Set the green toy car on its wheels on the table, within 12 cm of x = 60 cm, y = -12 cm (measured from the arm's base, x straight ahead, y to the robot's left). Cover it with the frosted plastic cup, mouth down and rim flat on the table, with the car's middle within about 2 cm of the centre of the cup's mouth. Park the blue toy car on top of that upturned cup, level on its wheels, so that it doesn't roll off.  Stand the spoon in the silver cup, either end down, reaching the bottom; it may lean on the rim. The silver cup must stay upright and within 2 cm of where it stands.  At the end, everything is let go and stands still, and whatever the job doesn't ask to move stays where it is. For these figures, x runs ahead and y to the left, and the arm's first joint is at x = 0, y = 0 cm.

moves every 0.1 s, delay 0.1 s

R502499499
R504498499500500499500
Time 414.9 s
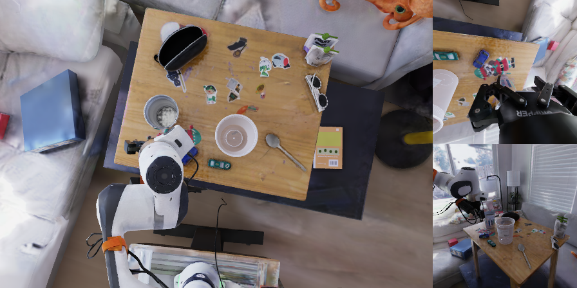C587 R459751263476595521404474506089e489661134

R515490497498501495460
R527483496496502492460
R545472498493504488460
R557462501491506486463
R567458509489509485473
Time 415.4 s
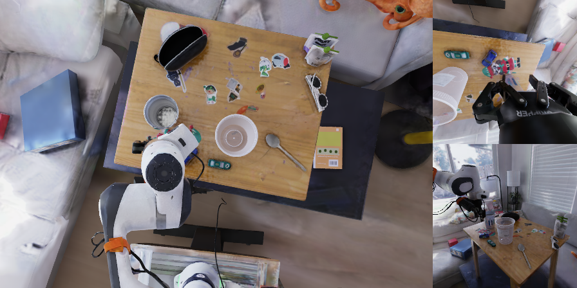C587 R468747262485598516402484509058e489661135

R571458515488511484482
R571466522487511484491
R570474528486511483500
R560485528487509485500
R550492527488508486500
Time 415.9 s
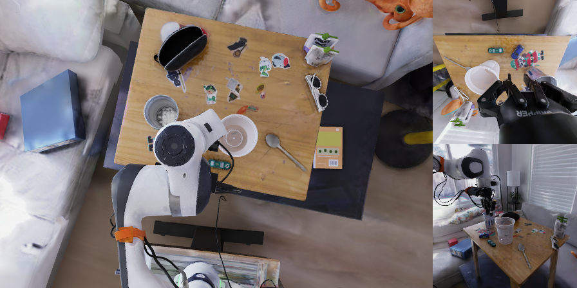C587 R492735265505600506402503520040e489661141

R533496521491506490500
R520496515494504493500
R511495509496503496500
R507493505498502497500
R505492502498502498500
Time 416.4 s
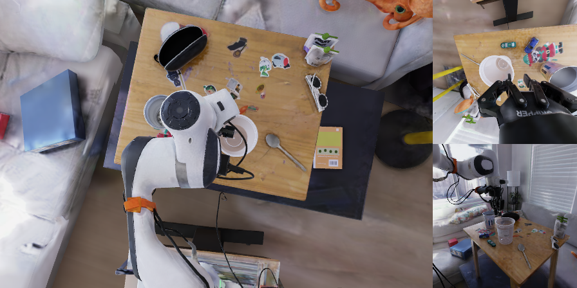C587 R502735271514599497404514523040e490662153

R504493501
R504494501
R504495501
R503496502
R502497502
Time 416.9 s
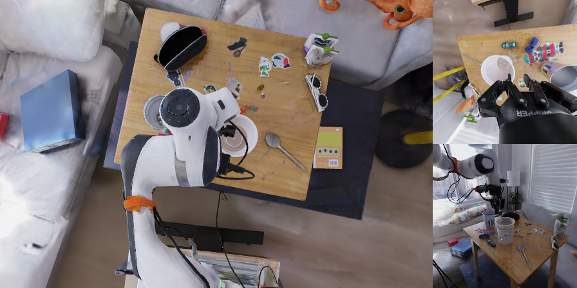C587 R503734271515599496404515524040e490662154

hold
hold
hold
hold
hold
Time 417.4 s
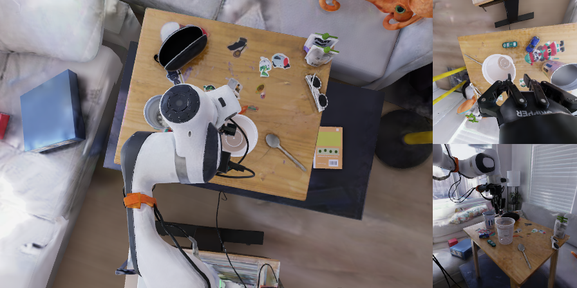C587 R503734272515599495404516525040e490662155

hold
R499501499
R499503499
R501509498
R502515498
R504525498
R505532498
R506533500
R506531500503500500500
R505523500503500500500
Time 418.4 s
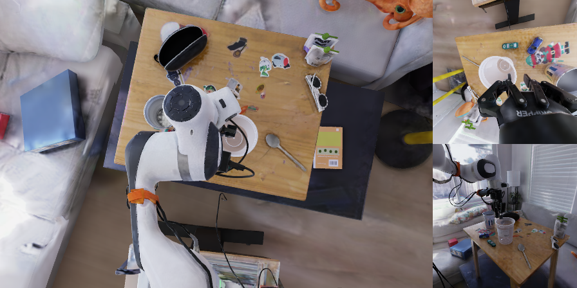C587 R504742271516599493404517524040e490662156

R504517500504500500500
R503511501504500500500
R503507501504500500500
R503505500503500500460
R503504500503499500460
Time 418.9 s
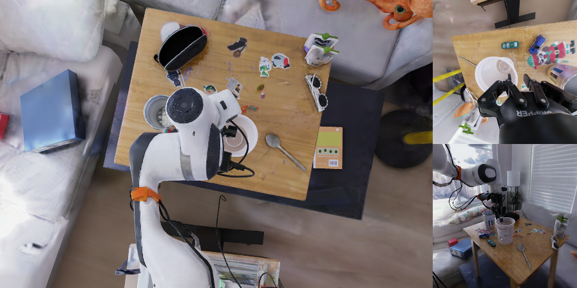C587 R504745271516599493405517524038e491662156

R502504500503499500464
R502504500503499500473
R502504499503500500482
R502502498502500500491
R501501497501500501495
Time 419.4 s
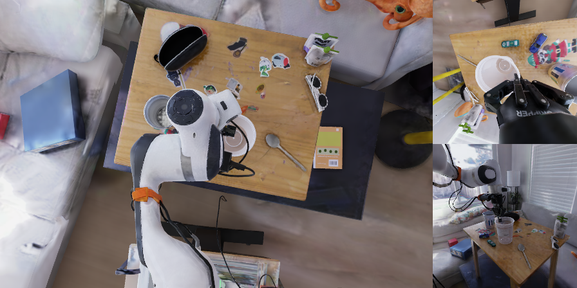C587 R505746272516599495404517525005e491662156

R500501498500500501495
R499501498500500501495
R499502499
R499502499
hold
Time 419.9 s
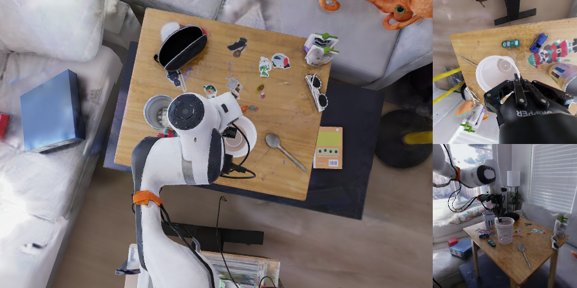C587 R505746271516599497405516525005e490662154

hold
R499499500
R499497500
R499488500
R498480500
R498477500
R497476500
R497480500
R496484500
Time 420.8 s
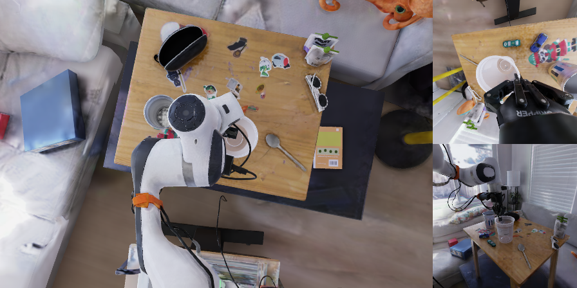C587 R506743271516599498405516526005e490662153

R496488500
R496489501
R496490502
R497494502
R498498502
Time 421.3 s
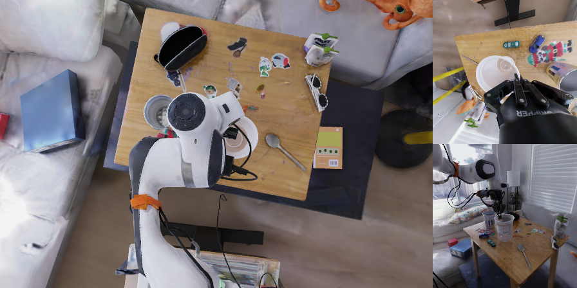C587 R505740271515599497404516525005e490662153

R499501502
R500503502
R500503502
R500502502
hold
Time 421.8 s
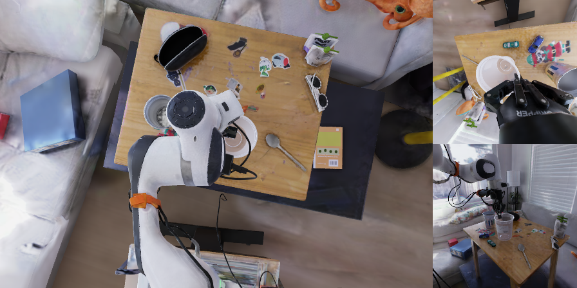C587 R505740271515599496404516525005e490662154

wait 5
R501499500
R501497500501500502495
R504491503503501509495
R507486506505501515495
R514480511508502523495
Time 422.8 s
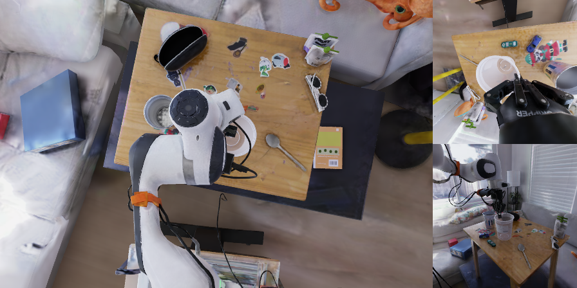C587 R504739272510599497404511525005e491662154

R519476514510502529495
R523478518512503533495
R524481520512503534495
R524488522511502535495
R523495525510502535495
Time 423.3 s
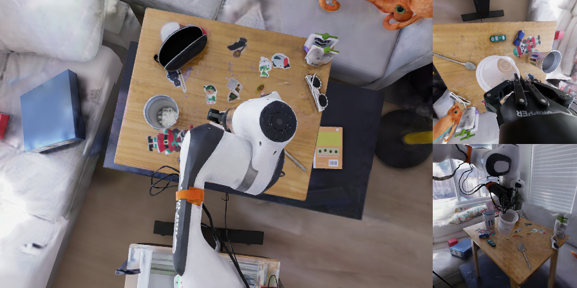C587 R509731277471595510409469527005e495662155

R523502528510502535495
R524507529509501534495
R525513530510501534495
R525517530510501534495
R526523530510501534495
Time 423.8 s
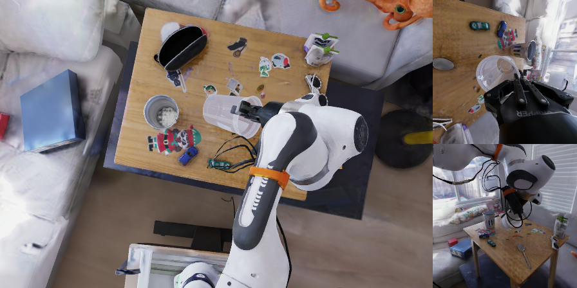C587 R516730285431569523434428522005e504667167

R527529529511500534495
R525534526510500529495
R522537523509500525495
R516534517505500517495
R510527512503500510495
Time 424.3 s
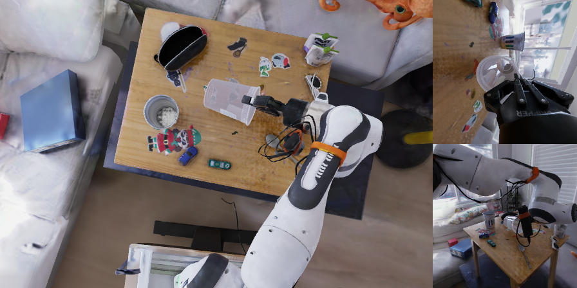C587 R523741294411534530468406510005e516678182

R507517508501500505495
R505509505
R505503502
R505502501
R506502500499501501521
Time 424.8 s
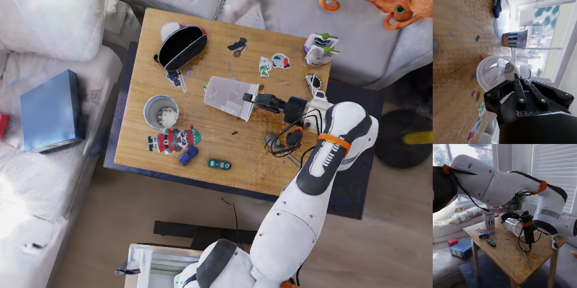C587 R523747296409527530474404508005e520683187

R505502499499501501521
R505503499499501501521
R505503499499501501517
R505503499499501501509
R504503500
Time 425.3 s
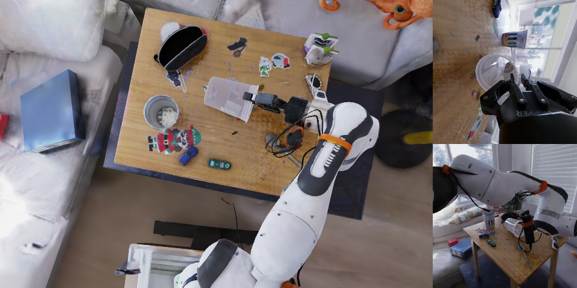C587 R524747296409527530474404508026e520683187

R502502500
hold
hold
hold
hold
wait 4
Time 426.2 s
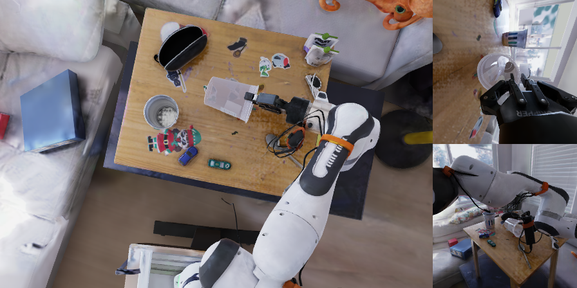C587 R525748296409526531475404508026e521684187

hold
R501500499
R502499499
R511496496
R519494493
R528492488501499495526
R535493484502498491526
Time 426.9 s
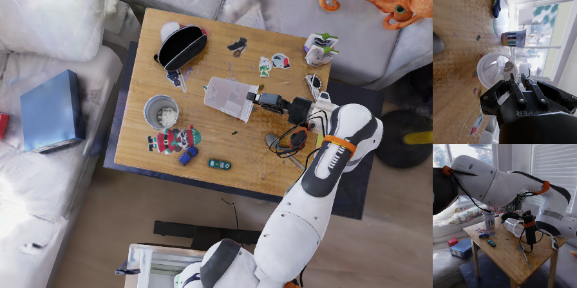C587 R528746295409527531475404508029e522684187

R532497482505494481523
R526501481507491474514
R517505480509487466505
R512507479511485462500
R510510478511483458500
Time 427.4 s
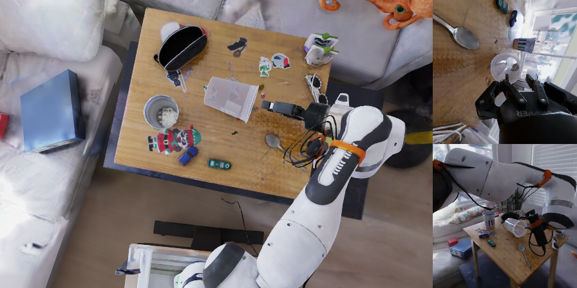C587 R539747288417550524448415498052e521681184

R508511476511480456500
R507514471510477457500
R506516467508475458500
R505519465506473460500
R505521464504471462500
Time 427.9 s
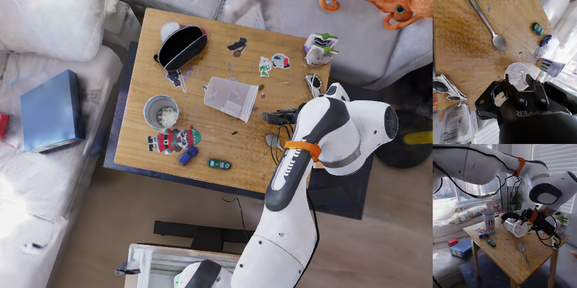C587 R543751283446583511417449476052e512674178

R504521464501469464500
R504522464499468465500
R503521467497467468500
R502521470495467470500
R501518474494470474500
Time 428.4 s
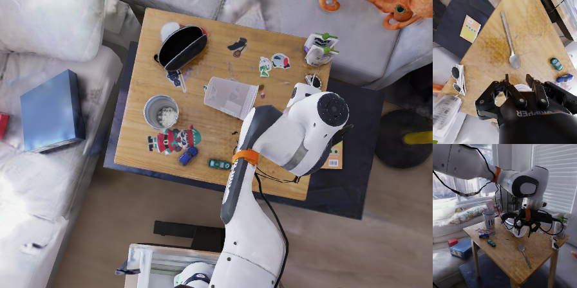C587 R546758273487599494417486447052e503668171

R502516477493472478500
R500511483495479485500
R500507487498485491500
R499504491500490495500
R499501492502492498500
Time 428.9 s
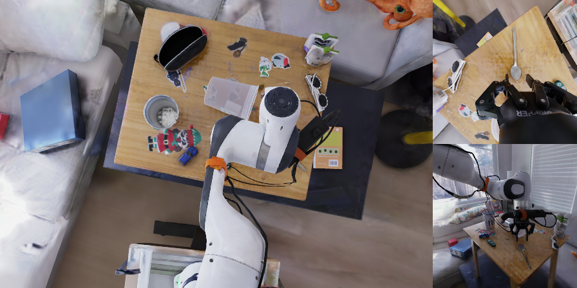C587 R547763268512598484429497430052e499667169

R498500493502493499500
R497500494502493499500
R497500494502494499500
R497501494501495499500
R496502495501497500500
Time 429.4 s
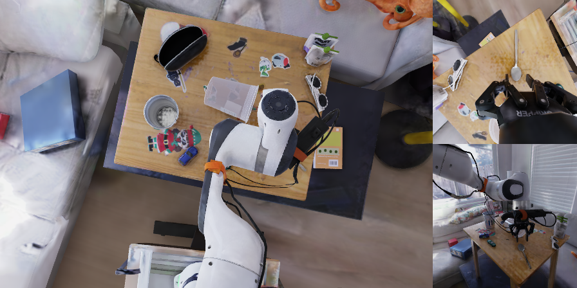C587 R548763267514598486432499426052e499666167

R497502497
R499502499
hold
hold
R501500502
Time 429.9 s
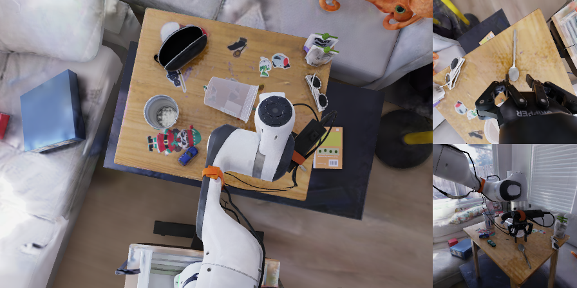C587 R547763266515598487434500425052e498665165

R501500502
R501500502
R501500502
R501500502
R501500502
R501500502
R501500502
R501500502
R501500502
R501500502
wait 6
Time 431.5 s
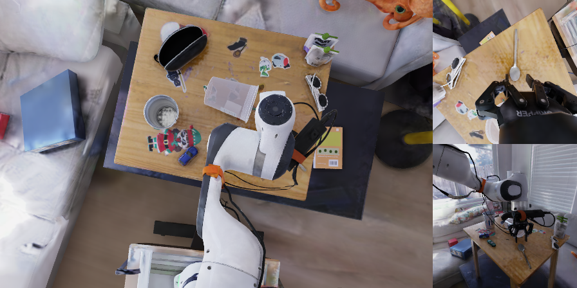C587 R547763266515598487434500425052e499665166

hold
R500500498
R500501498
R501507498
R502513498
R503520498
R504526498
R504526499
R504525498
R502519498
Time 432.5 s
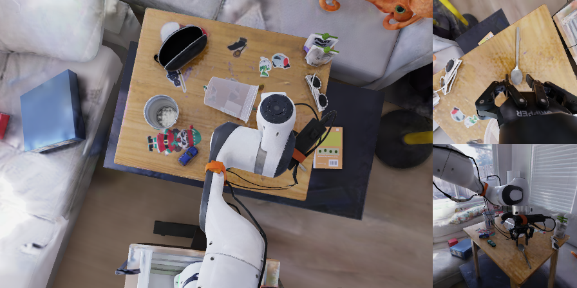C587 R549769266515598485434498425052e499666168

R501513498
R500508498
R499505498
R499504498502500500460
R499504498502500500460
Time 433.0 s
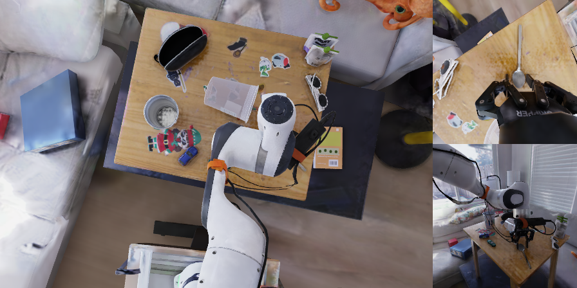C587 R549773266515598485434499425049e500667170

R499503497501500500460
R499502497501501500461
R499501497501501500466
R498501497500501500466
R498501497500500500466
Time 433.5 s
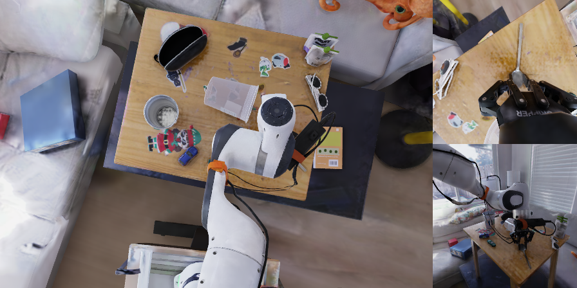C587 R549774266515598486433500425034e500667169

R498501497
R499501498
R499501498
hold
R500499500
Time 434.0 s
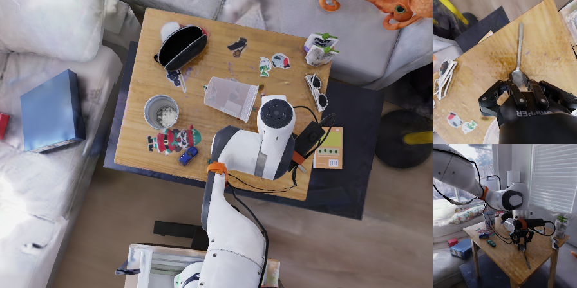C587 R549774266515598487433500425034e500666168

R500497500
R500486500
R500475500
R500464500
R500455500
R500459501
R500468502
R500479503
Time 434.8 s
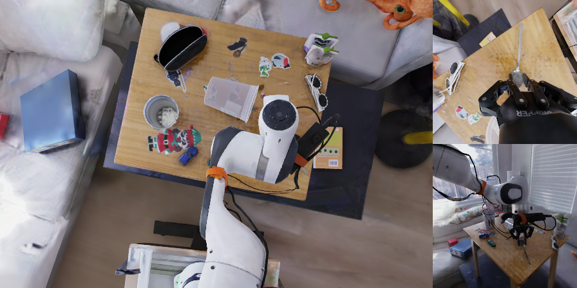C587 R549765265515598488433501426034e499665165

R500487503
R500490504
R500490504
R500490504
R500491504
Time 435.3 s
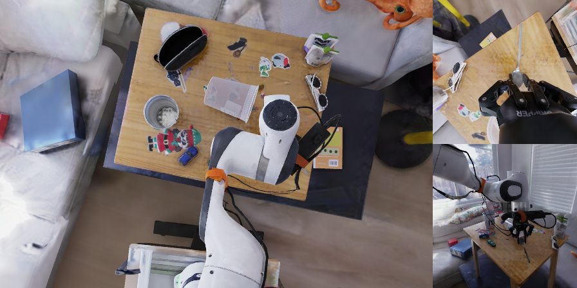C587 R549762264514598487432501426034e499665164

R501494504
R502498504
R502502503
R502503502
R501503500
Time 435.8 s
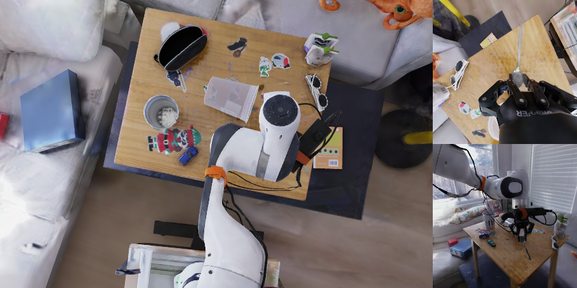C587 R549760266515598486433500425034e499665165

hold
hold
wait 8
R498497500501500501490
R496495500501500502490
R484485504504500507490
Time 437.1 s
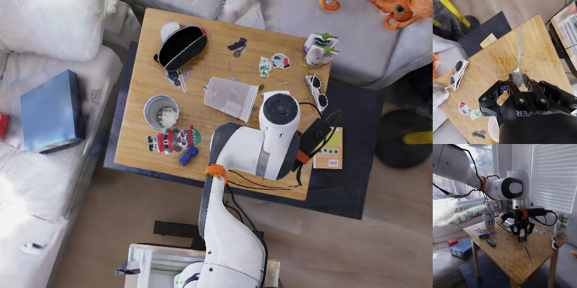C587 R549760266515598486434500425034e499665165

R473476508506500512490
R455461513509501519490
R443451517511500523490
R435445519512500525490
R433445520512499525490
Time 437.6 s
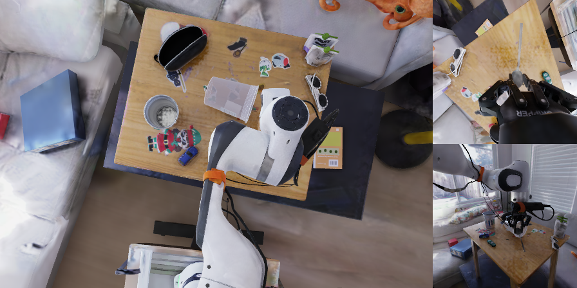C587 R538750269499600495433496425034e498664161

R431446521512499525490
R430448522512498524490
R428450523512498524490
R427450524512498524490
R426452523512498524490
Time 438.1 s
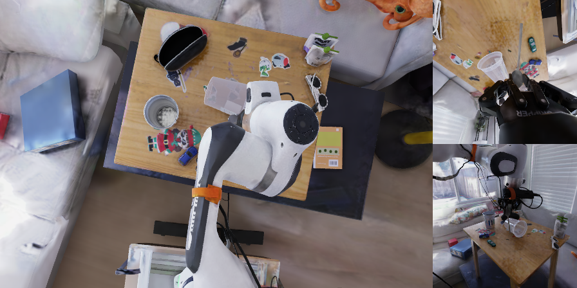C587 R513729277470595511437489423034e496662155

R427454523513498523490
R425457522514497523490
R424459523515497524490
R423468524518497524490
R423478524521497524490
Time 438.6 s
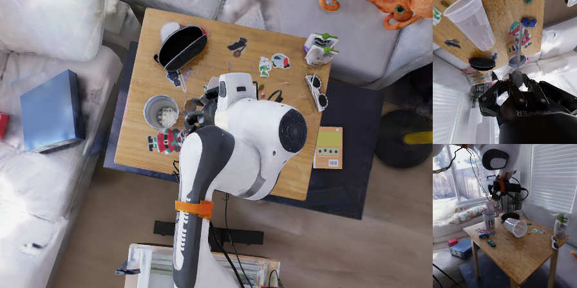C587 R485711284443579523445484418034e494662152

R431502517523497522490
R440522510524497521490
R462544500521498516490
R480558493519499511490
R497560490515501506490
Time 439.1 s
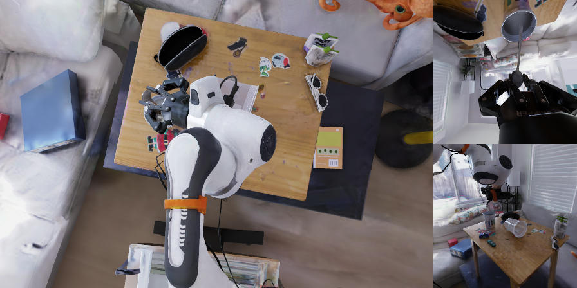C587 R461713290423553535456494410034e493661150

R505556489512502504490
R507547491508503502490
R507540495505504501490
R505534499503504501490
R504530502502504501490
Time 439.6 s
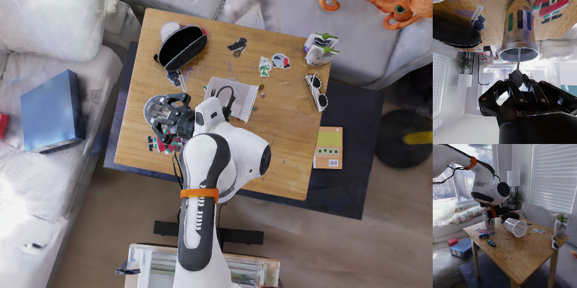C587 R460732286420546538458503409034e493661149

R503524504502504501490
R504520506501504501490
R504514506501504501490
R504511507500504501490
R503509506500504500520
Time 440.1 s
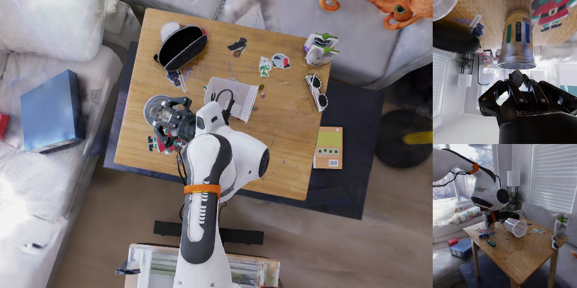C587 R460737285420545539458504409034e493661151

R503508506500504500520
R503507506500504500520
R503507506500504501513
R503507505500504501505
R502506503
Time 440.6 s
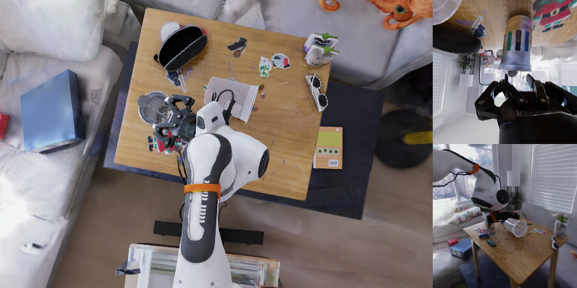C587 R461738286421545541456504410054e493662151

R501504501
hold
hold
hold
hold
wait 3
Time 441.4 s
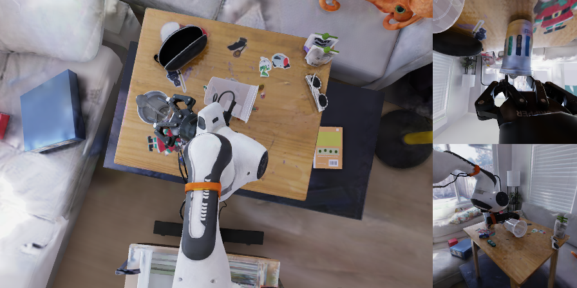C587 R461740287421545542455504411054e493662152

hold
hold
hold
hold
hold
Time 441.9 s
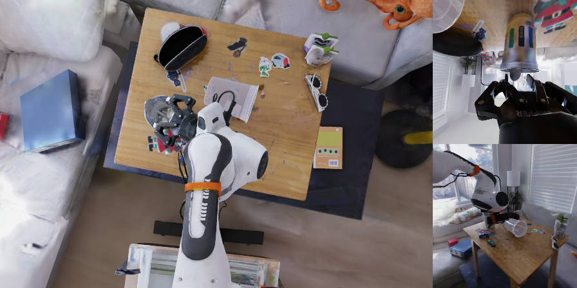C587 R461740287421545542455504411054e493662152

hold
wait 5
R501499499
R502498499
R508493496
R514487492
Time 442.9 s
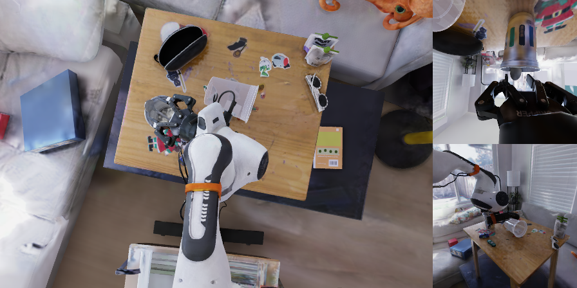C587 R462739287421545543454504411054e493661151

R522482486497500499500
R528479480494500498500
R531484473485503496535
R533490470478506494535
R533502466470511492532
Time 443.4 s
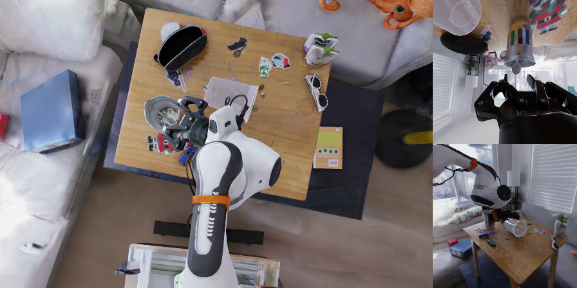C587 R471733284424549543451501413062e494661146

R533510464466515490523
R534519462464519489514
R534525461463522487506
R534530460465524486500
R534532460466525485500
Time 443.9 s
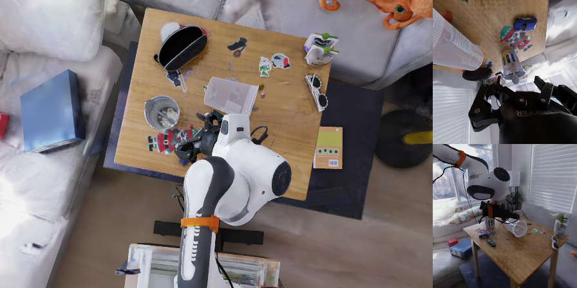C587 R485738271442575532430475433089e492661137

R535535460468528484500
R536537460469529483500
R536539461471531481500
R535540462473532479500
R534540464476533478500
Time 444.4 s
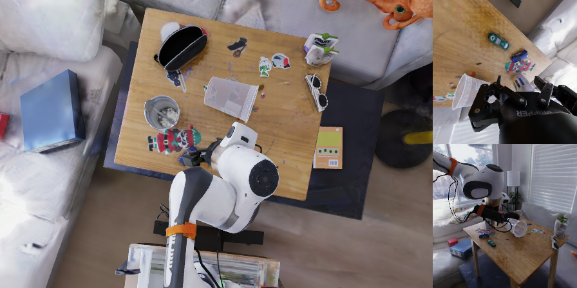C587 R495750260465592518410472467089e489661135

R533540467478533477500
R530535473483530478500
R526530479486527479500
R520521486491520484500
R516514492494513489500
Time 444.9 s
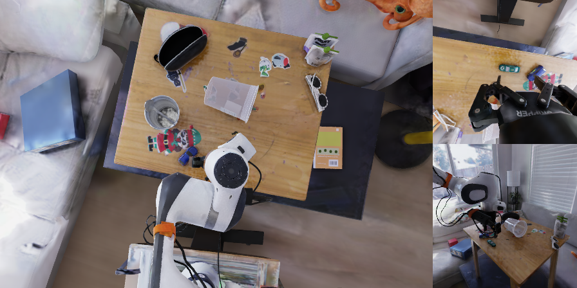C587 R503762250492600503401491506089e486661135

R514509496496508493500
R513506498497505495500
R512505499497504495500
R510505499498503495500
R509505499498503496500
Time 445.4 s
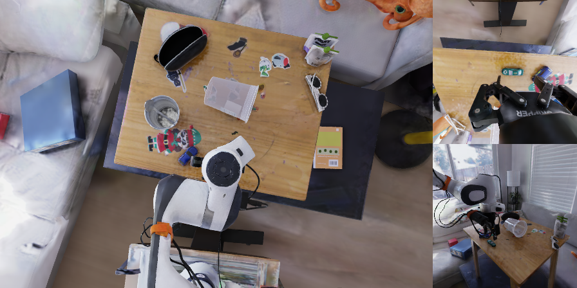C587 R505764248496600501401496513089e485661135

R509505499498502496500
R508505500498502497500
R505504501
R502502501
hold
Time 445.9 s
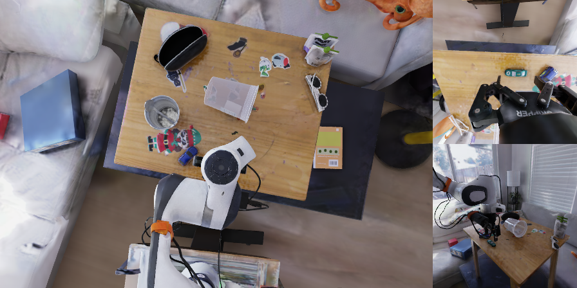C587 R507765248500600499401500516089e484661136

R500498502
R500498502
R500498502
R500498501
hold
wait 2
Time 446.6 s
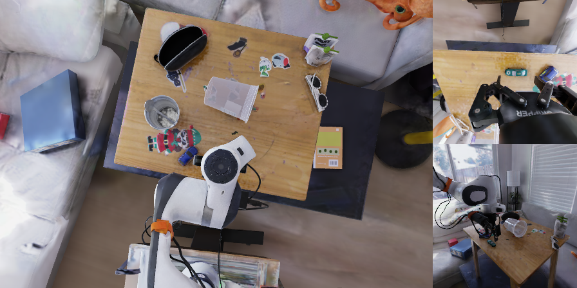C587 R507765248500600499401500516089e484661137

hold
R500501499
R500502499
R499507499
R499512498
R499520498500501500500
R499526498500502500500
R498527497
R498525496
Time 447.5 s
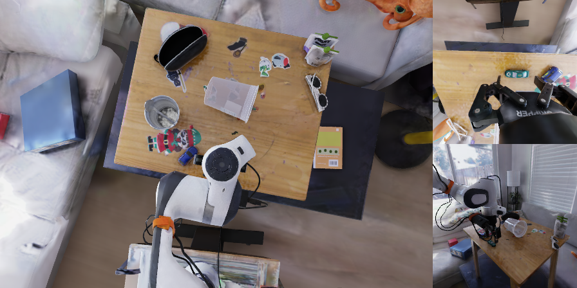C587 R507769248499600498401500517089e485661139

R498518496
R499513497
R499508497
R499506497
R499504497
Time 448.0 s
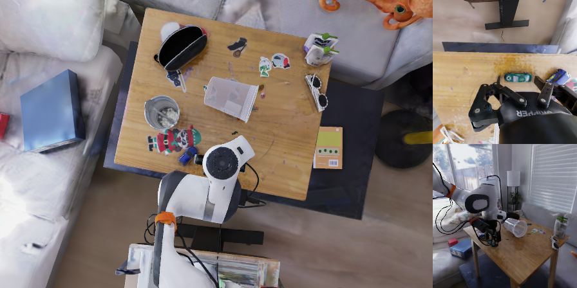C587 R507775248499600497401499517089e486661142

R499504497
R499504497501501499460
R499504497501501499460
R499503497501501499460
R500501497501500499460
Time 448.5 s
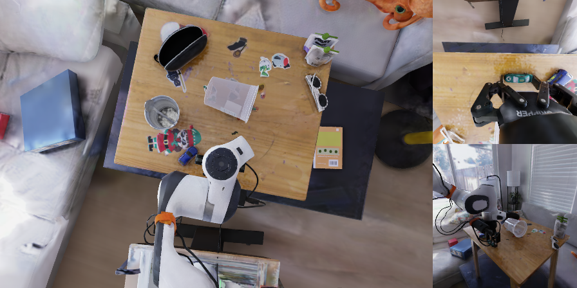C587 R507775248499600498402500518070e486661142

R500500497501500500460
R500500497500500500460
R500500497500500500460
R500501497
R500501497
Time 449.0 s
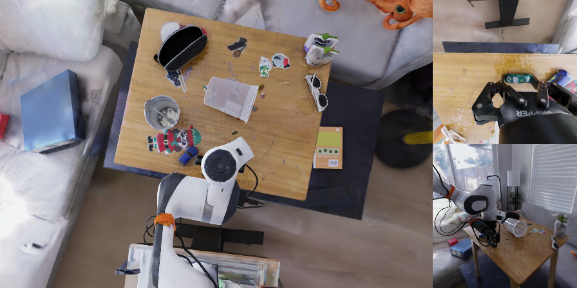C587 R507775248500600499402500518070e486661141

R500501498
R500501498
R500499498
R500497499
R500488499
R500478499
R500468499
R499460500
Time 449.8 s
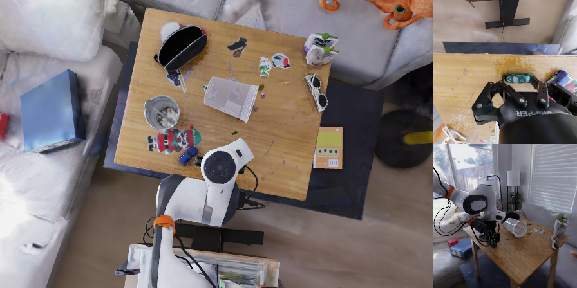C587 R507774247500600499402500518070e485661140

R500463502
R500470503
R500480503
R499487503
R499489503
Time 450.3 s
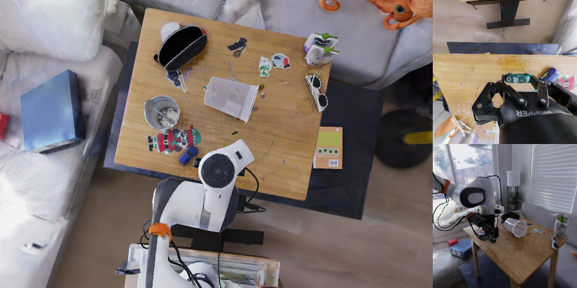C587 R507767247501600500402501518070e484661135

R499490504
R499491504
R499494504
R498498503
R498501503
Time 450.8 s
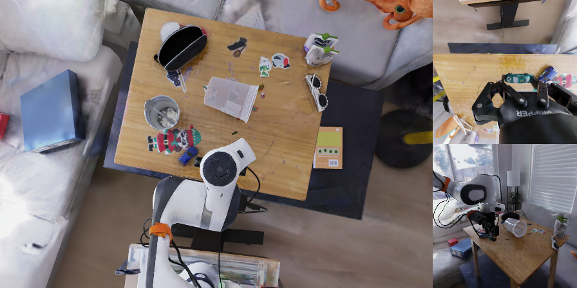C587 R507764247501600499402501519070e484661135

R498502502
R498503502
R499502501
hold
hold
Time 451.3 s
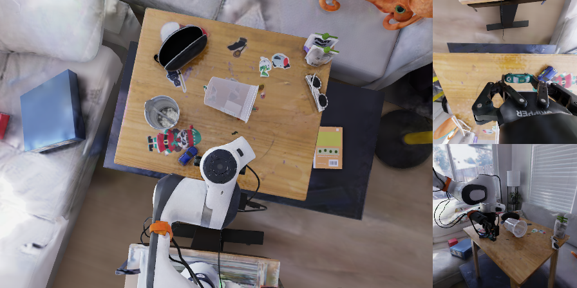C587 R507764247500600498402501518070e484661136

hold
hold
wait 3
R503499501500499500490
R505499503500498500490
R519498511500493500490
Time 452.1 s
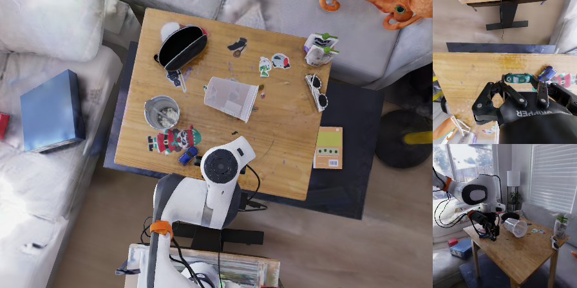C587 R507764248500600498402500517070e485661137

R532499518500489500490
R550502528500485499490
R564507536500482498490
R572513542499480498490
R574518545499479498490
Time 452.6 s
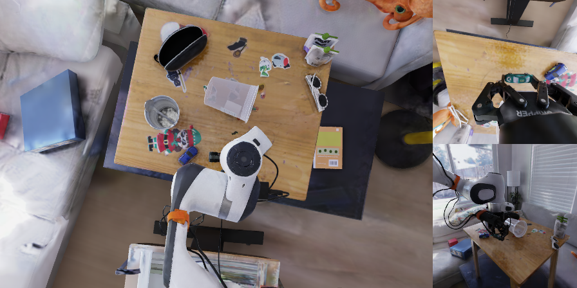C587 R521763255498600500400498499070e490661145

R566524543499481497490
R556528539499482497490
R538530529500487497490
R524528521500491497490
R515521513500495496490
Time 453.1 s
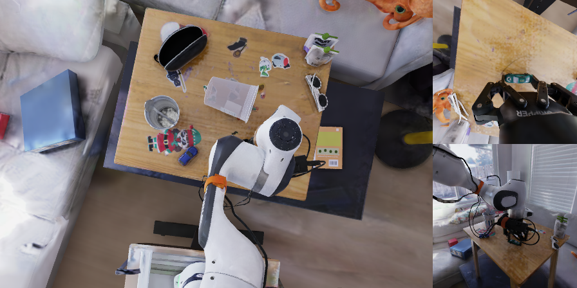C587 R538771265497600499402497481070e498664160

R510514508500497496490
R508507505501498496490
R507504504501498496490
R507504504501498496490
R507504504501499496490
R507504504501499496519
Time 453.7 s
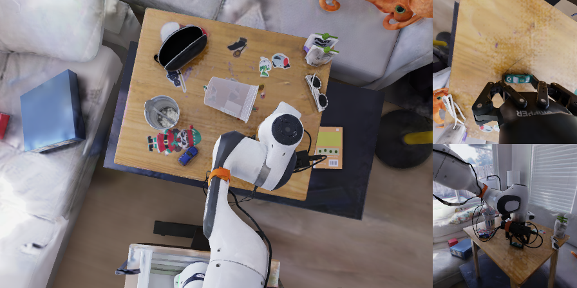C587 R540775267497600498402497479070e500665164

R506504503501499496519
R505504502501499497519
R502503501500500498512
hold
hold
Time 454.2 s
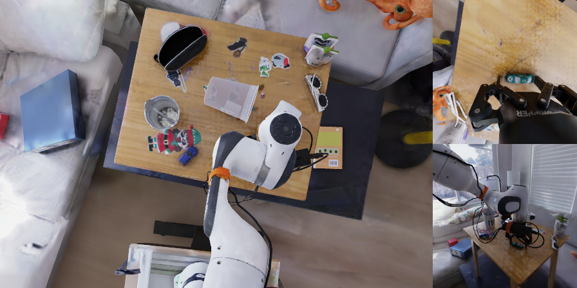C587 R541777268500600499403500477089e501665165

hold
hold
hold
R500499498
hold
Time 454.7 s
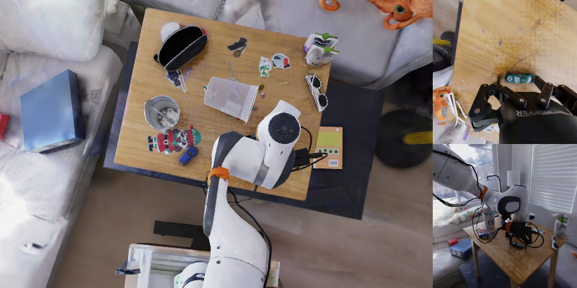C587 R541777268500600498403500478089e501665165

hold
hold
hold
hold
hold
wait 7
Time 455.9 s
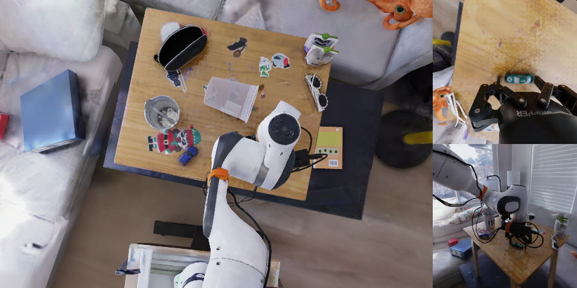C587 R541776268500600499403500478089e500665164

hold
R500499500
R500497501
R500488501
R500479501
R497464504500497496500
R495451506500494493500
R485441515498488486500
R476436521497483481500
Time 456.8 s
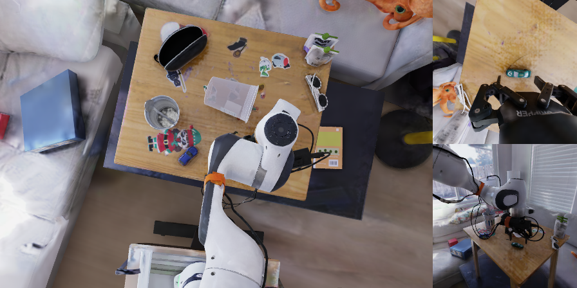C587 R541767269506600501404506474089e498664161

R463441531494477477500
R455447537491474476500
R449461543487472477500
R447473548483471479500
R447490552478471483500
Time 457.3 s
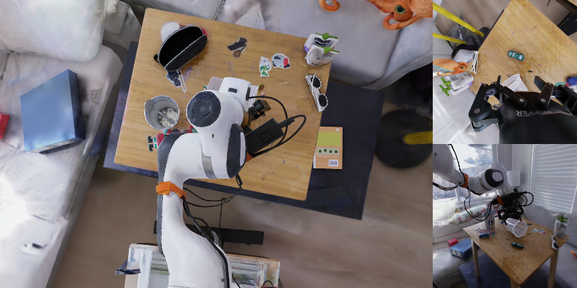C587 R526746279536593501423531444089e492664161

R448503556474470486500
R453518556469472490500
R457527554467473493500
R466531547469478497500
R474532541471482499500
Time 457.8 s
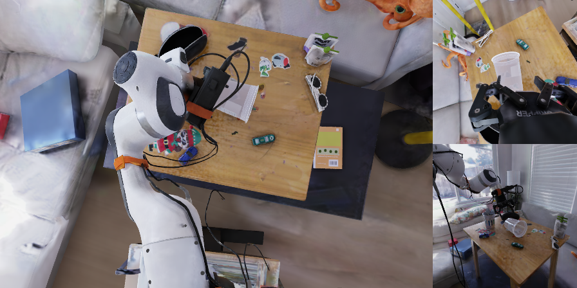C587 R506746293555583492456521413089e490672181

R484524530479489501500
R491516521485493502500
R495508513490497502500
R497502508493498501500
R497499505495499501500
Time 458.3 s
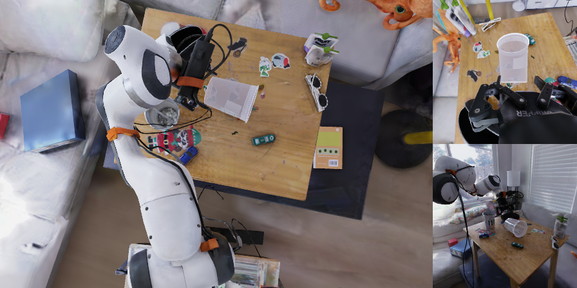C587 R501754301557580484467504406089e487684197

R496500504496499501500
R496502503496499501500
R496503503496499501500
R496503503497499501500
R497501504
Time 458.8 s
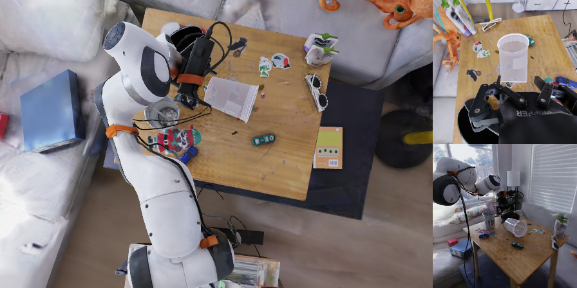C587 R500754302557580481468501405089e487685198

R499499503
R501497502
R501497501
R501498500
hold
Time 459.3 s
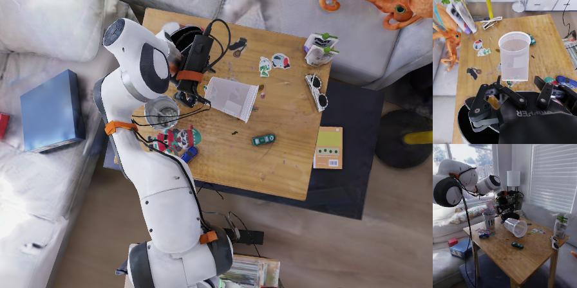C587 R500753303557580481468500405089e486687200

hold
R500501498
R500501498
R500501498
R500501498
R499501498
R499501498
R499501498
R499501498
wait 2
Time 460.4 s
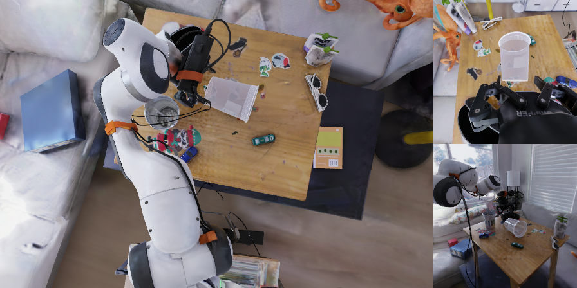C587 R500754303557580481468500405089e486687200

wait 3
R501499499
R502500499
R506502499
R509505498
R512510498
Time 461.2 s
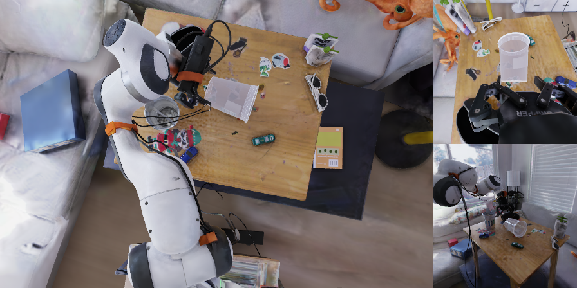C587 R501754302557580480468500405089e486687199

R514514498
R511516499
R508516500
R503513501
R500510501
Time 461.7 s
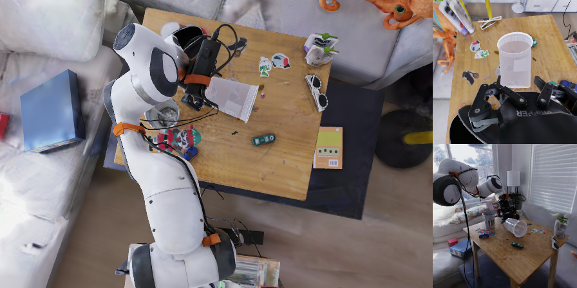C587 R505758301557580480468499405089e488686198

R499506502
R499504502
R500502503
R500502503
R500502503502501500460
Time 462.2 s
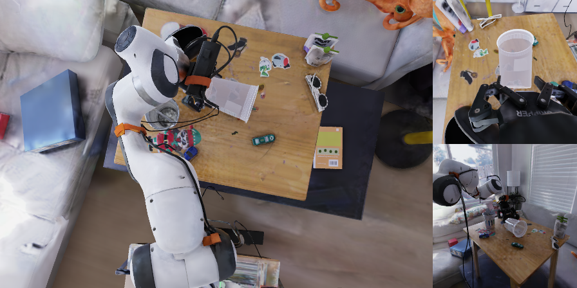C587 R505760300557580480469499405089e488685198

R500502503502501500460
R500502502501500500460
R500502502501500500460
R500502502501500500460
R500502501500500500460
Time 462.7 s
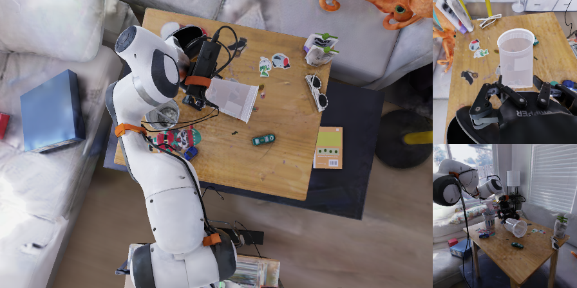C587 R505760301557580481468500405083e488685198

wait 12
R500500501
R500498501
R500489500501500501490
R501480500502500501490
R504468497508502506490
R507458493514503511490
R513454484521506517490
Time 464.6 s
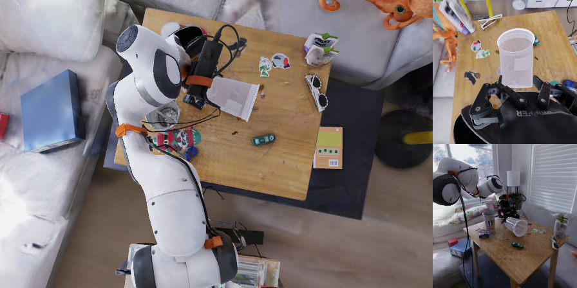C587 R505757302554582484467503405083e489683195

R519453475526508521490
R524457465527510522490
R526462458527511523490
R527467452526511524490
R528471450526510525490
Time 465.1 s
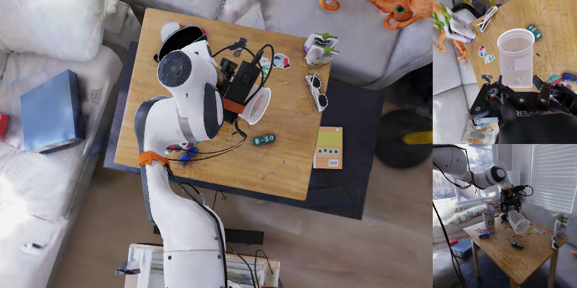C587 R512742299527596509453522415083e494668173

R531474449525510526490
R532476449525510527490
R532480450524509527490
R530482453524508528490
R529487456524508529490
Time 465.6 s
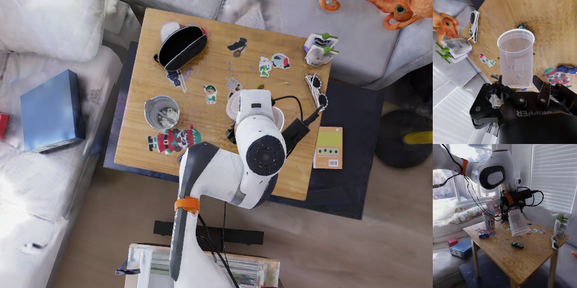C587 R526735283495593538431524432082e491661146

R527489459524507530490
R525495463523505530490
R522498468523504531490
R515501476521501528490
R509501483519499525490
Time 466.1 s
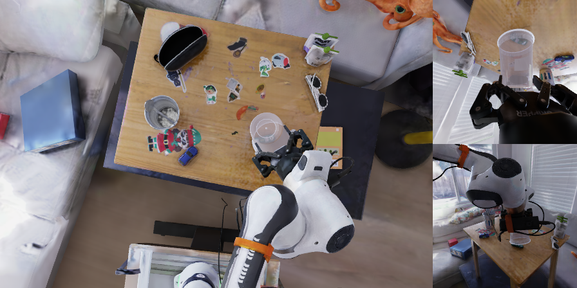C587 R541735268470571564414509449082e492661133

R501497492515497517490
R496493500511496511490
R492490506507495505490
R491488509505494502490
R492488509505494501490
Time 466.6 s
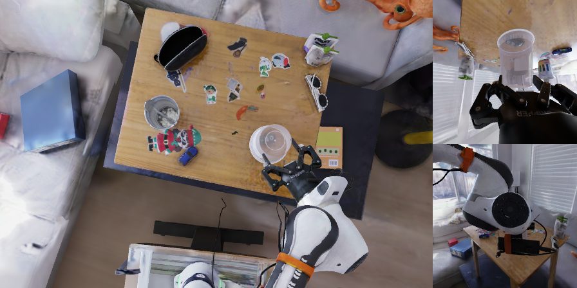C587 R544739262460556573412498453082e495661131

R493488509505495501490
R495488508505495500490
R497489507504496500490
R500491506502497500490
R501495505
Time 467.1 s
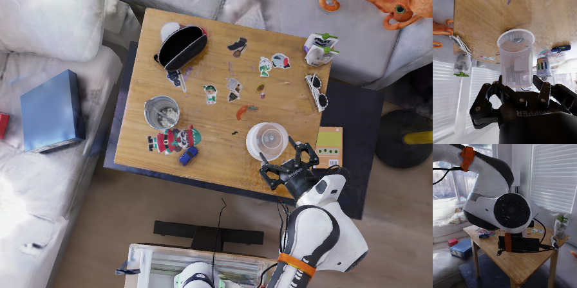C587 R542736263457553573414500450082e495661131

R502499503
R501501502
hold
hold
hold
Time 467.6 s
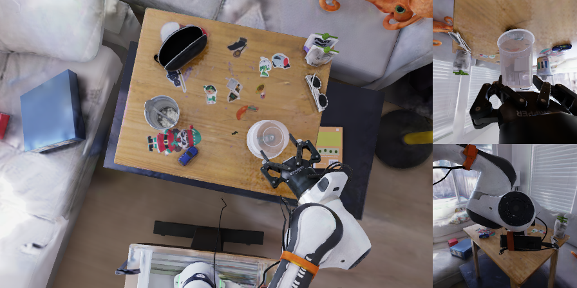C587 R542736265456553573414500448082e496661133

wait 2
R500501499
R500502499
R500510499
R499518499
R499526498
R499532498499500499490
R499528497
R499522498
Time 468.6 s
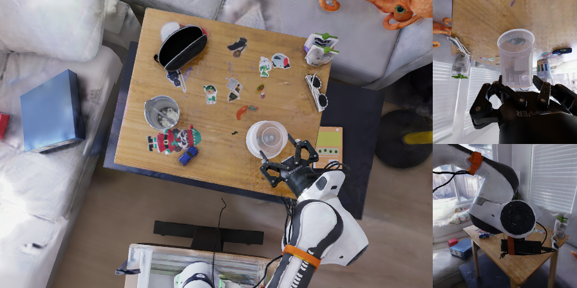C587 R542741265455553572415499448082e497661135

R500514498
R500509498
R500506498500502499514
R500505498500502499507
R500505498500502499507
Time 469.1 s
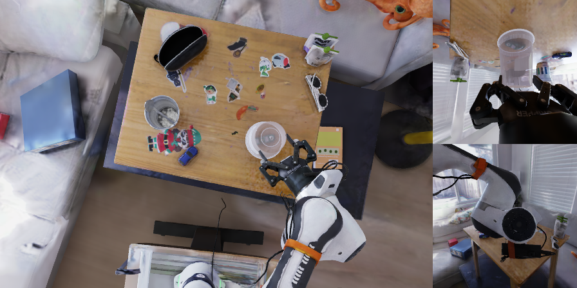C587 R542745265455553572415499447087e498661137

R500505498
R500503498
R499501498
R499499498
R499497498
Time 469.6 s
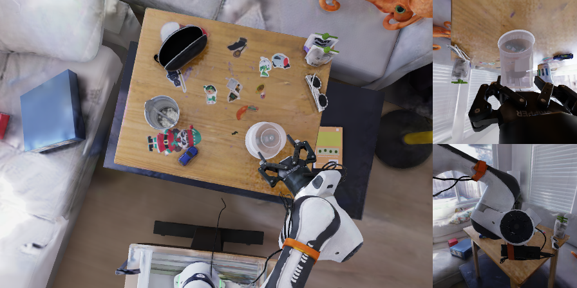C587 R542747264457554572414499449089e498661137

R499497499
R499498499
hold
hold
hold
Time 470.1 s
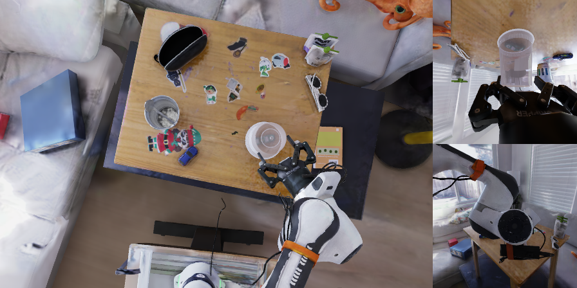C587 R542746264457554572414500449089e497661136

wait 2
R501499500
R502498499
R505490493
R508482487
R505472480494502500470
R501464474488503500470
R483461474478508501474
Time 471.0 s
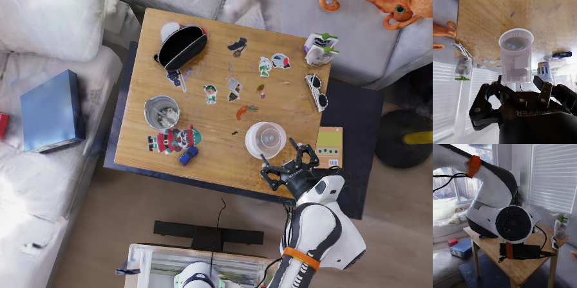C587 R544741261458556572413499451076e495662131

R467460476470513502483
R449472482465520503492
R439485486462525503500
R434504488461529502500
R433519489461532501500
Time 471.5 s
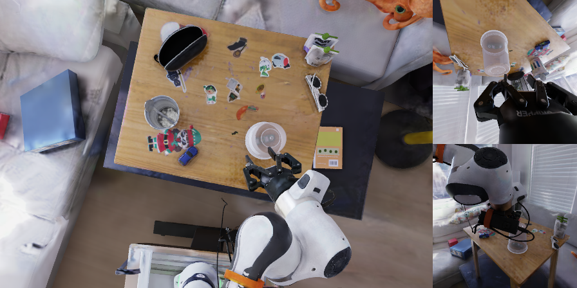C587 R528729256467576556406481470060e485663120

R434533490463535500500
R436541490465538500500
R441548490468540498500
R445552491470541496500
R453555492473541494500
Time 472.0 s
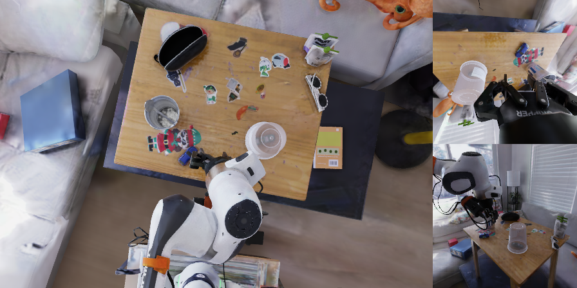C587 R499740256484593532405477520060e473665121

R460557494475540492500
R472552495479535492500
R481546498482530492500
R492530501487521495500
R499517504491515497500
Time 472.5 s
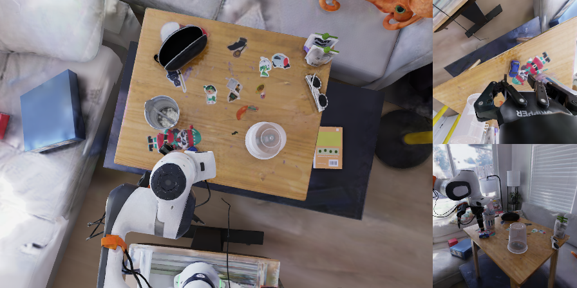C587 R482759253502599512421494561060e467665129

R504507505494509498500
R507502504495506498500
R506501503496504498500
R505501502496503498500
R505501502496502498500
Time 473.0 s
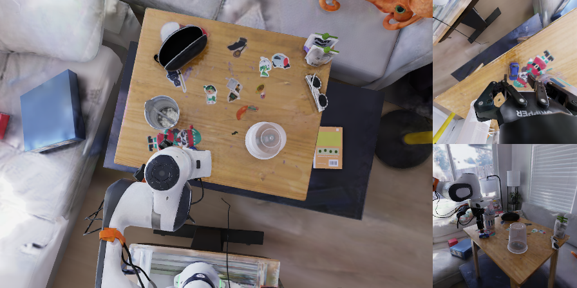C587 R481762254504600509427497568060e468664133

R503501501496502499500
R502501500496501500500
hold
hold
hold
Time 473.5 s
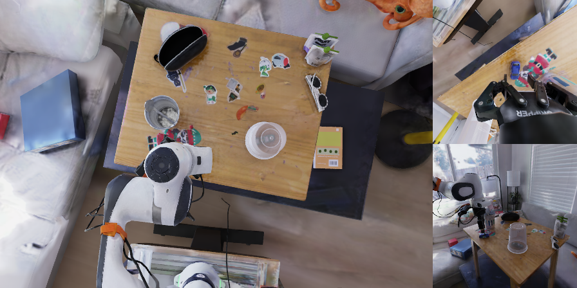C587 R482762254505600505428500569060e469664135

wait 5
R500500499
R500501499
R500506499
R500512499
R500520499
R501527500
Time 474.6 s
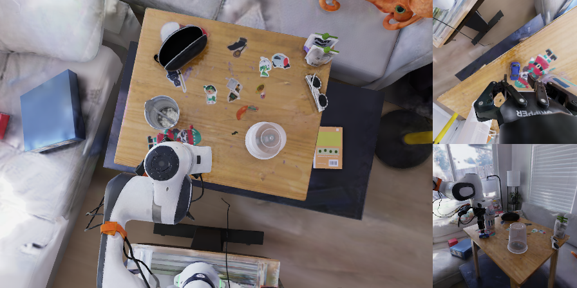C587 R482763254505600504428501569060e469663136

R502528503
R502527504
R502521505
R502517506
R503512506
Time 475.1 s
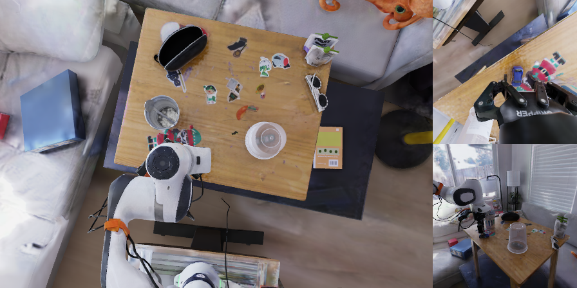C587 R481770253505600503428502569060e471663138

R503509505503500500500
R503507505503500500500
R502506505
R502506504503499500460
R502506504503499500460
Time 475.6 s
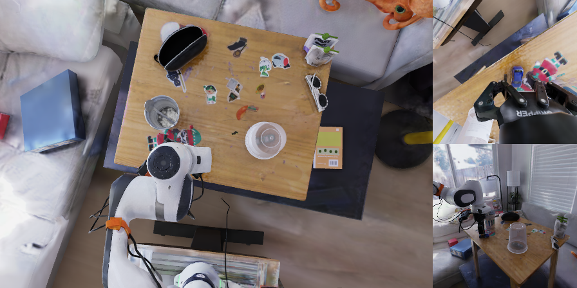C587 R482771253505600503428501569058e471663139

R502506503502499500460
R501504502501499500460
R500502501500499500462
R500499500500499500470
R500498500500499500470
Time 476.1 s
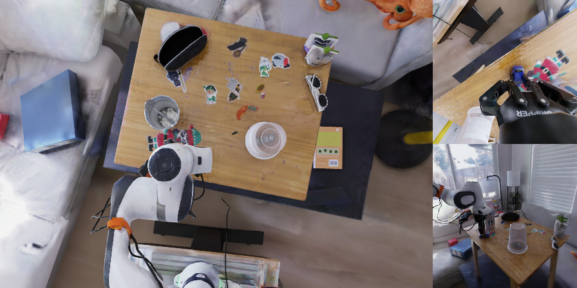C587 R482772254505600505428500569030e471663139

R500498500500499500470
R500498500
R500498500
R500498500
R500498500
R500498500
R500498500
R500498500
R500498500
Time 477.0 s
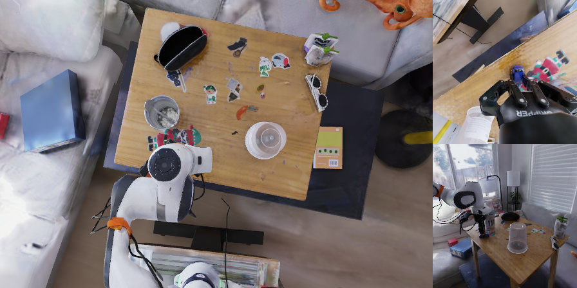C587 R482772254505600505427500568030e471663139

R500498500
R500498500
R500498500
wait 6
R500498499
R499497499
R500487499
R501479499
R510463501
R517452502500501500490
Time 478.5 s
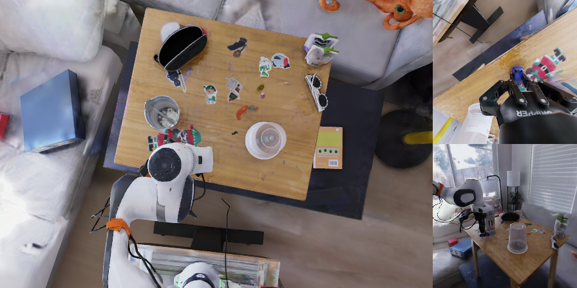C587 R483768255505600506427500569030e471663138

R530444505
R540441507500502500490
R548444509499502499490
R554449510498503499490
R559454512498503499490
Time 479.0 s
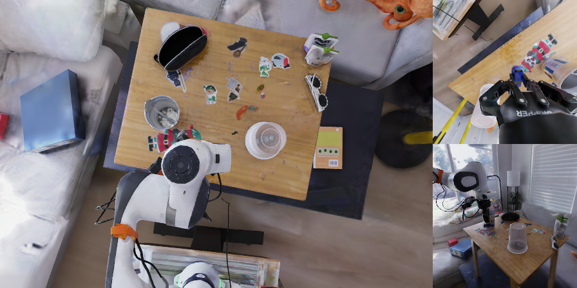C587 R496747257506600508429499570030e471663135

R561458514498503499490
R565465517498503500490
R567470519497503501490
R569480520497503502490
R569488521497503503490
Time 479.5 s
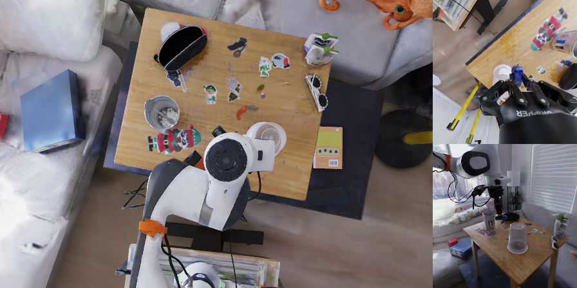C587 R520731260509599508432500574030e476662140

R560499519497502504490
R550506517496501504490
R532508514497501504490
R518507512497500503490
R507504509
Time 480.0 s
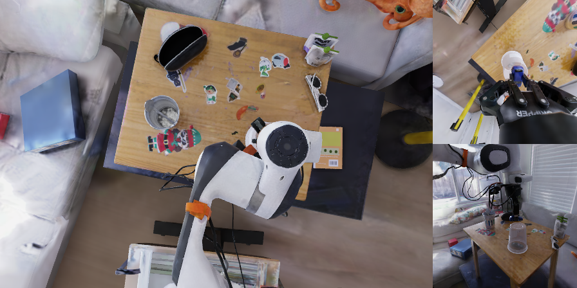C587 R540729264506600506435499576030e487661149

R502502506
R500501504
R500502503
R500503503
R500503503
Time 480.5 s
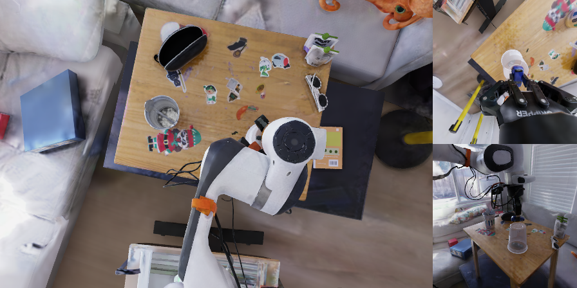C587 R541730265505600506435499576030e489661151

R500503504
R500502504
R500501503
hold
hold
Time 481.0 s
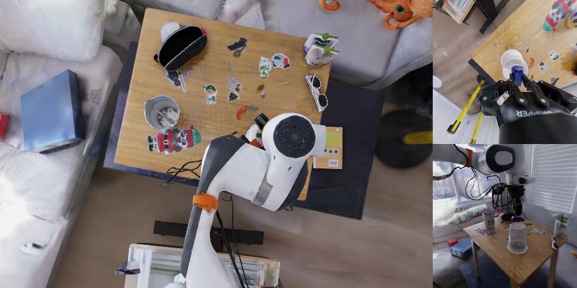C587 R541730266505600504434500575030e490662152

hold
hold
hold
hold
R500501499
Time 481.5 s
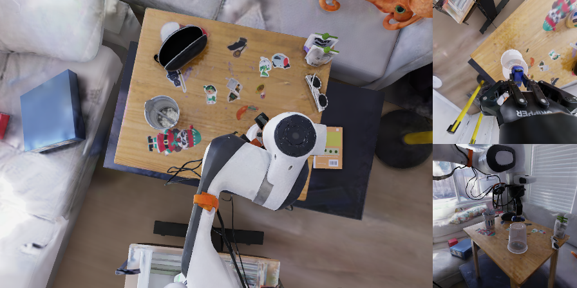C587 R541730266505600504434500575030e491662152

R499502499
R499508499
R499514499
R499519498
R500523499
R500521501
R501518503
R501513503503501498490
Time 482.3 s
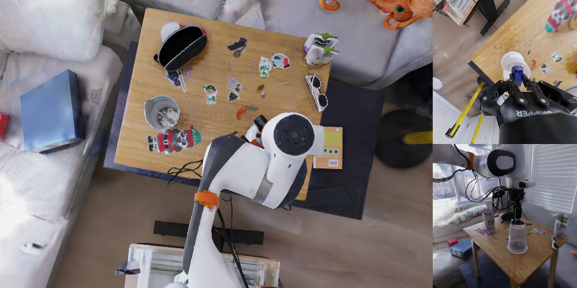C587 R541735265504600502434501575030e491662153

R501509503503501498490
R501507503503501498490
R501505503502500498490
R501505502502500498535
R501505502502500498535
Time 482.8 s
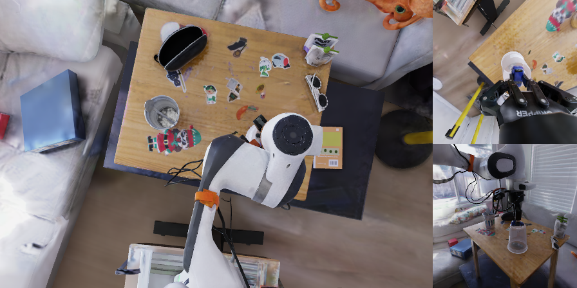C587 R541736265504600503434501576030e491662153

R500505502502500499535
R500503500502500499527
R499501499501500499518
R499499498500500500509
R498498498
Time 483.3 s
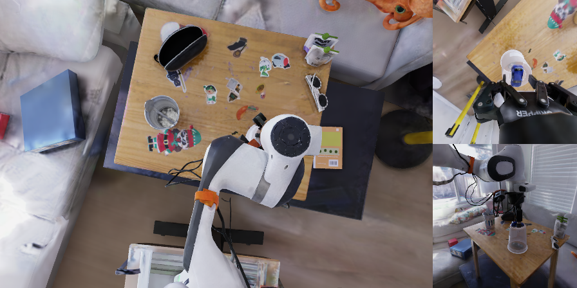C587 R541738266505600505434500576065e491662153

R499498498
hold
hold
hold
hold
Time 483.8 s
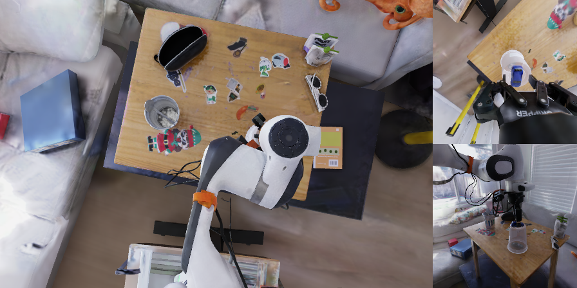C587 R541738266506600505434500576065e490662152

hold
hold
hold
hold
hold
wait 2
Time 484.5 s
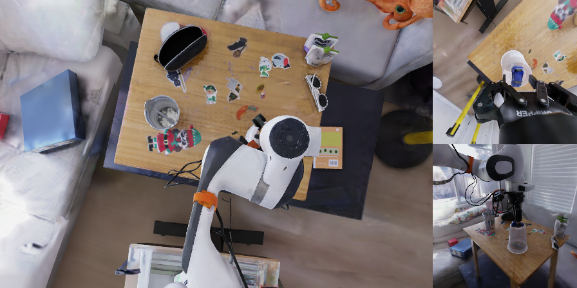C587 R541738266506600504435500576065e490662152

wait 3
R500498502
R500496502
R499486501
R499477501
R499462501
R498452500
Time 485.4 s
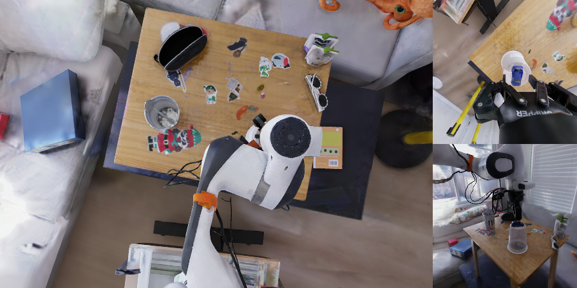C587 R541734265505600504435501576065e490662152

R498450501
R498452501
R499466502
R500478503
R501490503
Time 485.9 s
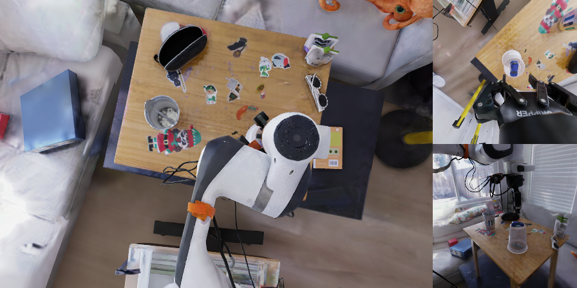C587 R540719264506600504435501576065e490661151

R501496503
R501499504
R501500504
R501499504
R501500504
R501500504
R500500503
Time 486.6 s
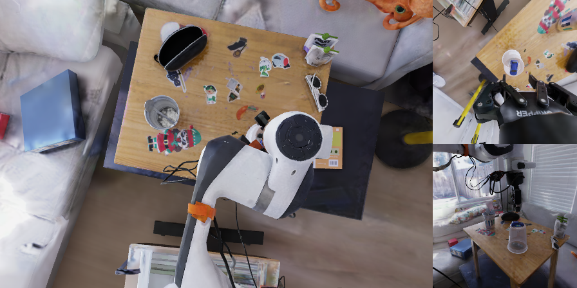C587 R540717265506600504435500576065e490662152

hold
hold
hold
hold
hold
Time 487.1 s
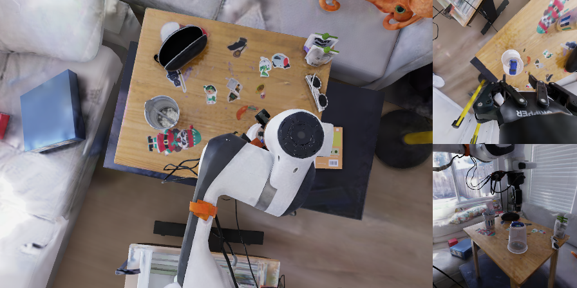C587 R540717266505600504435500576065e491662152

hold
hold
hold
hold
hold
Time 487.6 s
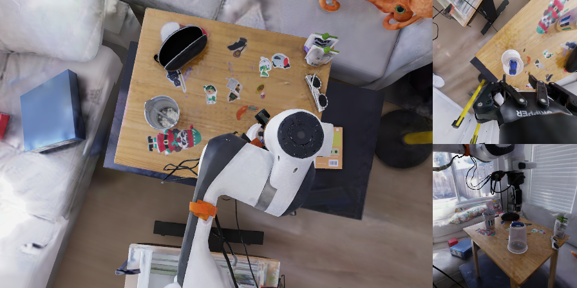C587 R540717266505600504435500576065e491662152

hold
hold
hold
hold
hold
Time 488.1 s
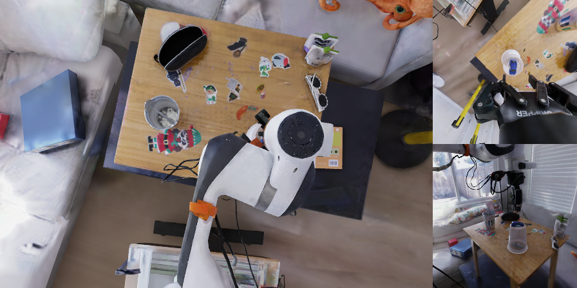C587 R540717266505600504434500576065e491662152

done
